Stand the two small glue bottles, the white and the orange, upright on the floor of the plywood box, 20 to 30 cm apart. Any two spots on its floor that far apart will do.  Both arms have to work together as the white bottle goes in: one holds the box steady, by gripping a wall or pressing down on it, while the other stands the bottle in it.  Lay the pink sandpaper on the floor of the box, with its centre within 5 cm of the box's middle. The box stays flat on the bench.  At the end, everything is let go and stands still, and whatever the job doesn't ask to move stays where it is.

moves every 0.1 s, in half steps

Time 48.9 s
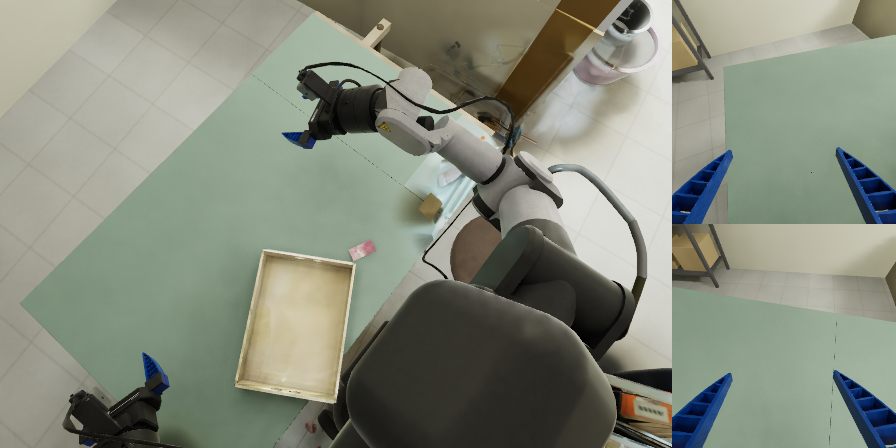C575 R475702372426560531540503591102e582674317 L394705233452559565579498561102e481697171

R513502498499502499500
R525502499497506497500
R554506498494512495500 Le493490463
R575508496493516493500 Le490486452
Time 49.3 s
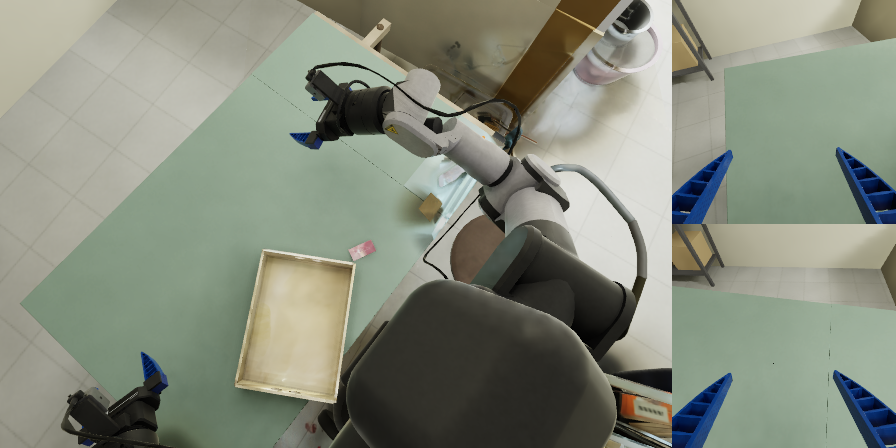C575 R482703371429563533546505589102e586674315 L394704233452559565579498561102e480696168

R603512495490520490500 L503506497
R621514494488524489500
R631516495488526486500 Le490484455
R633518493487526485500 Le486478445
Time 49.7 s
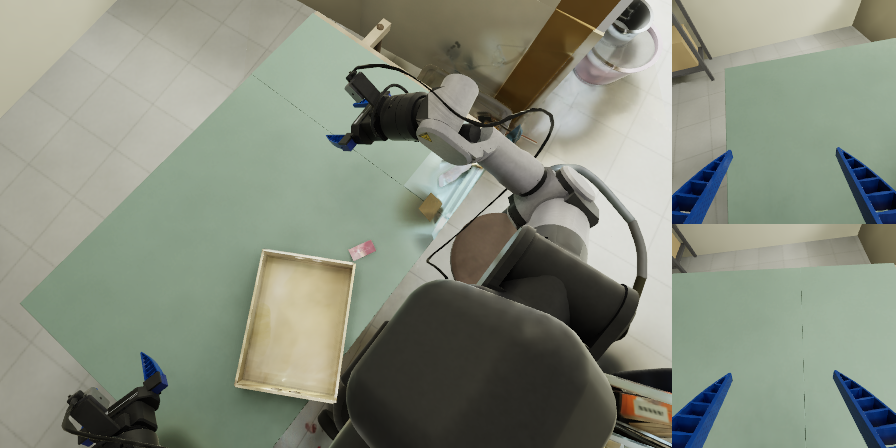C575 R505706370441571538561509579102e599672309 L394704233452559565579498561102e479694164

R634518492485528486492 L504506498
R636520493487528488492e577462459
R636522493487528488489e577454459 L514504502499506499500
R638522493487526485493 L527508501496512499500e493476449
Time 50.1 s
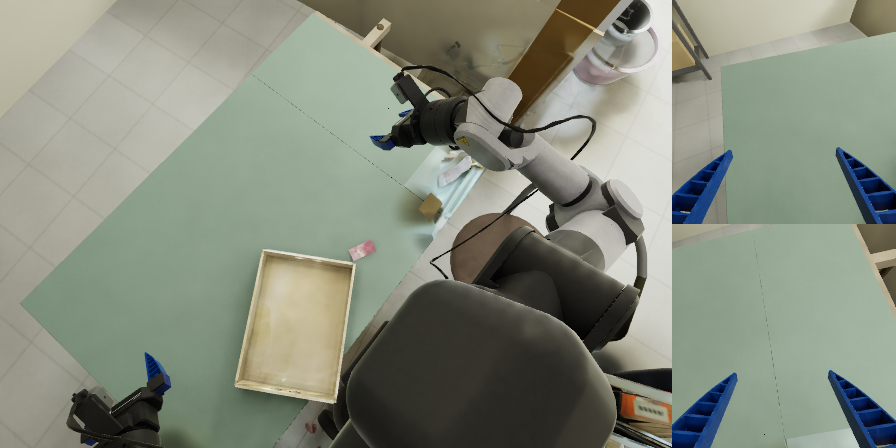C575 R532710368455579540575510565091e613666301 L396705233454560566581498558102e479693159

R634522492487526485489 L551518498490522499487e495468432
R634522492487528485492 L572528499486532498487
R633524490485528486487e553448459 L585534500483538495482
R634524492487528488491e550440462 L589534499483540495488
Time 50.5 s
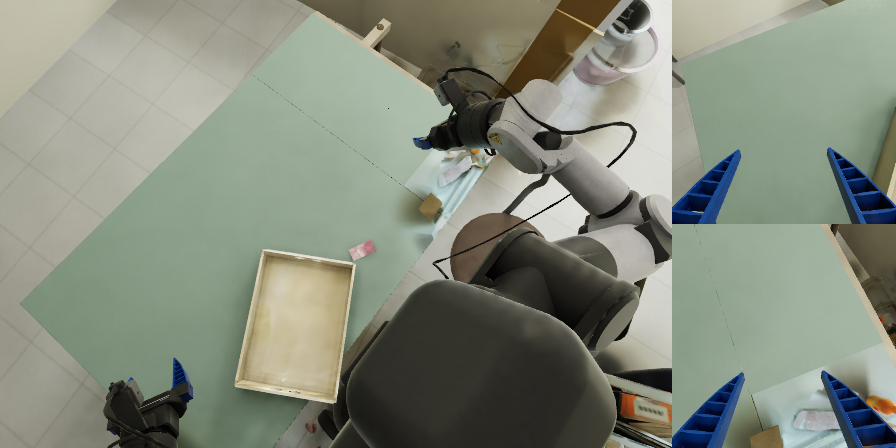C575 R558714366470587539587508549076e622659292 L410710234471567569593502538083e478688149

R640526492487528485485 L592534499481540496483e484454438
R637528489485530486489 L592534499481540496488e477446437
R630526490484528488483 L596538497480542495483
R626526492487526488488e523454481 L596538497481540493488
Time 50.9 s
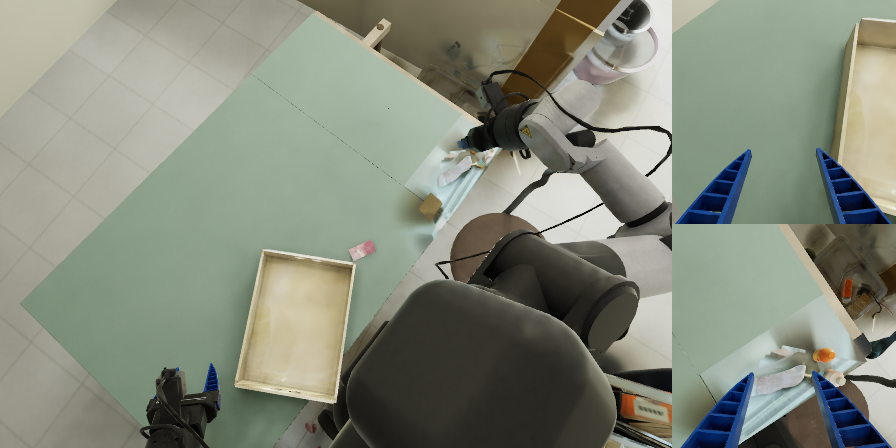C575 R583720365485592535595504531055e628652286 L428716234492576565600503508061e475680141

R607522494490522490486e522450488 L588534497483538495485e467456468
R593520492490518490492 L582530498484534493490e459450470
R562512495493512493493 L561526494487524496491
R538506497496508496500 L544518497491516497495
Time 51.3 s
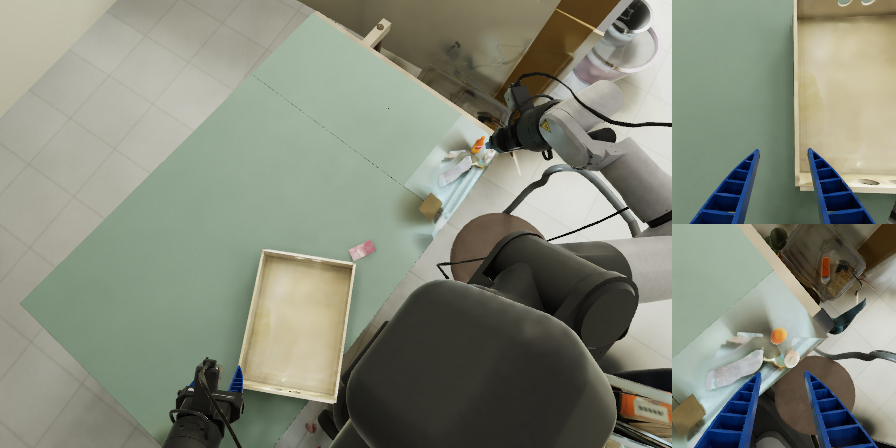C575 R599723364493595531598501520043e630646284 L442721234506581558599502487047e470675138

R518502498 L523510496494508497500e481474488
R508500500e503484503 L511504497e483476486
Re503484503 L504504496
L506506497
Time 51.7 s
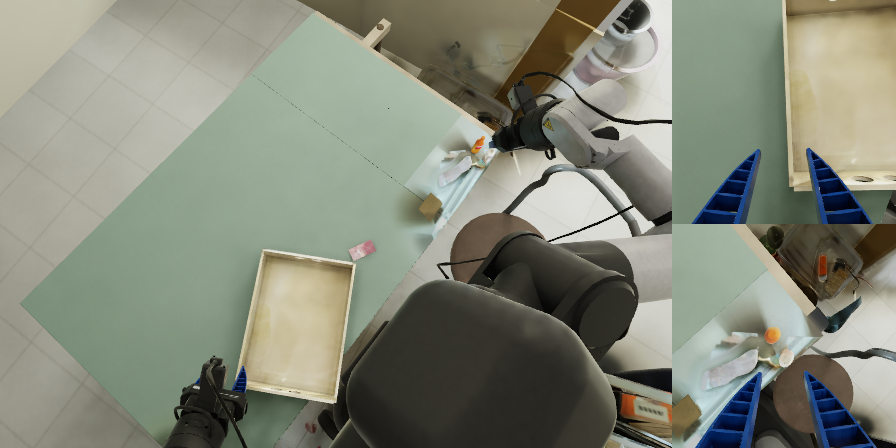C575 R600723364494595530598500519042e631644285 L443722234508582557599501484045e468673137

L506504497
L504504496
L504504496
L503504497
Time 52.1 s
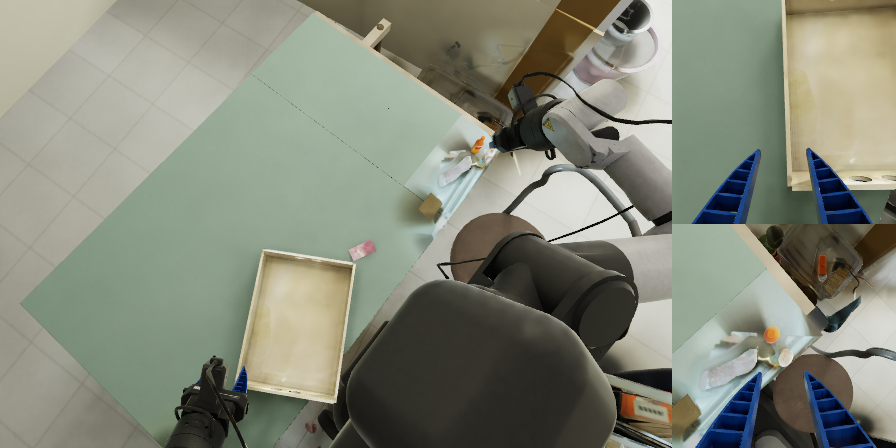C575 R601723364494595530598500519042e631644285 L444722234509582557599501484045e467672137

hold
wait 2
R503518500 L503514503
R504534501 L504528507
R503556503 L507548510
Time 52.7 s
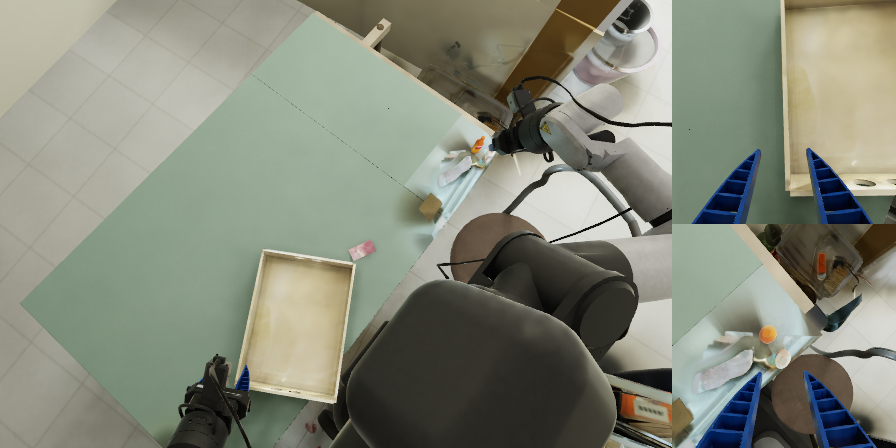C575 R602728364494595530598500518042e630646285 L444726234508582556599500485045e468673137

R500568508 L509560511e512516508
R499546504 L507540507e504506504
R495538506 L503532503
R495544511 L499538501
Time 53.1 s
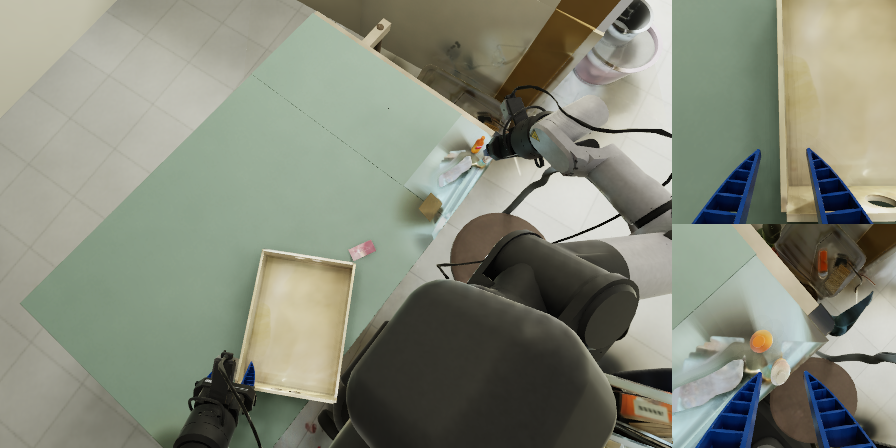C575 R602738365494595530598500518042e628650286 L445735235509582556599500484045e470676138

R493540507 L501536501
R495528506 L501524501
R495512506500500500460 L499510501501500499460
R496504502500500500460 L499504501501500499460
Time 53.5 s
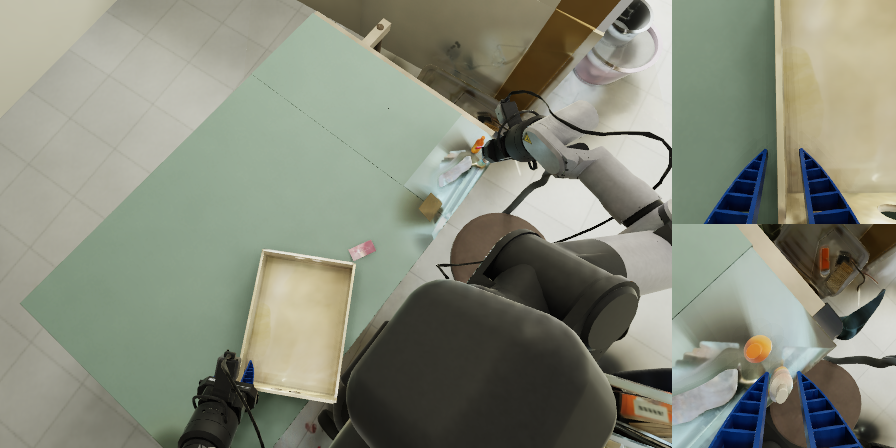C575 R602742366495595530598500518021e627653288 L445739235509582556599499484021e471677139

R496500502500500500473 L499500501500500500469
R497500500500498500488 L499498501501500501489
R496500502501498501488 L500498503501500501495
R496500502501500501488 L500498503501500501494
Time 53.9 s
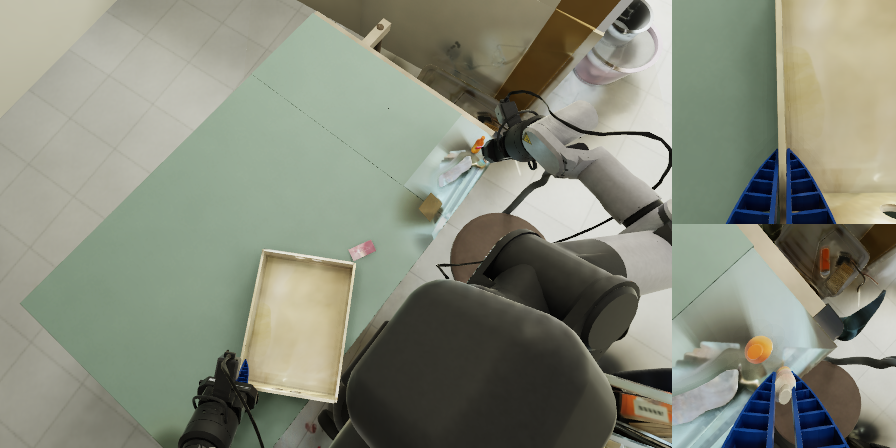C575 R602742366494595530598500519013e627653288 L445739235509582557599499485007e471677139

L499498501500500500494
R501482499
R503466497
R506450497
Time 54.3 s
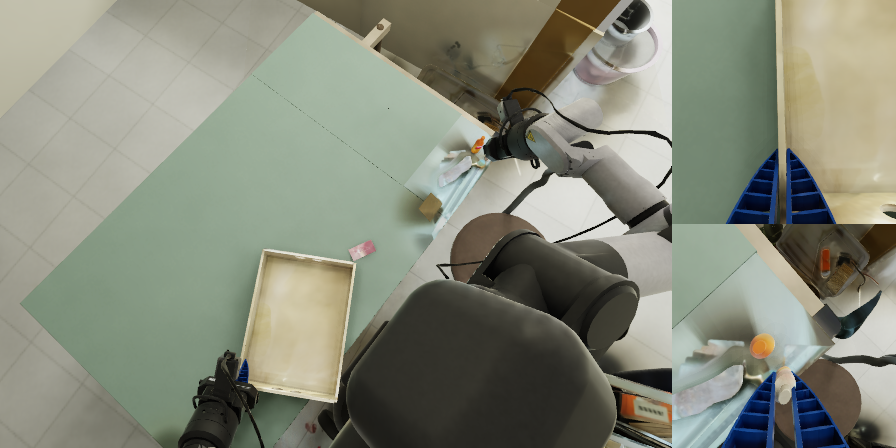C575 R601738365494595530598501518013e628652287 L445739235509582557599499485007e471677139

R506448497
R507454498
R507462498
R506476500
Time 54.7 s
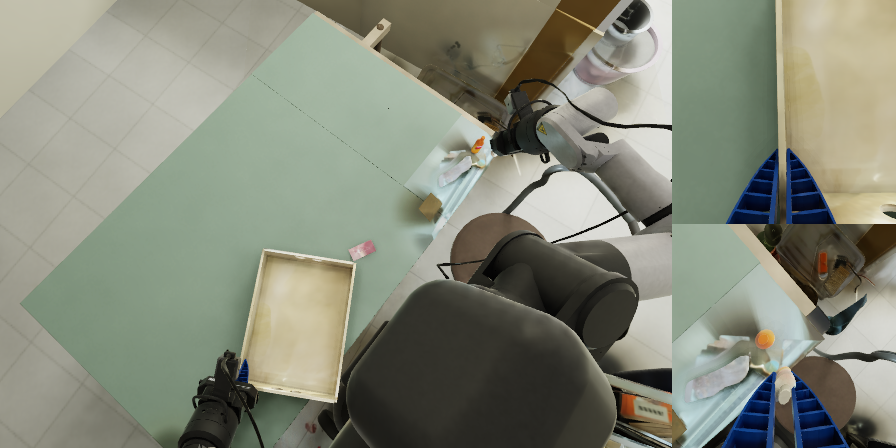C575 R602730365494595530598501518013e630647286 L445739235509582557599499485007e471677139

R503482500
R504482498
R503480500
R503484500
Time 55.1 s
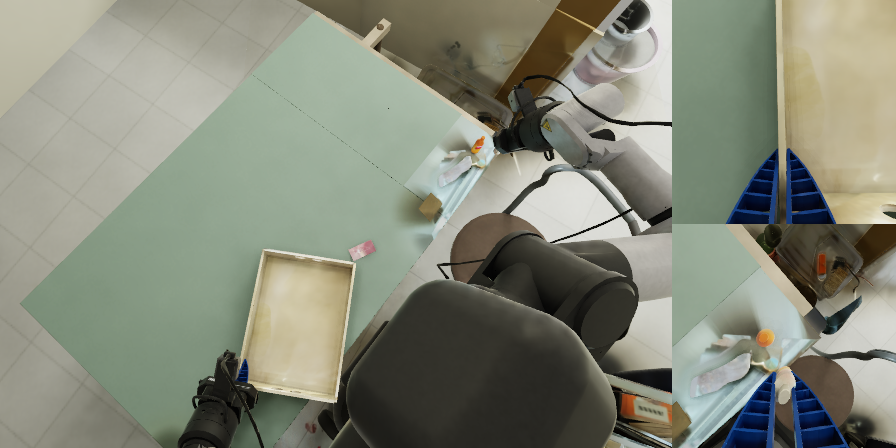C575 R602727365494595530598501518013e630646285 L445739235509582557599499485007e471677139

R503486500
R503486500
R503486500
R503488500
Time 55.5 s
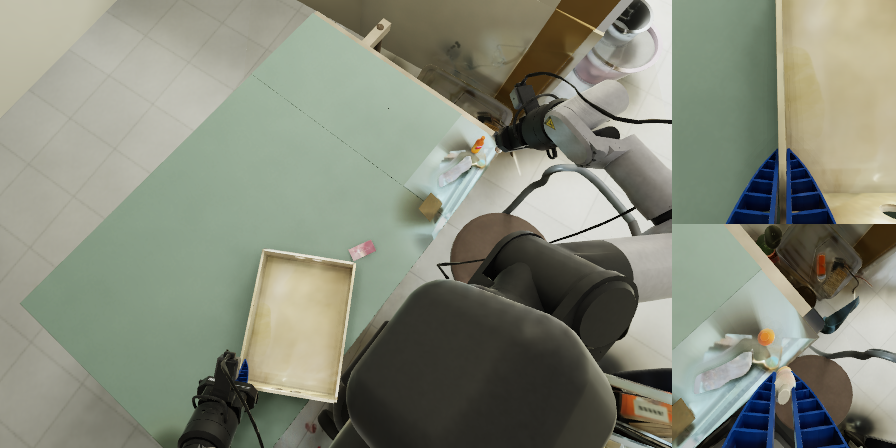C575 R602724365494595530598501518013e631644285 L445739235509582557599499485007e471677139

R503492500e503484503
Re503486503
hold
hold
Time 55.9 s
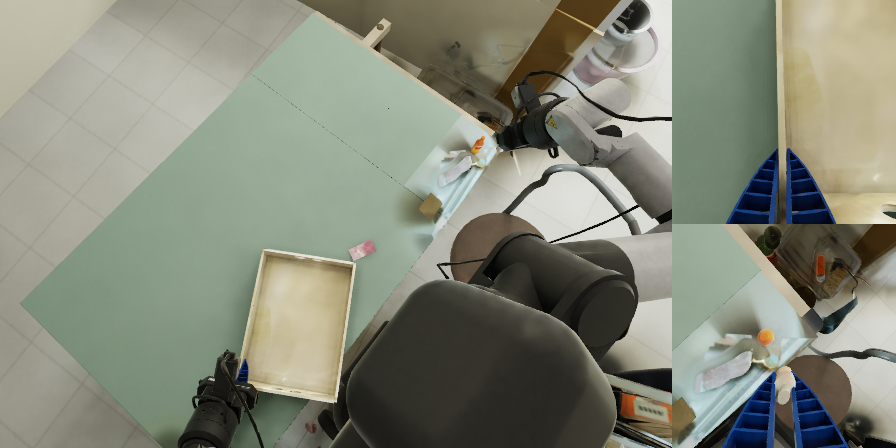C575 R603723365494595530598500518013e631643285 L445739235509582557599499485007e471677139

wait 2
R490496493
R478492488
R453486480500496500490
R433482478500494500490
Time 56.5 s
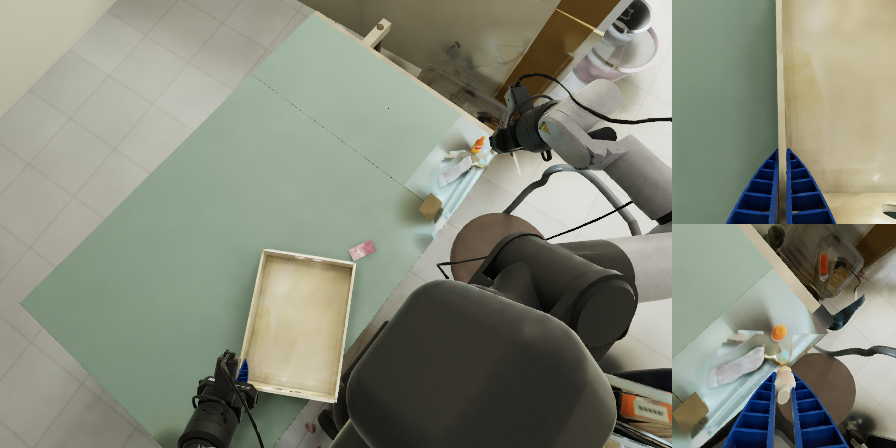C575 R596722362494595530598500518013e631642287 L445739235509582557599499485007e471677139

R402480487500486500490
R380482499501480499490e481478570
R366484514501474499490e469472594
R366490520500470500490
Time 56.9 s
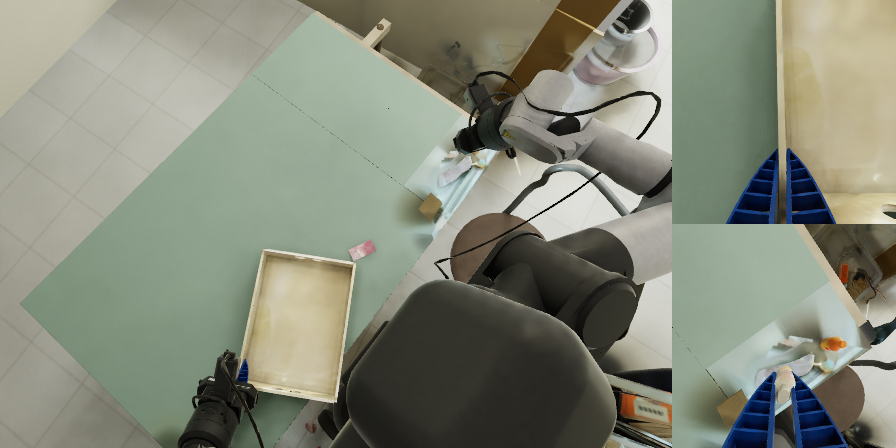C575 R573719362491595529595500532013e626638299 L445739235509582557599499485007e471677139

R365492518500470500490
R365492513501470501490
R363490503501468501490
R365492494501468501490e423470584
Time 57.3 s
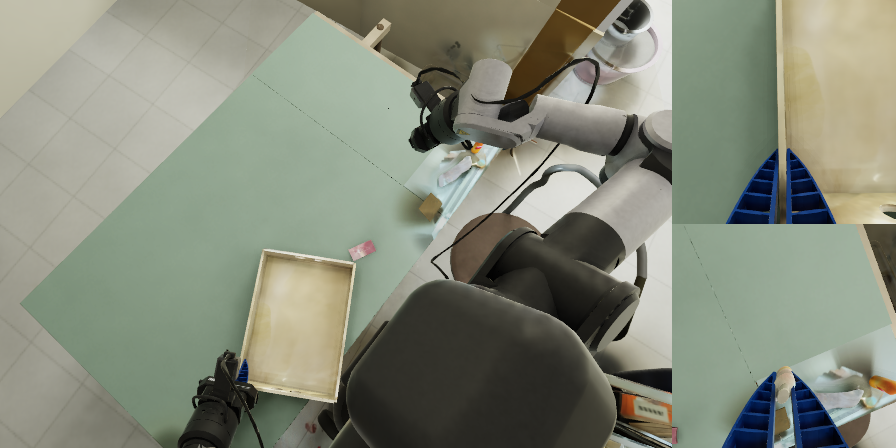C575 R546718363484595526586500551013e614636317 L445739235509582557599499485007e471677139

R367490484501466501490e419482575
R369490478501466499490
R369490467501466501490
R364490457503466503490
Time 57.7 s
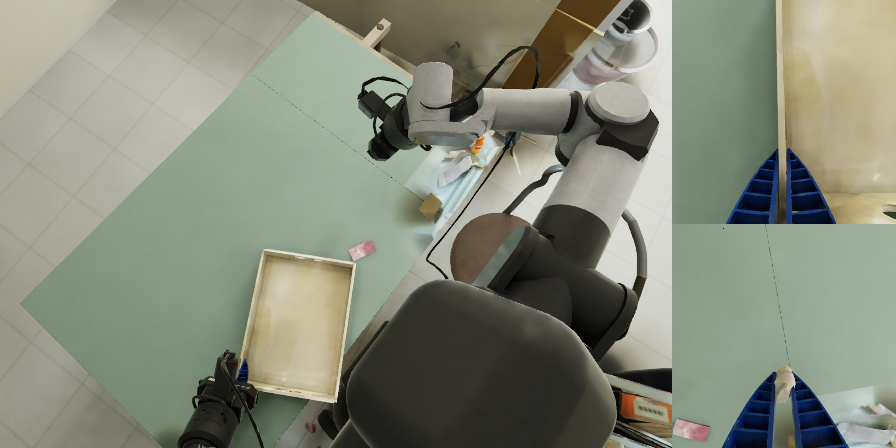C575 R522717357480595522572499569013e598638329 L445739235509582557599499485007e471677139

R372492440500466503490
R373492430500466503490e406530530
R385494424500468503490e406516524
R391494420501468501490
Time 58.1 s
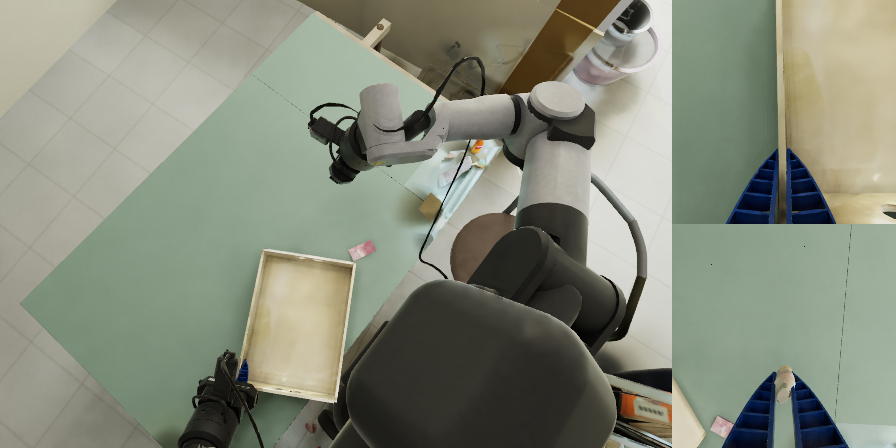C575 R499717343474595517554500584013e580646334 L445739235509582557599499485007e471677139

R398496410500468500490
R402496402499468501490
R411498397499470501490e405502501
R416498394501470501490e402492499
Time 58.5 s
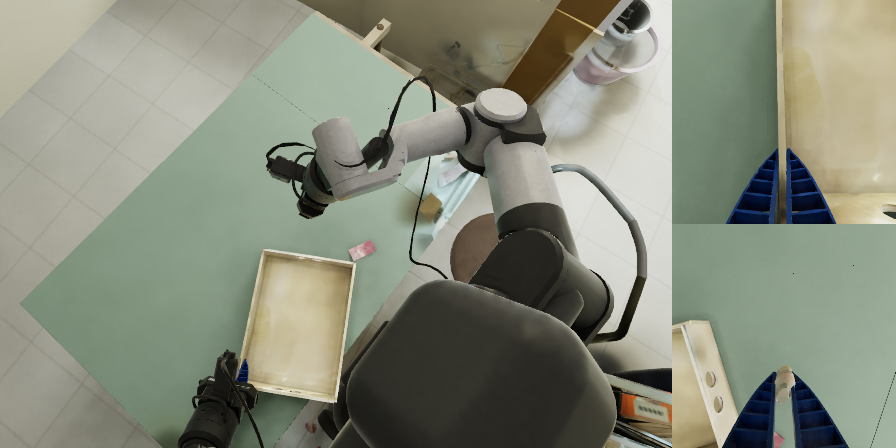C575 R481717323471595510536501593013e562651333 L445739235509582557599499485007e471677139

R425496396503472500490
R432498395500474500490
R442500398500476500490
R448500404501478501490e420484480
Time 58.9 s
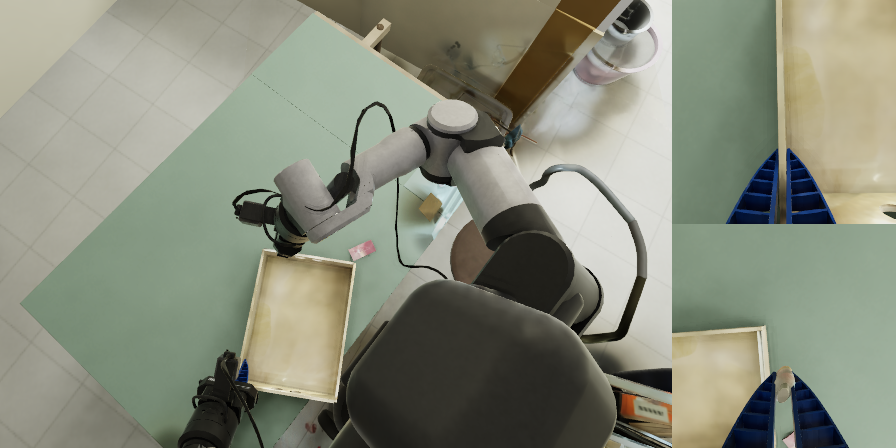C575 R468717302470595505519500598013e545653329 L445739235509582557599499485007e471677139

R455508411501480501490e427476481
R458512422501482501490
R468534440500488500490
R476550453500490500490
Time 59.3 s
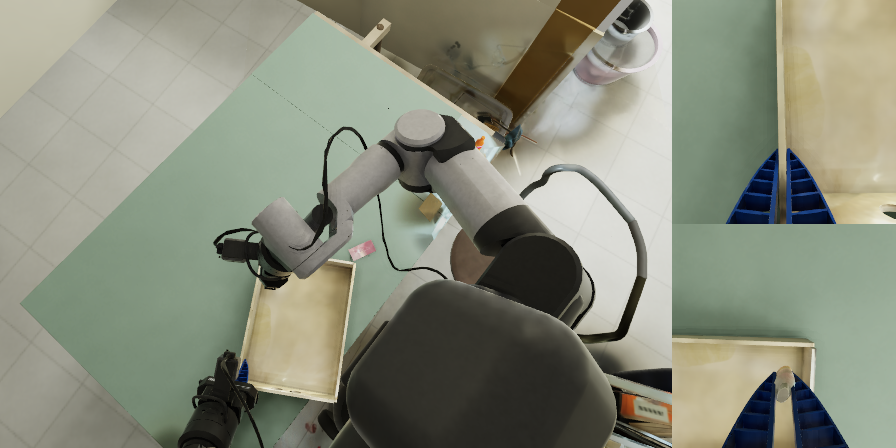C575 R460722287469595503508500600013e534652325 L445739235509582557599499485007e471677139

R489560473e478502485
R497560486e486500492
R499550504
R499546501
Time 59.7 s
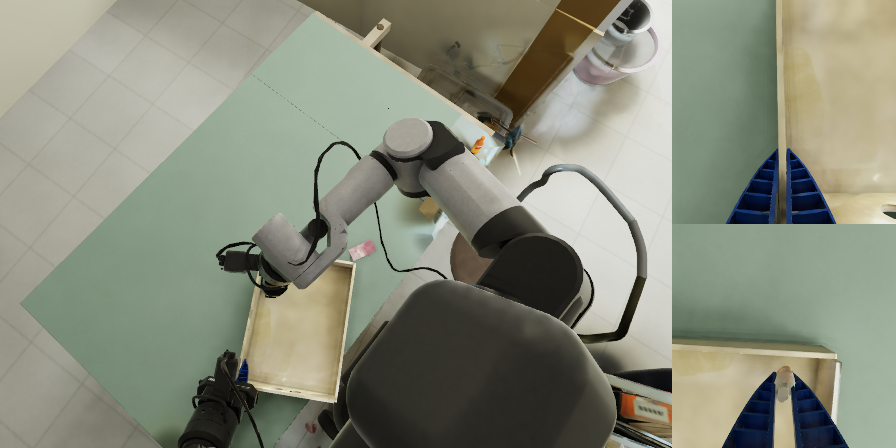C575 R459733285469595502507500600013e531654323 L445739235509582557599499485007e471677139

R503540497
R501534499
R500524500
R501518499
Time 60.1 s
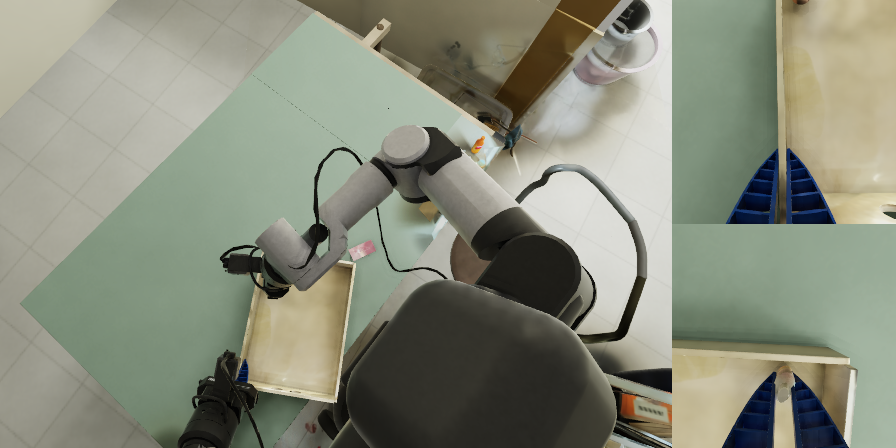C575 R460738285469595502507500600013e532657321 L445739235509582557599499485007e471677139

R501508499500500500528
R500504500500500500528
R499502501500500500521
R500502500
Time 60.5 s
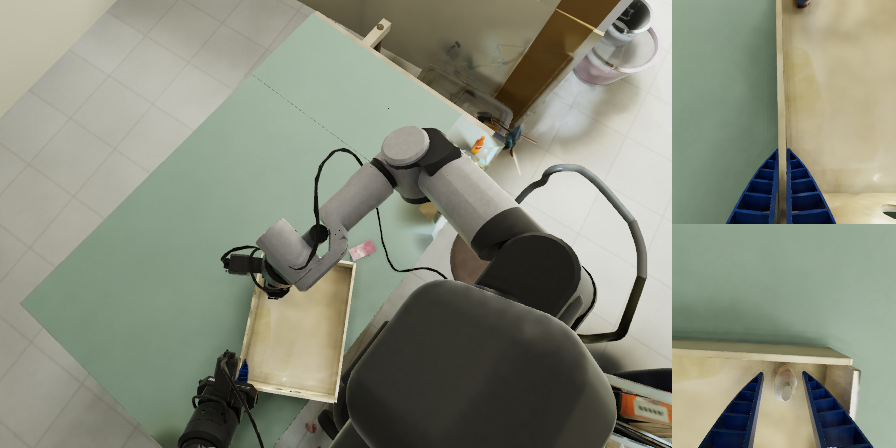C575 R460739285469595502507500600039e532657321 L445739235509582557599499485007e471677139

hold
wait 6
R500486500 L500500500500500500539
R500474500 L500500500500500500539
R496444502 L500500500500500500530
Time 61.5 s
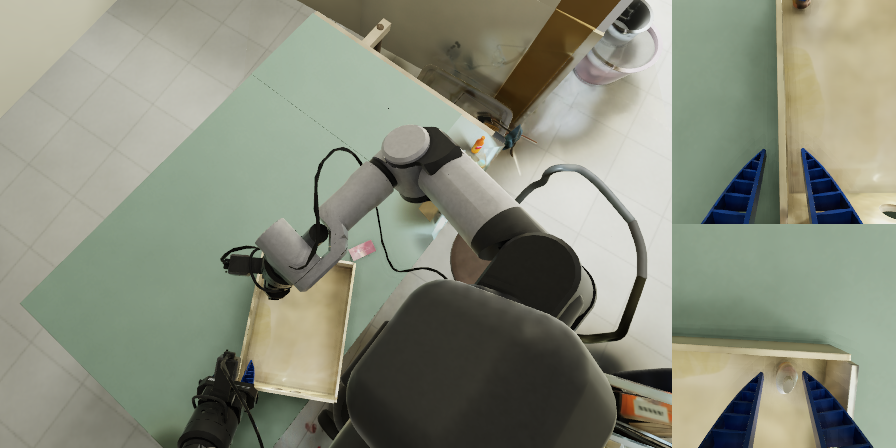C575 R460736284470595502506500600039e532656322 L445739235509582557599499485039e471677139

R496422504 L500500500500500500510
R502408532502506504500 L500488500
R515406560504512504500 L500474500
R533440597506522505500e554442548 L500446500
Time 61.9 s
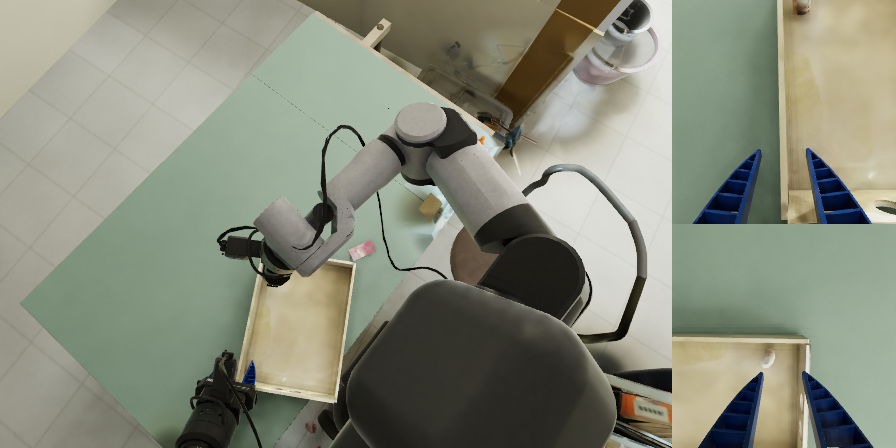C575 R463721292469595505513499599039e536648328 L445735235509582557599499485044e470676138

R540472612504526507500e574454547 L500424500
R556494624506528503500 L497414480
R562498618506530503500 L493418461
R566500614504532504500 L488446428
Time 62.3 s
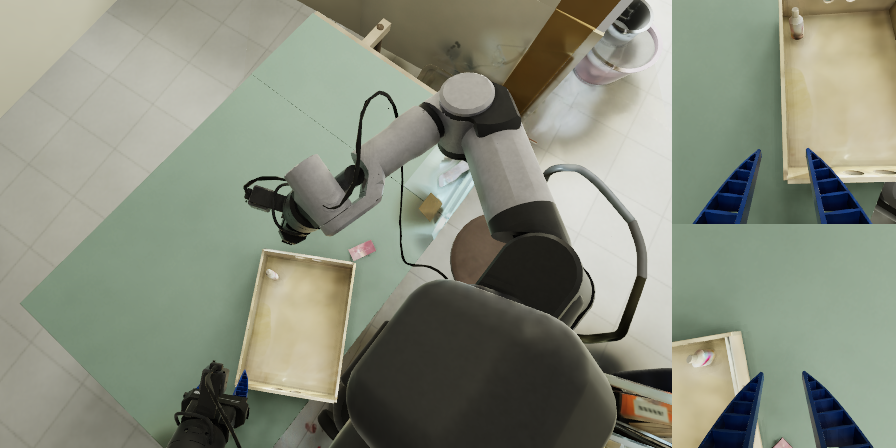C575 R473718316468593515533497594039e552640335 L444719230510581557599500484044e468668133

R571500611504532504500 L486468410e538434437
R580502608506532505500 L486484407e548438443
R584502604506532505500 L486488413
R593502596506534503500e595488496 L490492435
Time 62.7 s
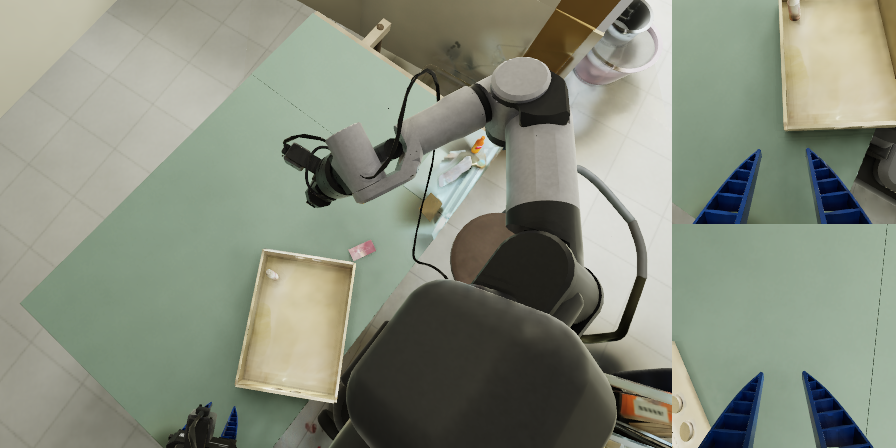C575 R489719337469591525553495585039e570635337 L442714214509582557599500484044e475658124

R596502593506536503500e592490490 L494496456
R604506582504536504500 L499500480
R608504577504536504500 L501502490
R615506567504534504500 L503502497e498482493
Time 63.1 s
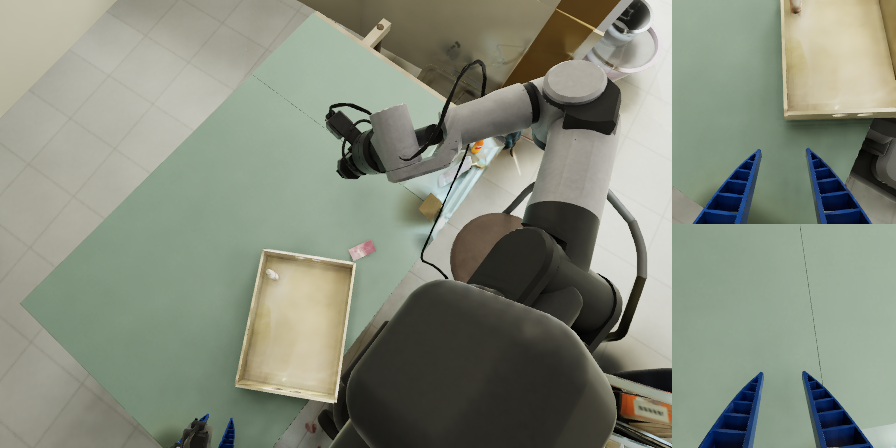C575 R508719354473589536573494569039e589634333 L441714210509582557599500485044e478656122

R621508561504536504500 Le497482494
R629510550504536504505e603538437 L504504496
R630510543504536504505e597534429 L504502498
R635512531503536503500
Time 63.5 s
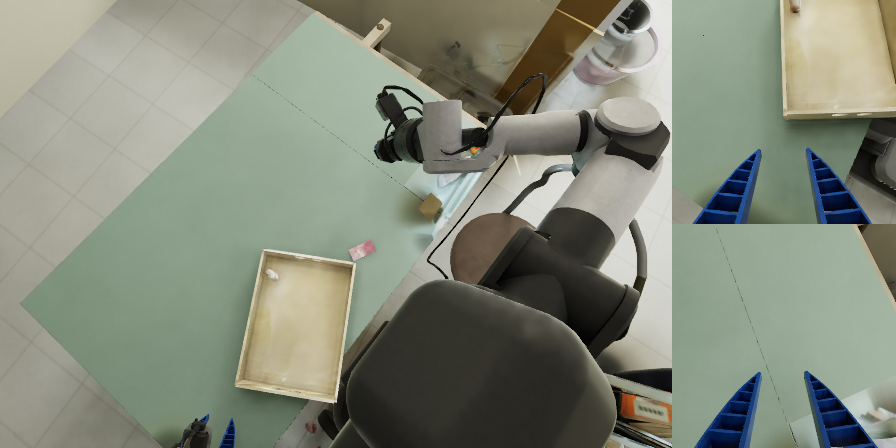C575 R533720365480587546587495549043e608641321 L441714210509582557599500485044e478655121

R634510527504536504500
R634510519504534504500e576526407
R635510512504534504500e569534397
R635508506504534504505
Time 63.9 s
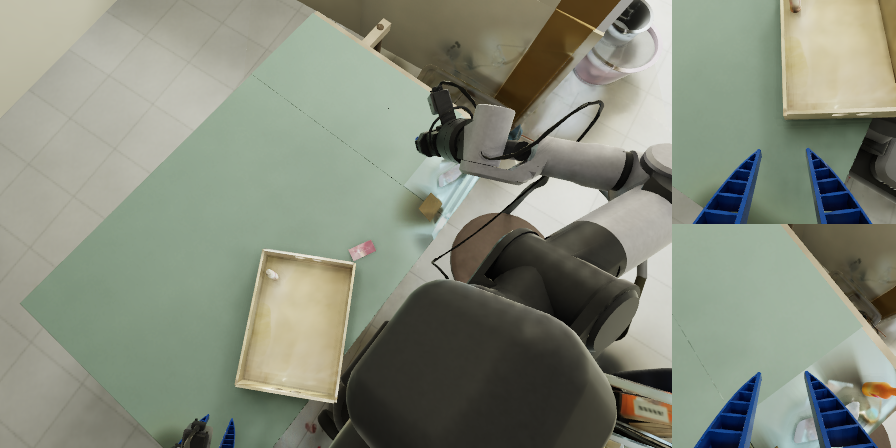C575 R559722369489584553596497527045e623645303 L441714210509582557599500485044e478655121

R634508500504532504500
R629508495503528503500e535532387
R626508492503528503500e523544385
R603506490503526506500
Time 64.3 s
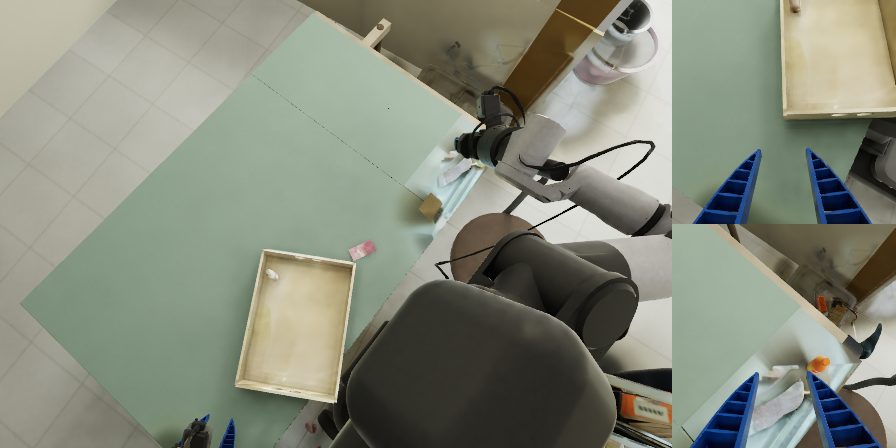C575 R584724368497583556600498508048e629650283 L441714210509582557599500485044e478654121

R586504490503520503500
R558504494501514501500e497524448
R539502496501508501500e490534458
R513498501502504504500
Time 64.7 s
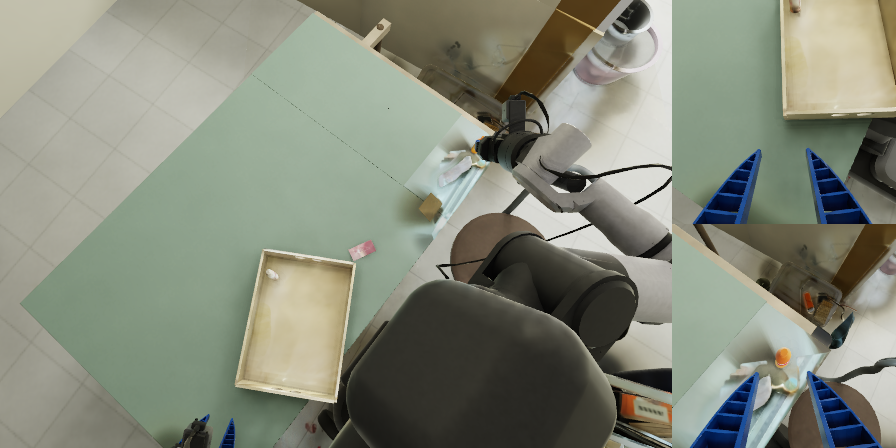C575 R595725366501582557600499500048e630653273 L441714210509582557599500485044e478654121

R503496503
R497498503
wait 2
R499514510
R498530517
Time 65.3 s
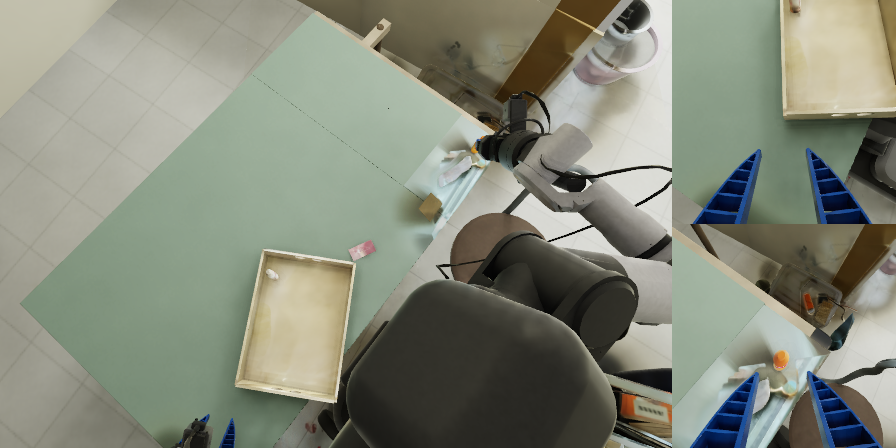C575 R595726368501582557600500499048e629654274 L441714210509582557599500485044e478654121

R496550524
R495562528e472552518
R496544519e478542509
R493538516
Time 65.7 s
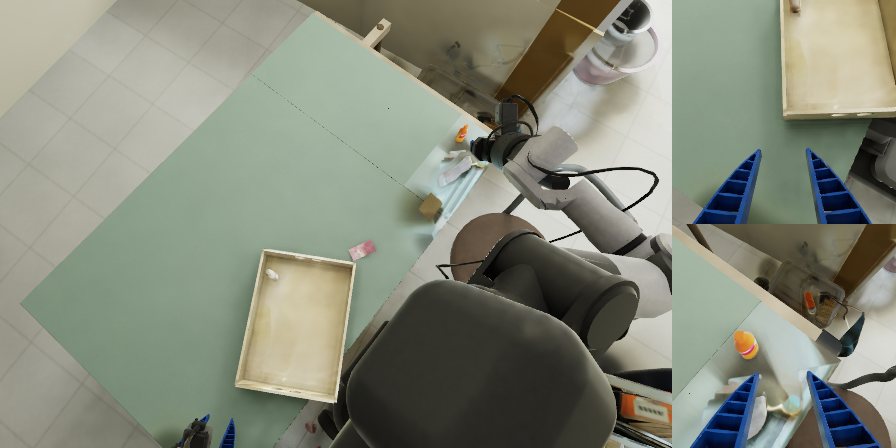C575 R595736372501582557600499499048e625661276 L441714210509582557599500485044e478654121

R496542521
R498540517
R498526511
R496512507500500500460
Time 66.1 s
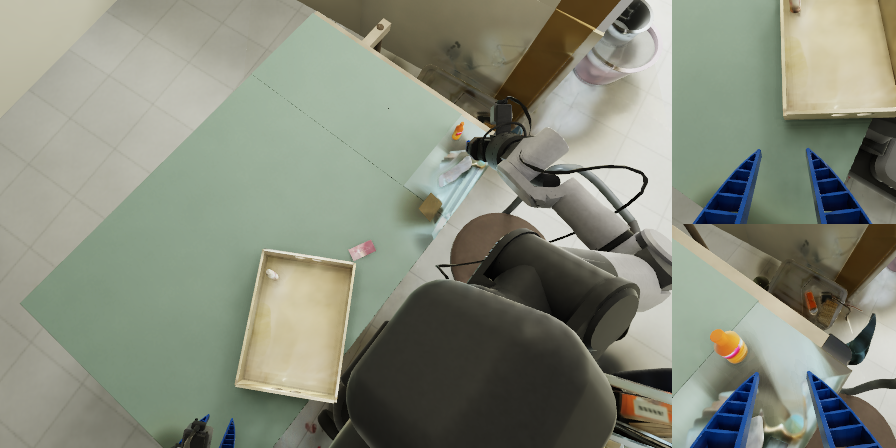C575 R595742375501582557600500499042e623665278 L441714210509582557599500485044e478654121

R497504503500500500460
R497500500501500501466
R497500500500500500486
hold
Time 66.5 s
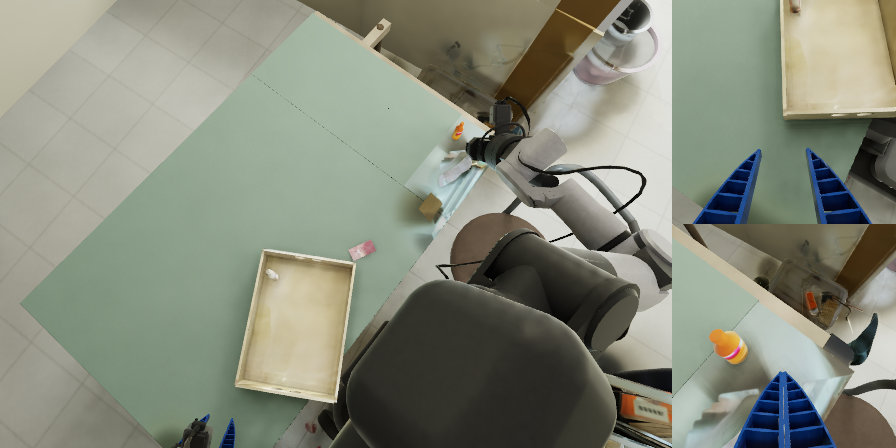C575 R595743375501582557600500499000e623665278 L441714210509582557599500485044e478654121

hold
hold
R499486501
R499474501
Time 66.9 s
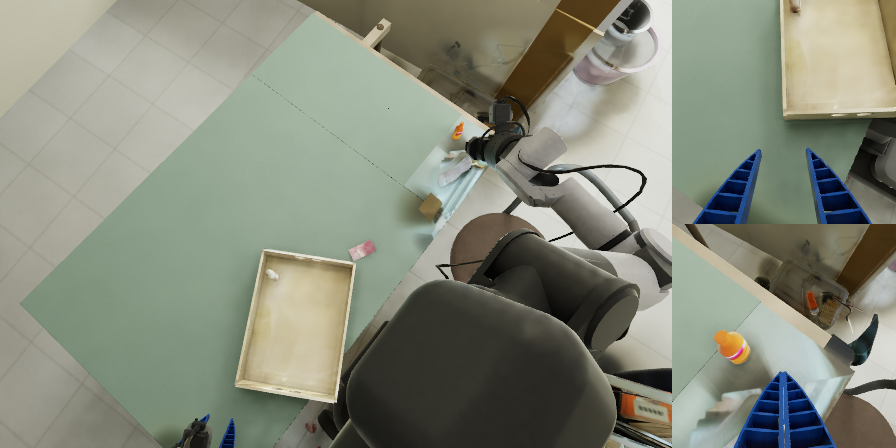C575 R594741375500582557600500500000e623664279 L441714210509582557599500485044e478654121

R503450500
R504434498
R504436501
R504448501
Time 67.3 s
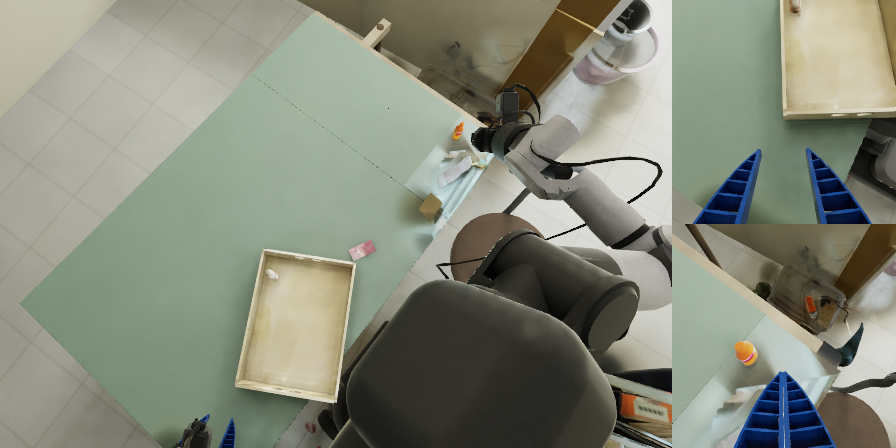C575 R594730375500582557600500499000e626659279 L441714210509582557599500485044e478654121

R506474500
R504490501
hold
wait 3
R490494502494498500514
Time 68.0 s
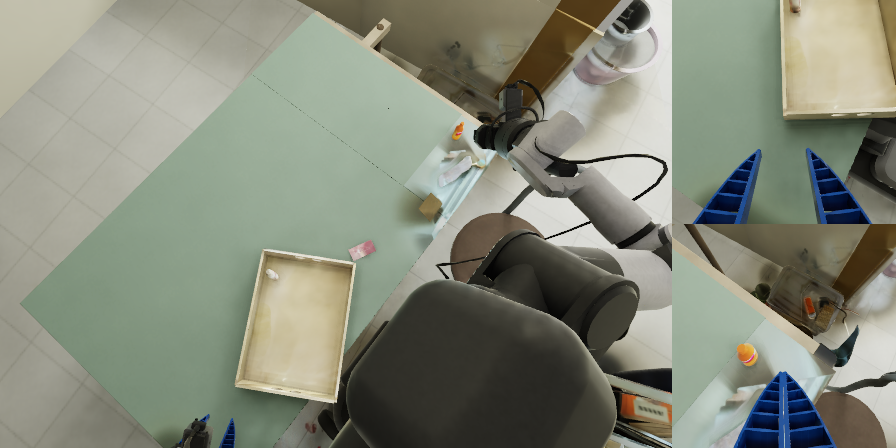C575 R594728375500583556600500500002e627657281 L441714210509582557599500485044e478654121

R478488506489494500506
R457480523483486498526
R443476529477482498521
R449478528482484499536
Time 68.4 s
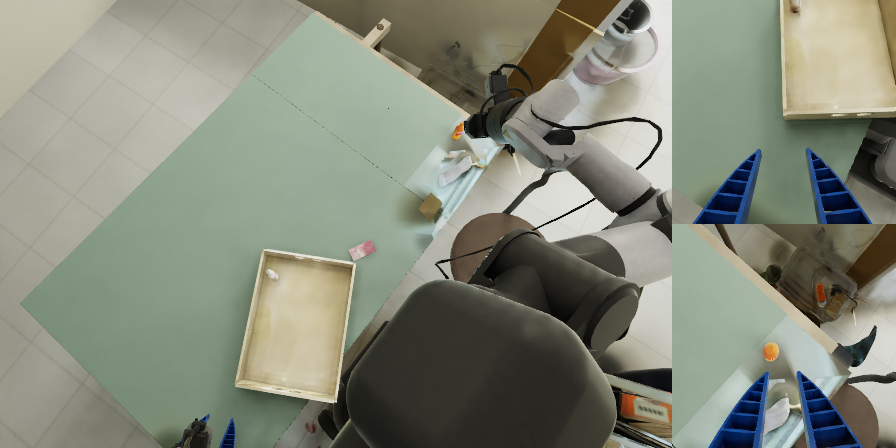C575 R586724378496590544600500509033e625652293 L441714210509582557599500485044e478654121

R465488522487490499523
R485498510493496499512
R495498506
hold
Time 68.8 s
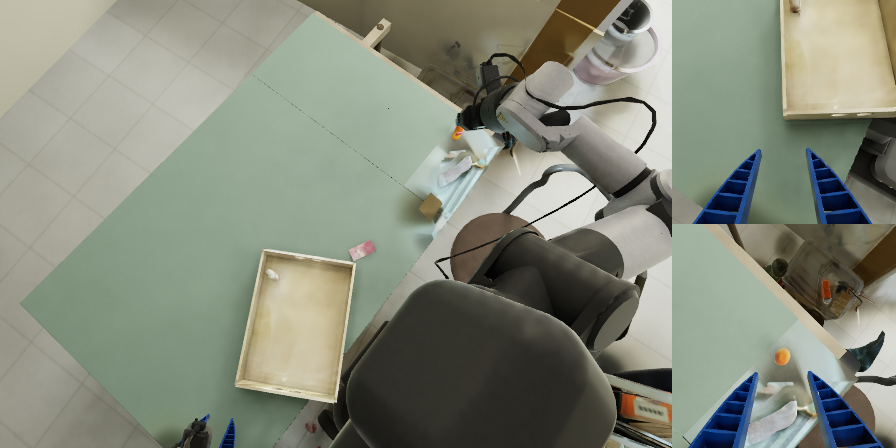C575 R583723380495591540599500512050e623651300 L441714210509582557599500485044e478654121

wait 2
R499518504
R497534509
R498556514
R498568517
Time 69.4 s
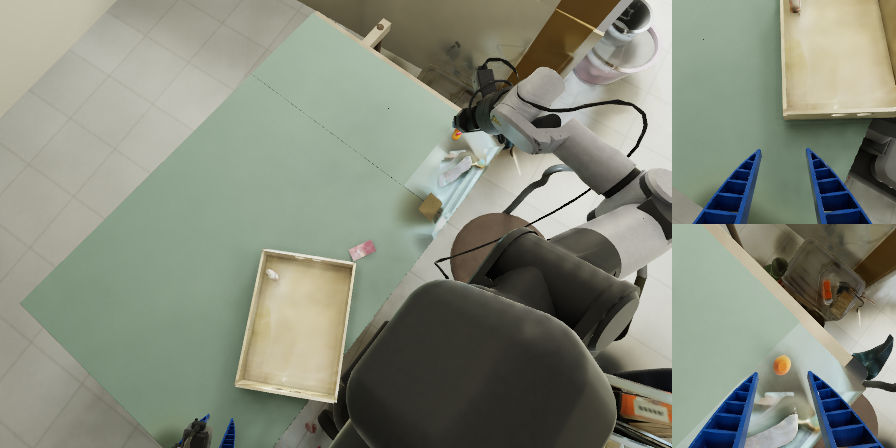C575 R583731382496591540599499512050e621654301 L441714210509582557599500485044e478654121

R497548509
R496540507
R495544514
R496542510
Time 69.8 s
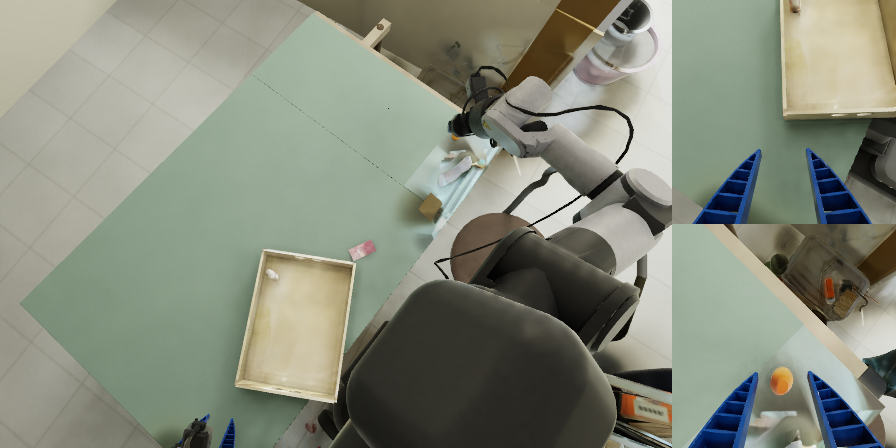C575 R582740384496592540599500512050e618658302 L441714210509582557599500485044e478654121

R496528507
R499514504501500501460
R499506501501500501460
R500502500500500500464
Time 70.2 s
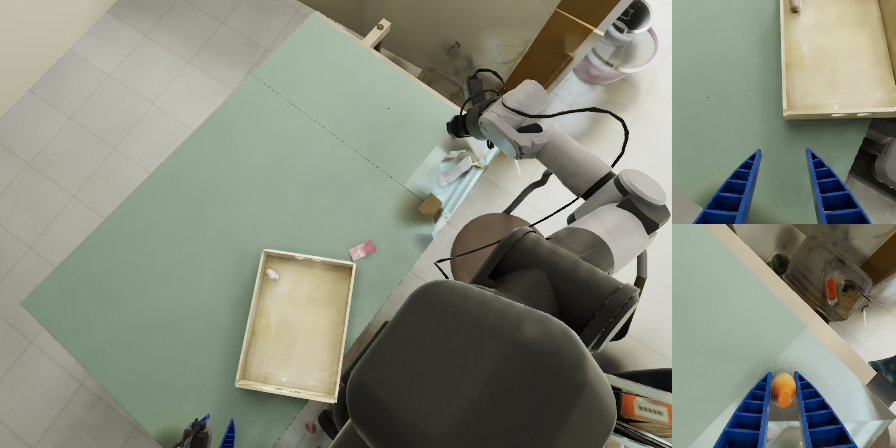C575 R582743385495591540599500512023e617659302 L441714210509582557599500485044e478654121

R500502500500500500479
R500502500500500500479
R501502499500500500479
R501488499
R500476497
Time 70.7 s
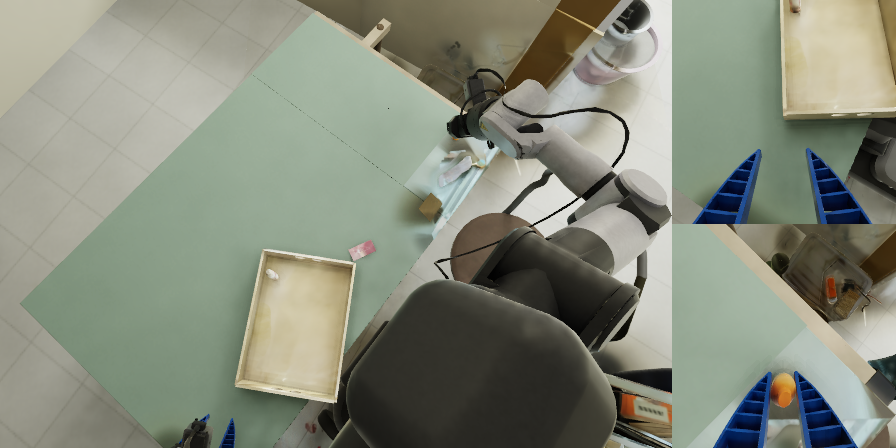C575 R582742385495591540599500512022e617659302 L441714210509582557599500485044e478654121

R499450501
R500430503
R500432506
R502446504
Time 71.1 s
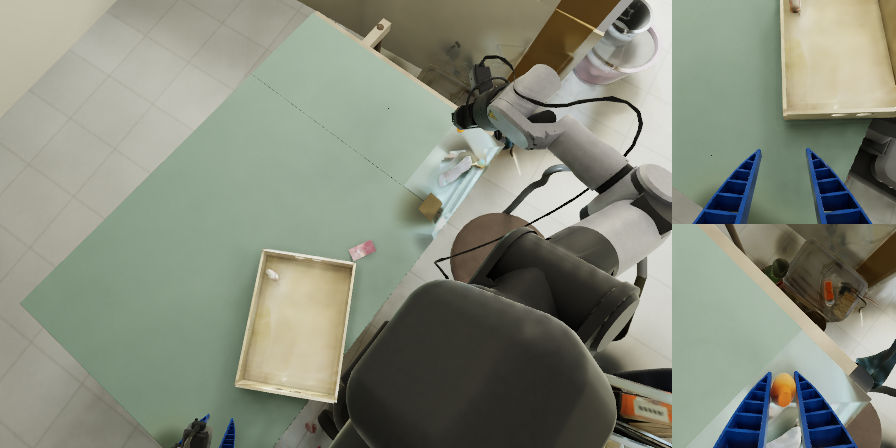C575 R582730385495591540599500512022e620654303 L441714210509582557599500485044e478654121

R501472501
R501488501
hold
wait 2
R493490490
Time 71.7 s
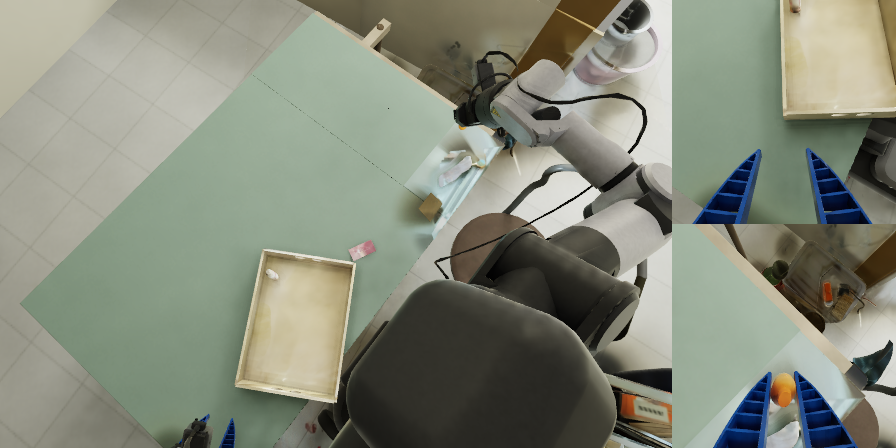C575 R582728384495591540599500512022e620652303 L441714210509582557599500485044e478654121

R487484482
R469474466500496500490
R455468452500494500490
R423466444500482500490
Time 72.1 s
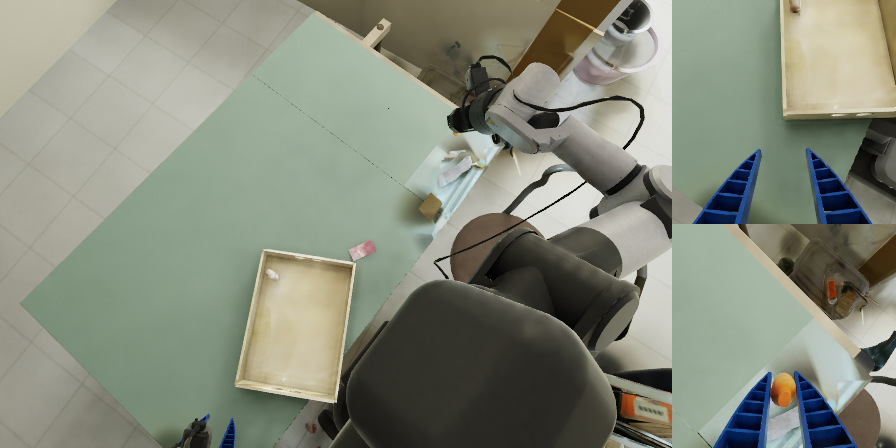C575 R575723377494592540599500515022e622651302 L441714210509582557599500485044e478654121

R402470441501470499490e502468518
R384480445503460500490e491464536
R378490448500452500490
R375494446500450500490
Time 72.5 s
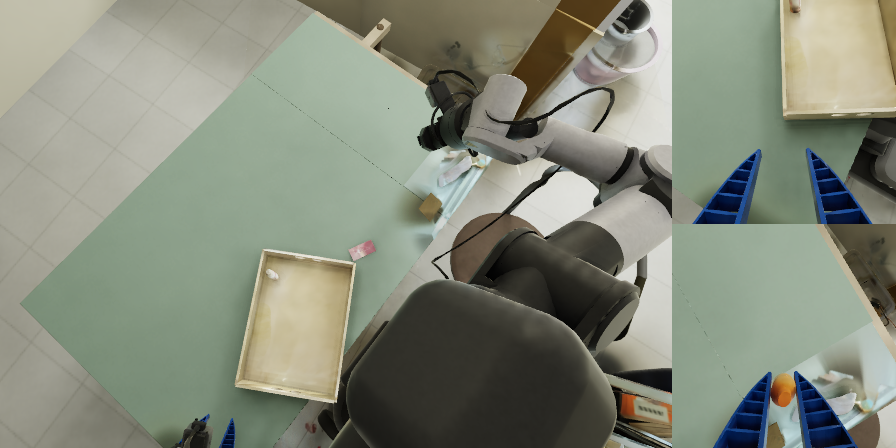C575 R552719366483592537591500542022e619646308 L441714210509582557599500485044e478654121

R372490446501448501490
R378492437500446500490
R382492433500446500490e452480557
R386492426501446501490e451482552
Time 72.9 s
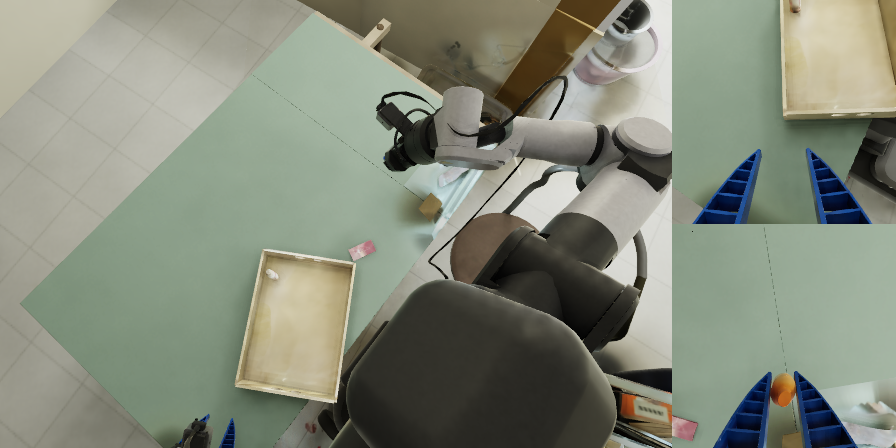C575 R529718353471592528570500572022e611645318 L441714210509582557599500485044e478654121

R390492418501444501490
R397492408500442503490
R402492405500442503490
R411494397500442500490
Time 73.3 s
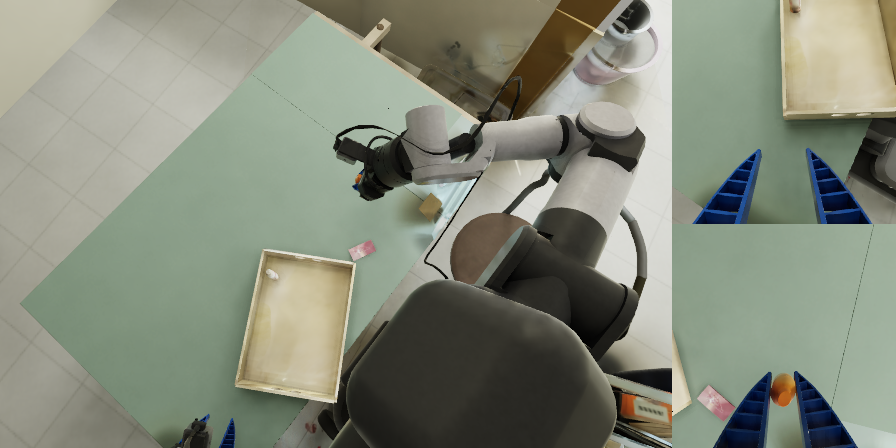C575 R510718334463592515535500594022e600647325 L441714210509582557599500485044e478654121

R413492391500442500490e426522532
R420492384500442503490e424518528
R430494382500444503490
R441496376499444501490
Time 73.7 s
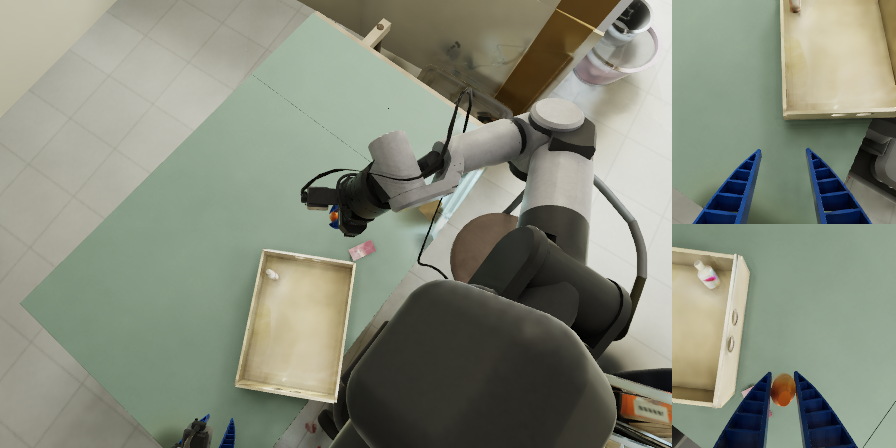C575 R496717311460592498496500600022e585652330 L441714210509582557599500485044e478654121

R447496373499444501490
R455496370500446503490e408512513
R461496367500448503490e401502509
R469498369501448501490
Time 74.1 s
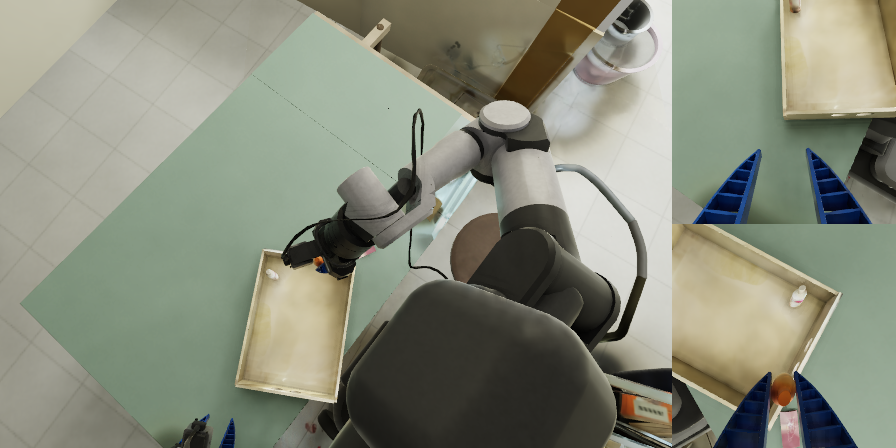C575 R488717285463591484460500592022e567657331 L441714210509582557599500485044e478654121

R473498368500450500490
R481498372500454500490
R486500377501456501490e396494479
R492500383500460503490e400482480
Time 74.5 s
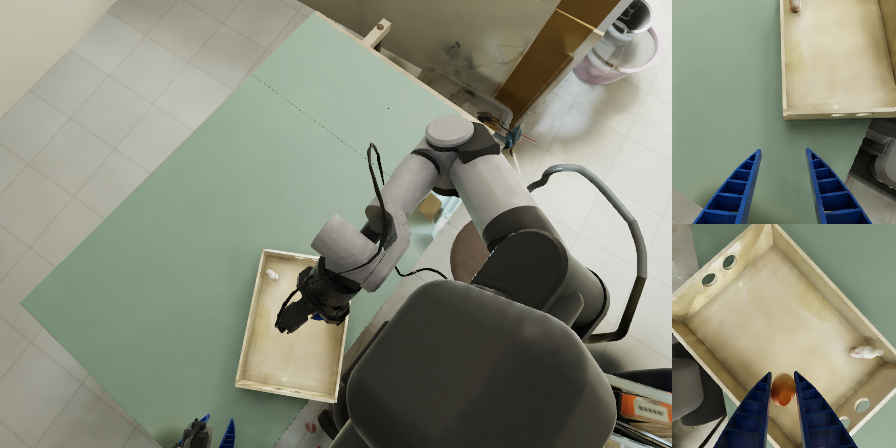C575 R485718260470591473433500574022e547661326 L441714210509582557599500485044e478654121

R495500391501462501490
R497508401500466500490
R499516408500470500490
R499536431500478500490e444490472
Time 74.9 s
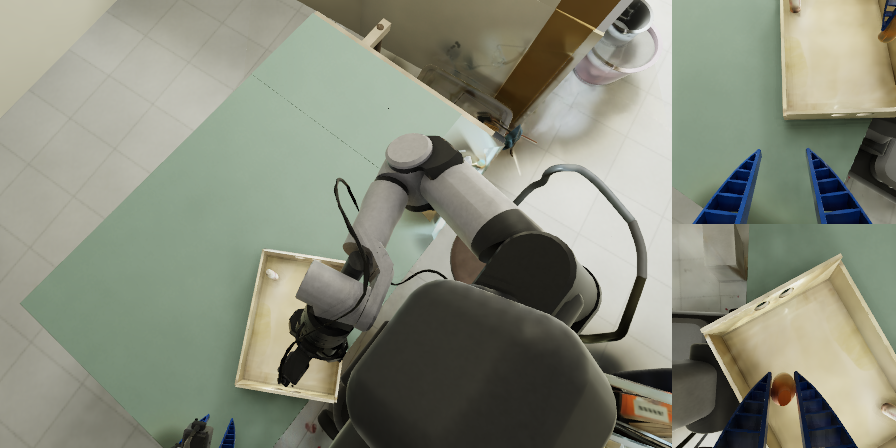C575 R484720240477591466418501558022e533662319 L441714210509582557599500485044e478654121

R503550448500484500490e458486480
R501560479503490500490
R502560486501494499490
R503556494
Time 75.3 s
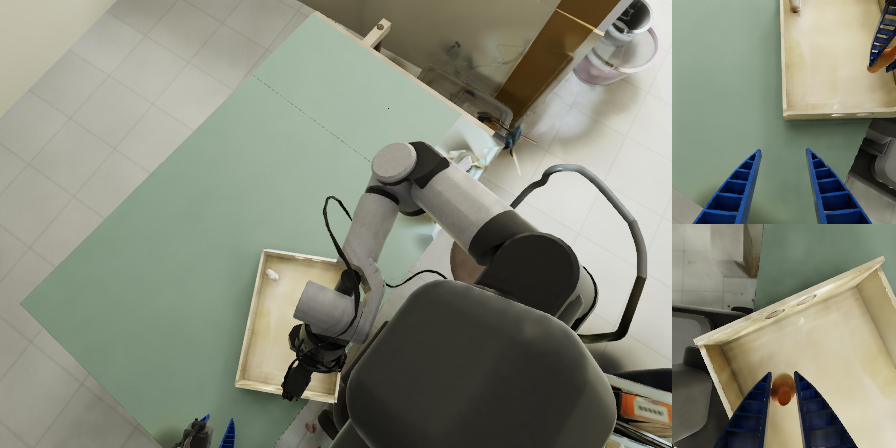C575 R484731235479591466415500552022e529662316 L441714210509582557599500485044e478654121

R504548496
R501538499e503506497
R501532499e500504497
R500522500
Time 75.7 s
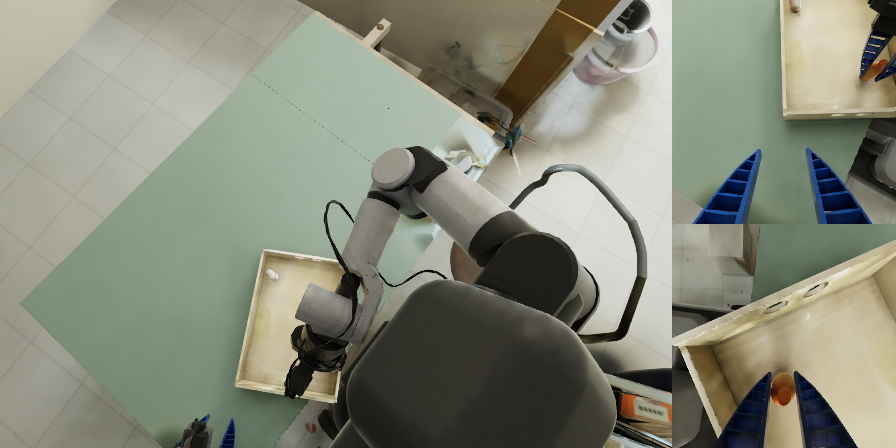C575 R484738235479591465415500553022e530664315 L441714210509582557599500485044e478654121

R500516500
R500510497500500500518
R500504497500500500518
R501502499500500500515
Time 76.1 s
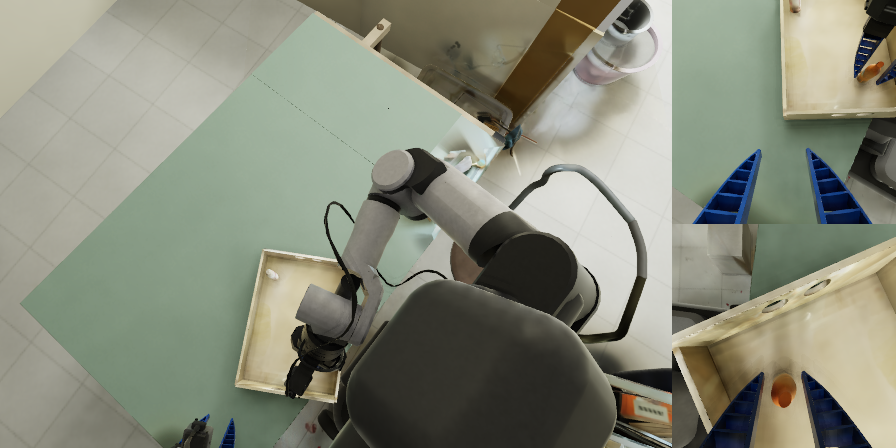C575 R484740235479591466415500552038e530665315 L441714210509582557599500485044e478654121

hold
hold
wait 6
R500486500
R500472500
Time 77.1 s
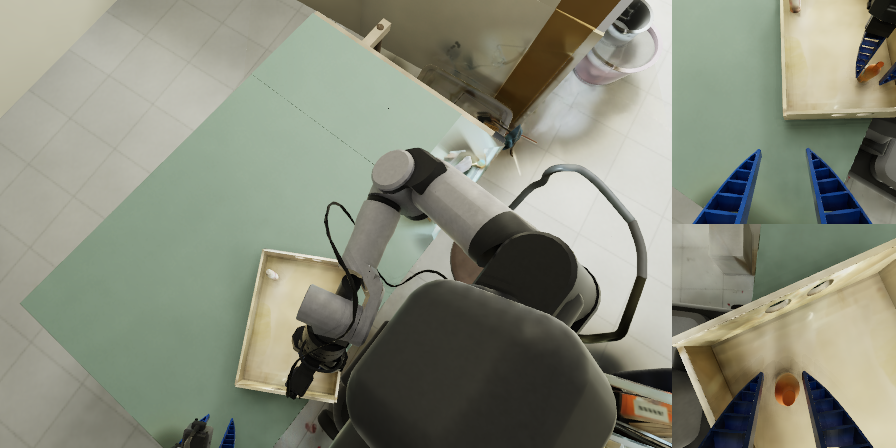C575 R485739235479592465415501553039e530664315 L441714210509582557599500485044e478654121

R496440502
R494416503
R504404528503506500500
R514406555507512496500
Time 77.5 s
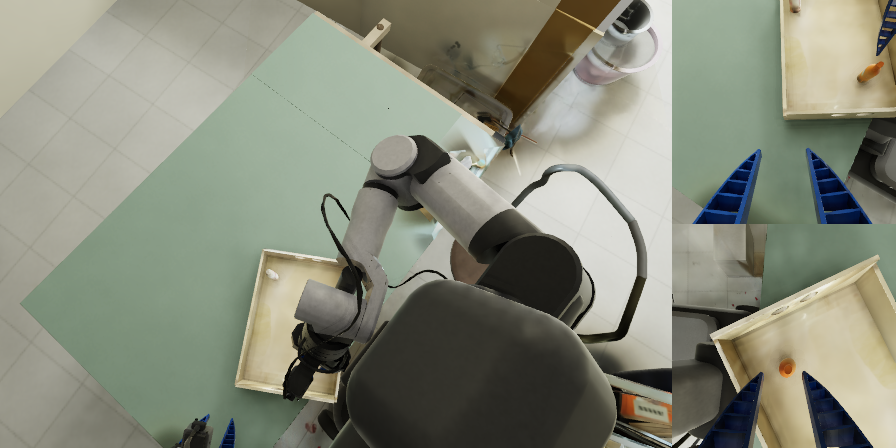C575 R487723238481592467417503556039e529656319 L441714210509582557599500485044e478654121

R530444594513520493500e521416556
R538478618515526490500e544418564
R549502634519530485500
R551504630517530485500
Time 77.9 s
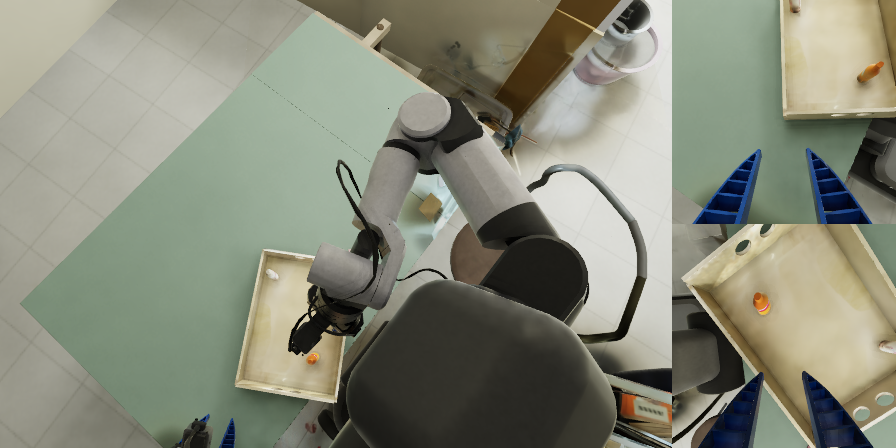C575 R496719261484597480429503570039e538643330 L441714210509582557599500485044e478654121

R555508629515530484505e579442544
R555512631515532484505e578440537
R552514629515530484507
R552516626515530484500
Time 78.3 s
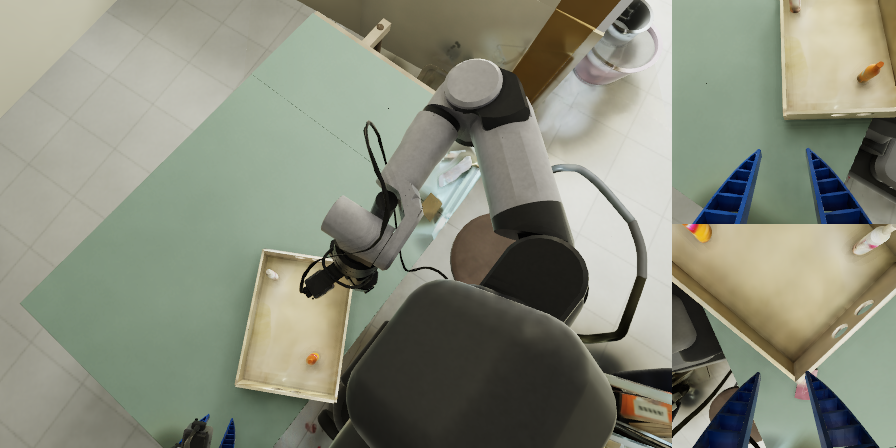C575 R507721286493599492446503584046e552634336 L441714210509582557599500485044e478654121

R543516606512528487505
R538514588511522488500
R526510560508514491500e521474504
R518508542505510494500e510476501
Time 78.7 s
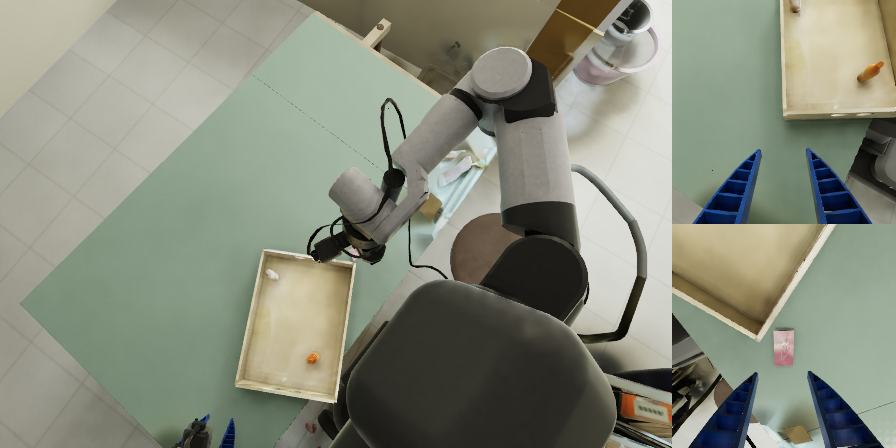C575 R514724301500600499458501591050e560629338 L441714210509582557599500485044e478654121

R505502521
R499498510
R496498502
R497498503
R497498503
R497498503
R497498503
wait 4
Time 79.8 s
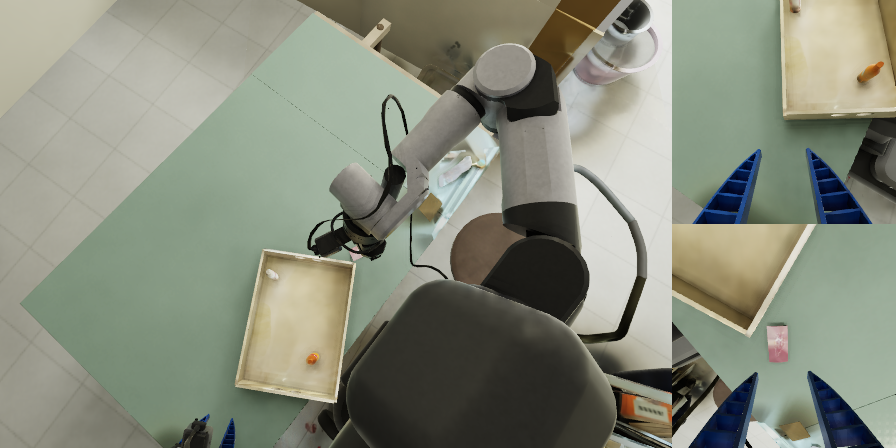C575 R514724303500600500459500591050e561628338 L441714210509582557599500485044e478654121

R501516499
R503532497
R510554493
R511564491
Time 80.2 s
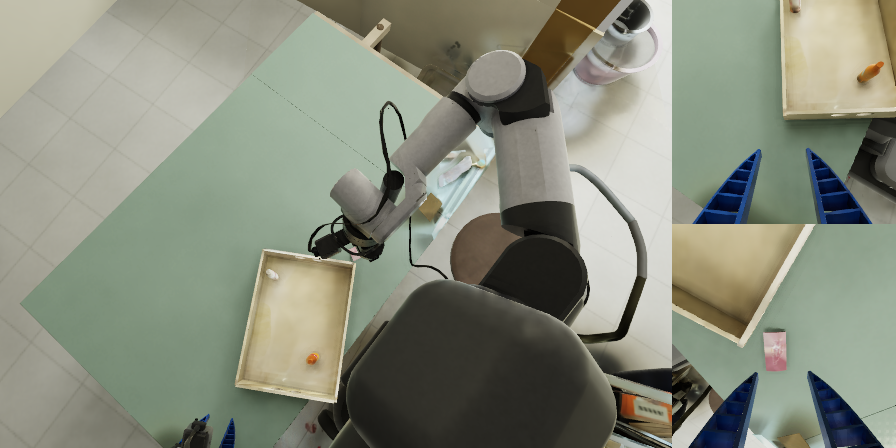C575 R514731303499600501459499591050e560632338 L441714210509582557599500485044e478654121

R514564491497498497500
R513558493
R510550495
R508544494
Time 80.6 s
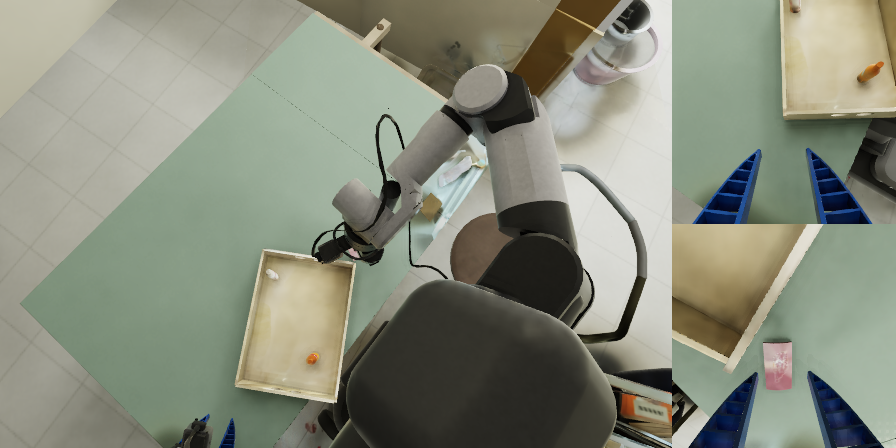C575 R515742303499600500458500591050e559638337 L441714210509582557599500485044e478654121

R505536494
R504530496
R504522496
R506518497
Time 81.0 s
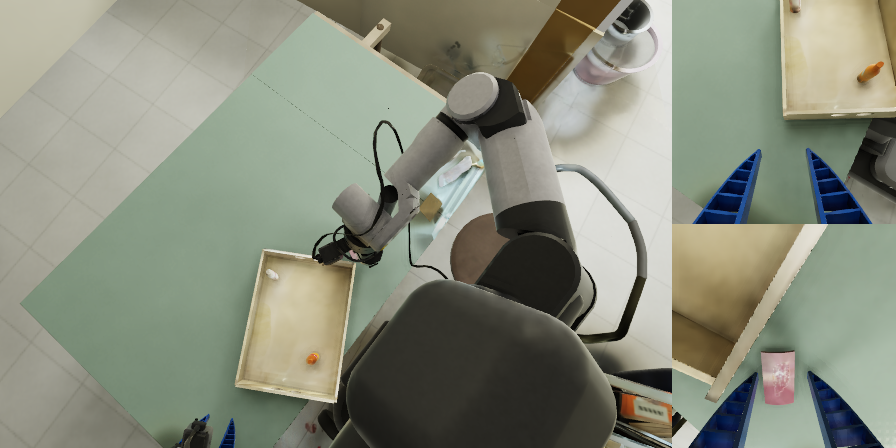C575 R515747303500600500458500591050e558641336 L441714210509582557599500485044e478654121

R504510496501500499460
R504504496501500499460
R504502496499500499464
R504502496499500499472
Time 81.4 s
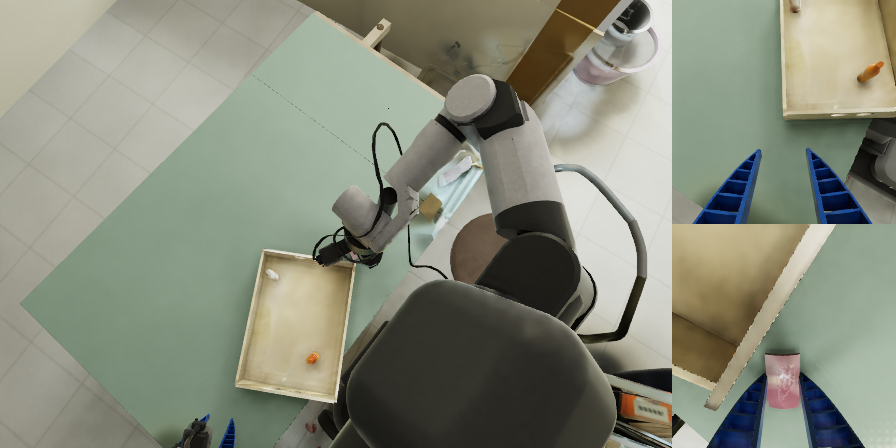C575 R515747302500600500458500591030e558642336 L441714210509582557599500485044e478654121

R503502500500500500472
R503502500500500500472
R504490498
R504476498
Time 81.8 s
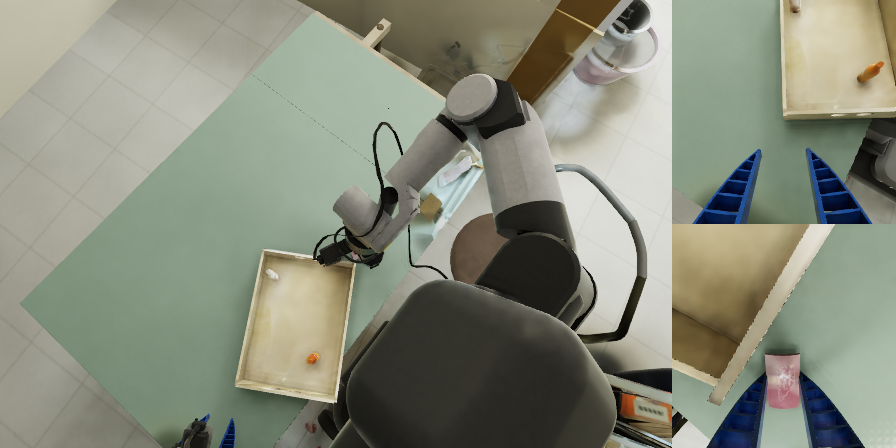C575 R516746302501600500458500591030e558641336 L441714210509582557599500485044e478654121

R497450500
R493432502
R492436503
R493446502
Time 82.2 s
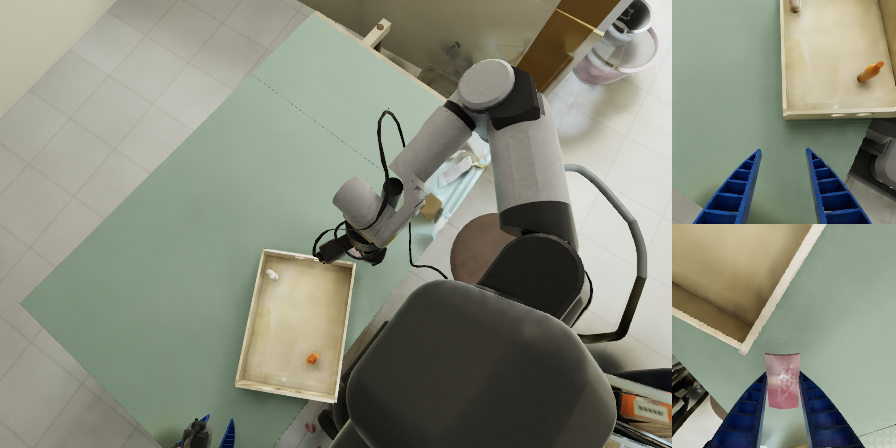C575 R516735302501600500458501591030e560635337 L441714210509582557599500485044e478654121

R496470502
R494488503
hold
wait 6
R500488500
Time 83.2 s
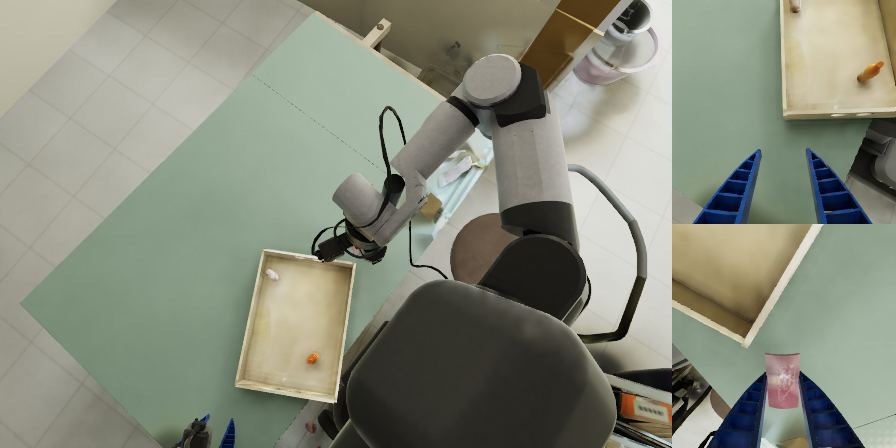C575 R516732302500600500458500591030e560632338 L441714210509582557599500485044e478654121

R500476500
R494452497
R491432495
R456450462501496501490
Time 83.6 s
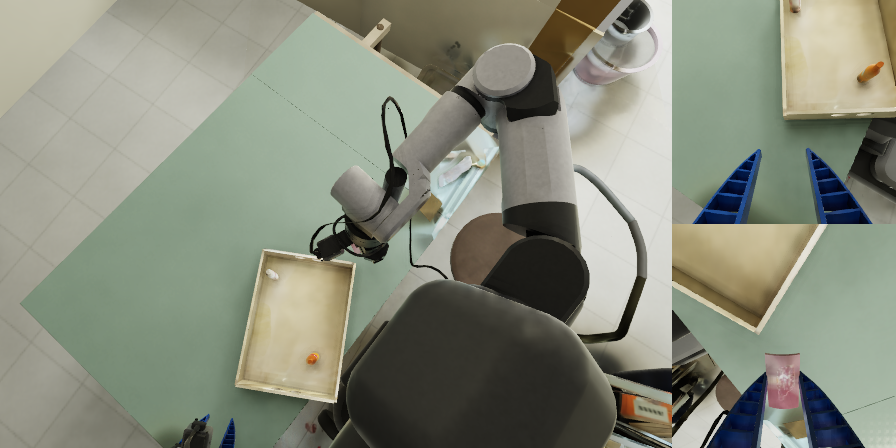C575 R514723300501600500458500591030e558628337 L441714210509582557599500485044e478654121

R426478430501494501490
R409492407499492501490e365506466
R410494409500494503490e366494453
R411498416501492501490
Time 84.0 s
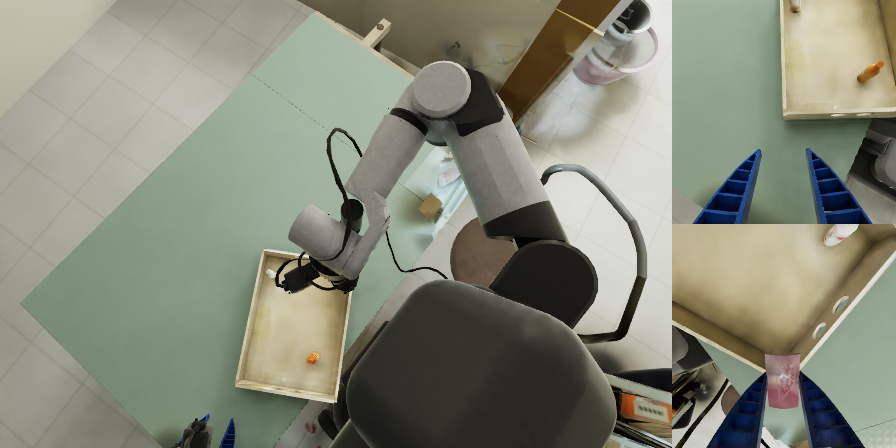C575 R498721283500600500455500589030e535629331 L441714210509582557599500485044e478654121

R417502416500492500490
R423502422
R427504426501496501490e413484429
R436512434e426478430
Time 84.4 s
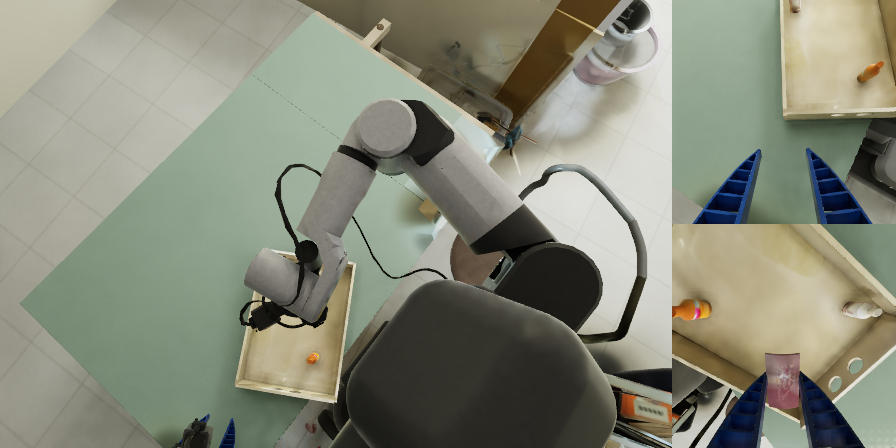C575 R483721268500600499452501588030e517630318 L441714210509582557599500485044e478654121

R440518447501496501490
R465542467
R482562481
R500568494e485528478
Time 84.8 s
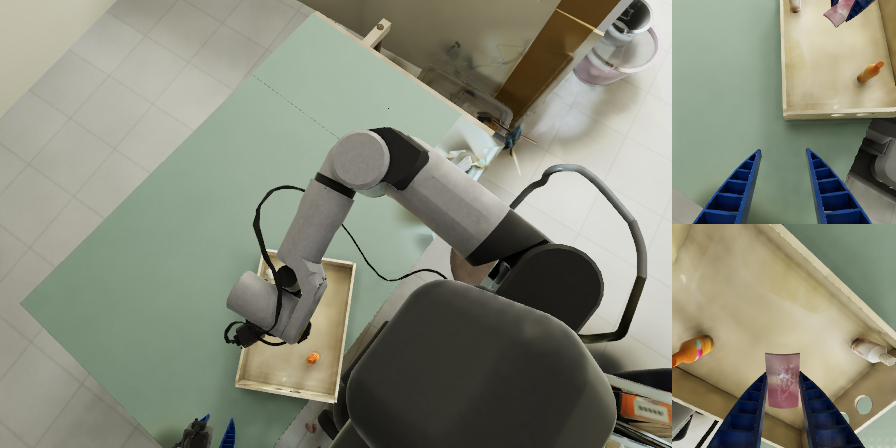C575 R476730262499600500451500587030e510633310 L441714210509582557599500485044e478654121

R504562496e490524482
R503552503
R503548500
R504540498
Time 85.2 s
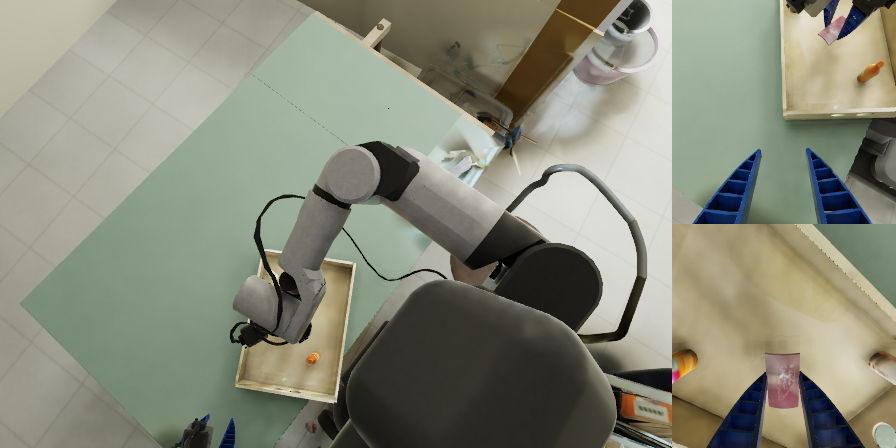C575 R476739262499600500451500587030e509637307 L441714210509582557599500485044e478654121

R504534498
R503524497
R503518497
R501510499501498499519
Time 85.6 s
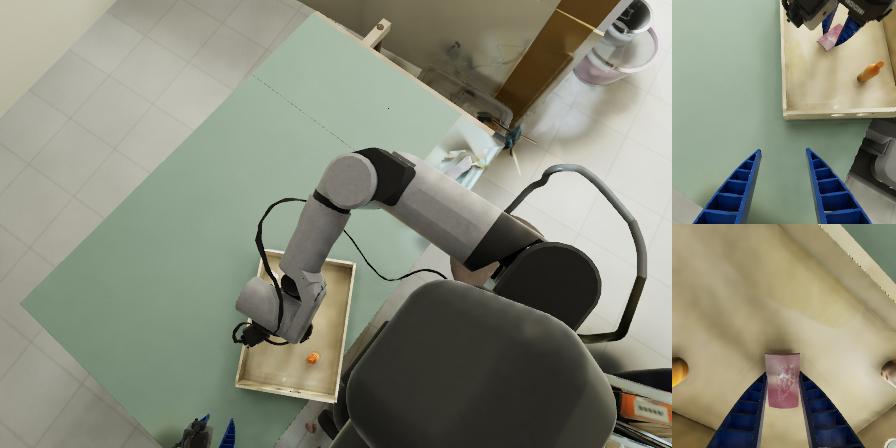C575 R476743262500600500450500587031e509640306 L441714210509582557599500485044e478654121

R503506500501498499520
R503504500500500500517
R503502500
hold
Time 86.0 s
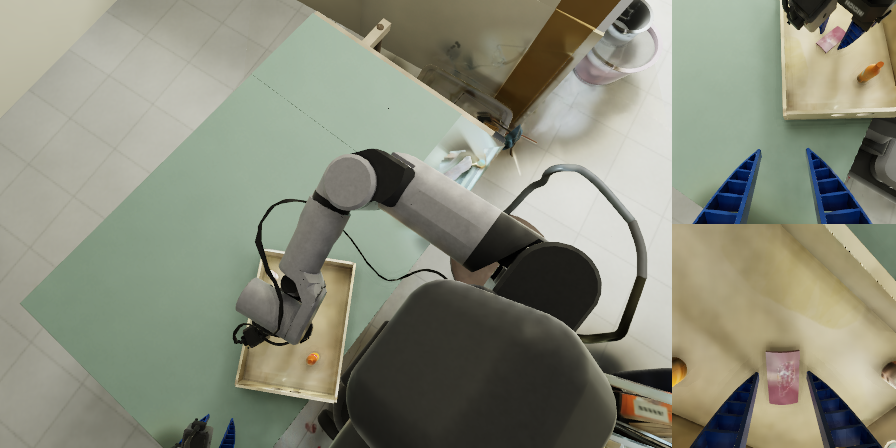C575 R476744262500600500450500587048e509640306 L441714210509582557599500485044e478654121

R503502500
R501502499
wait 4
R501486499
R500472500
R497438503
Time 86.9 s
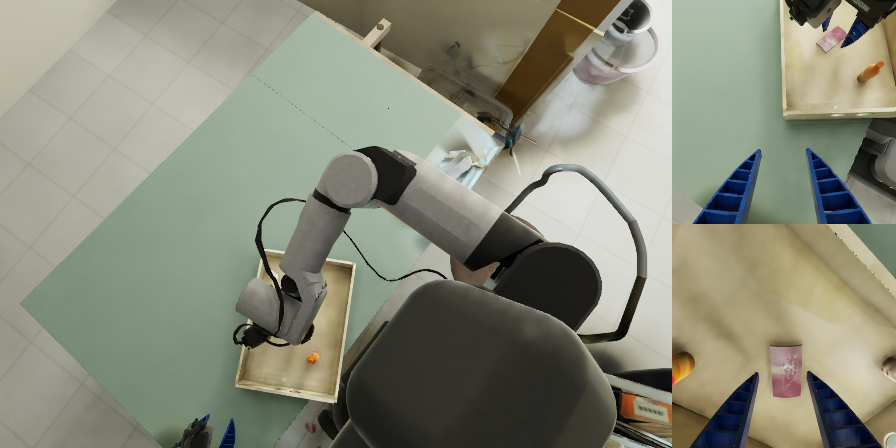C575 R477740261501600500450500587048e509637307 L441714210509582557599500485044e478654121

R494412503
R495386514
R498372526
R500390544
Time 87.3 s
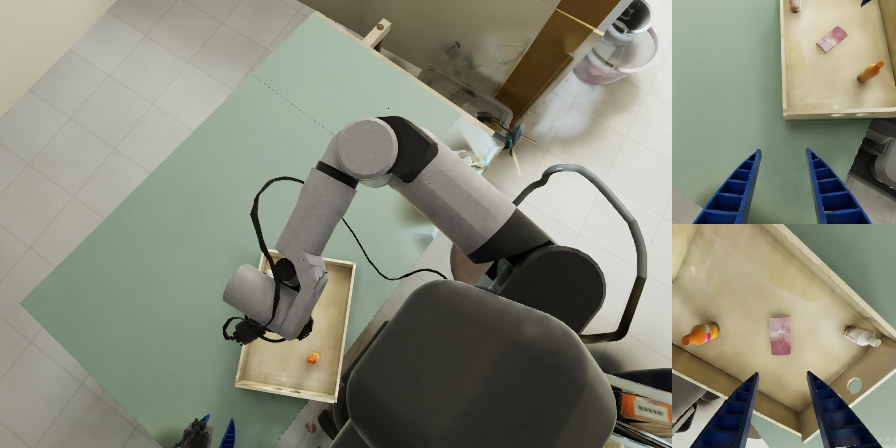C575 R478719265501600500450501587048e512625312 L441714210509582557599500485044e478654121

R503414549
R506446544e530442523
R501464531e520448511
R501482520
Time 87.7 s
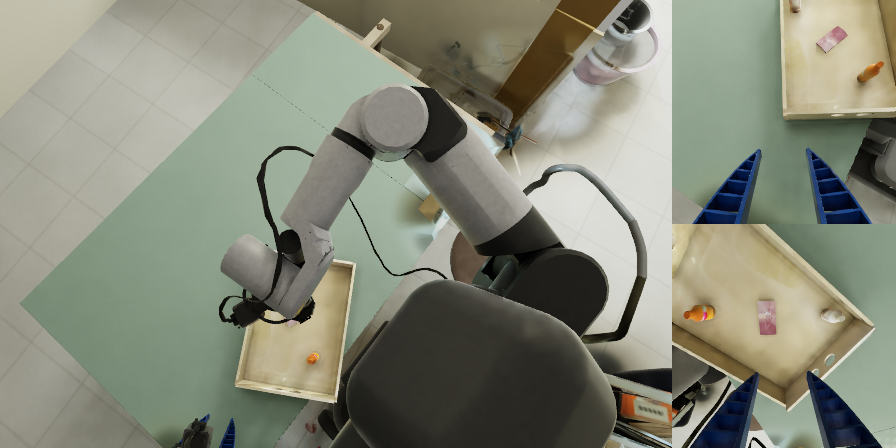C575 R479709272500600500450500587048e517616317 L441714210509582557599500485044e478654121

R499492510
hold
hold
hold
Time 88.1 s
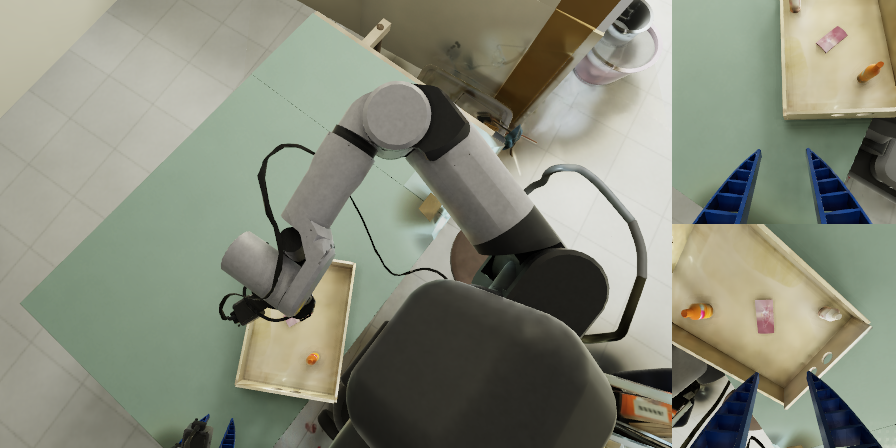C575 R479709272500600500450500587048e517615317 L441714210509582557599500485044e478654121

hold
hold
hold
hold
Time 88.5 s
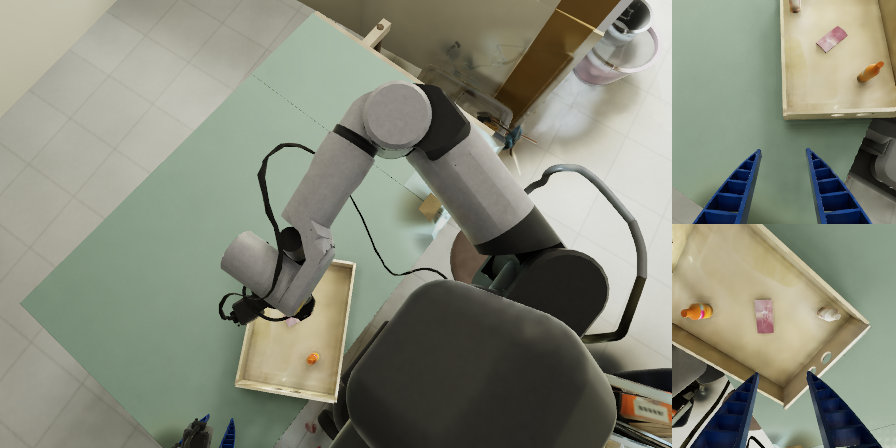C575 R479708272500600500450500587048e517614317 L441714210509582557599500485044e478654121

hold
hold
hold
hold
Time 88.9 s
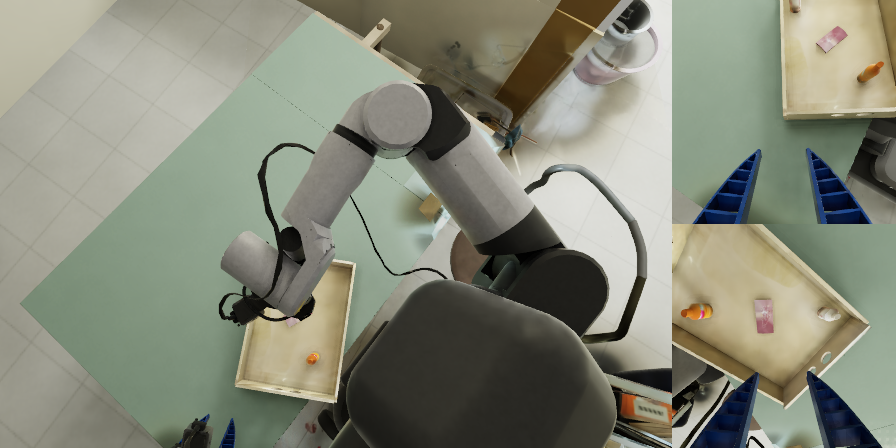C575 R479708272500600500450500587048e517614317 L441714210509582557599500485044e478654121

done
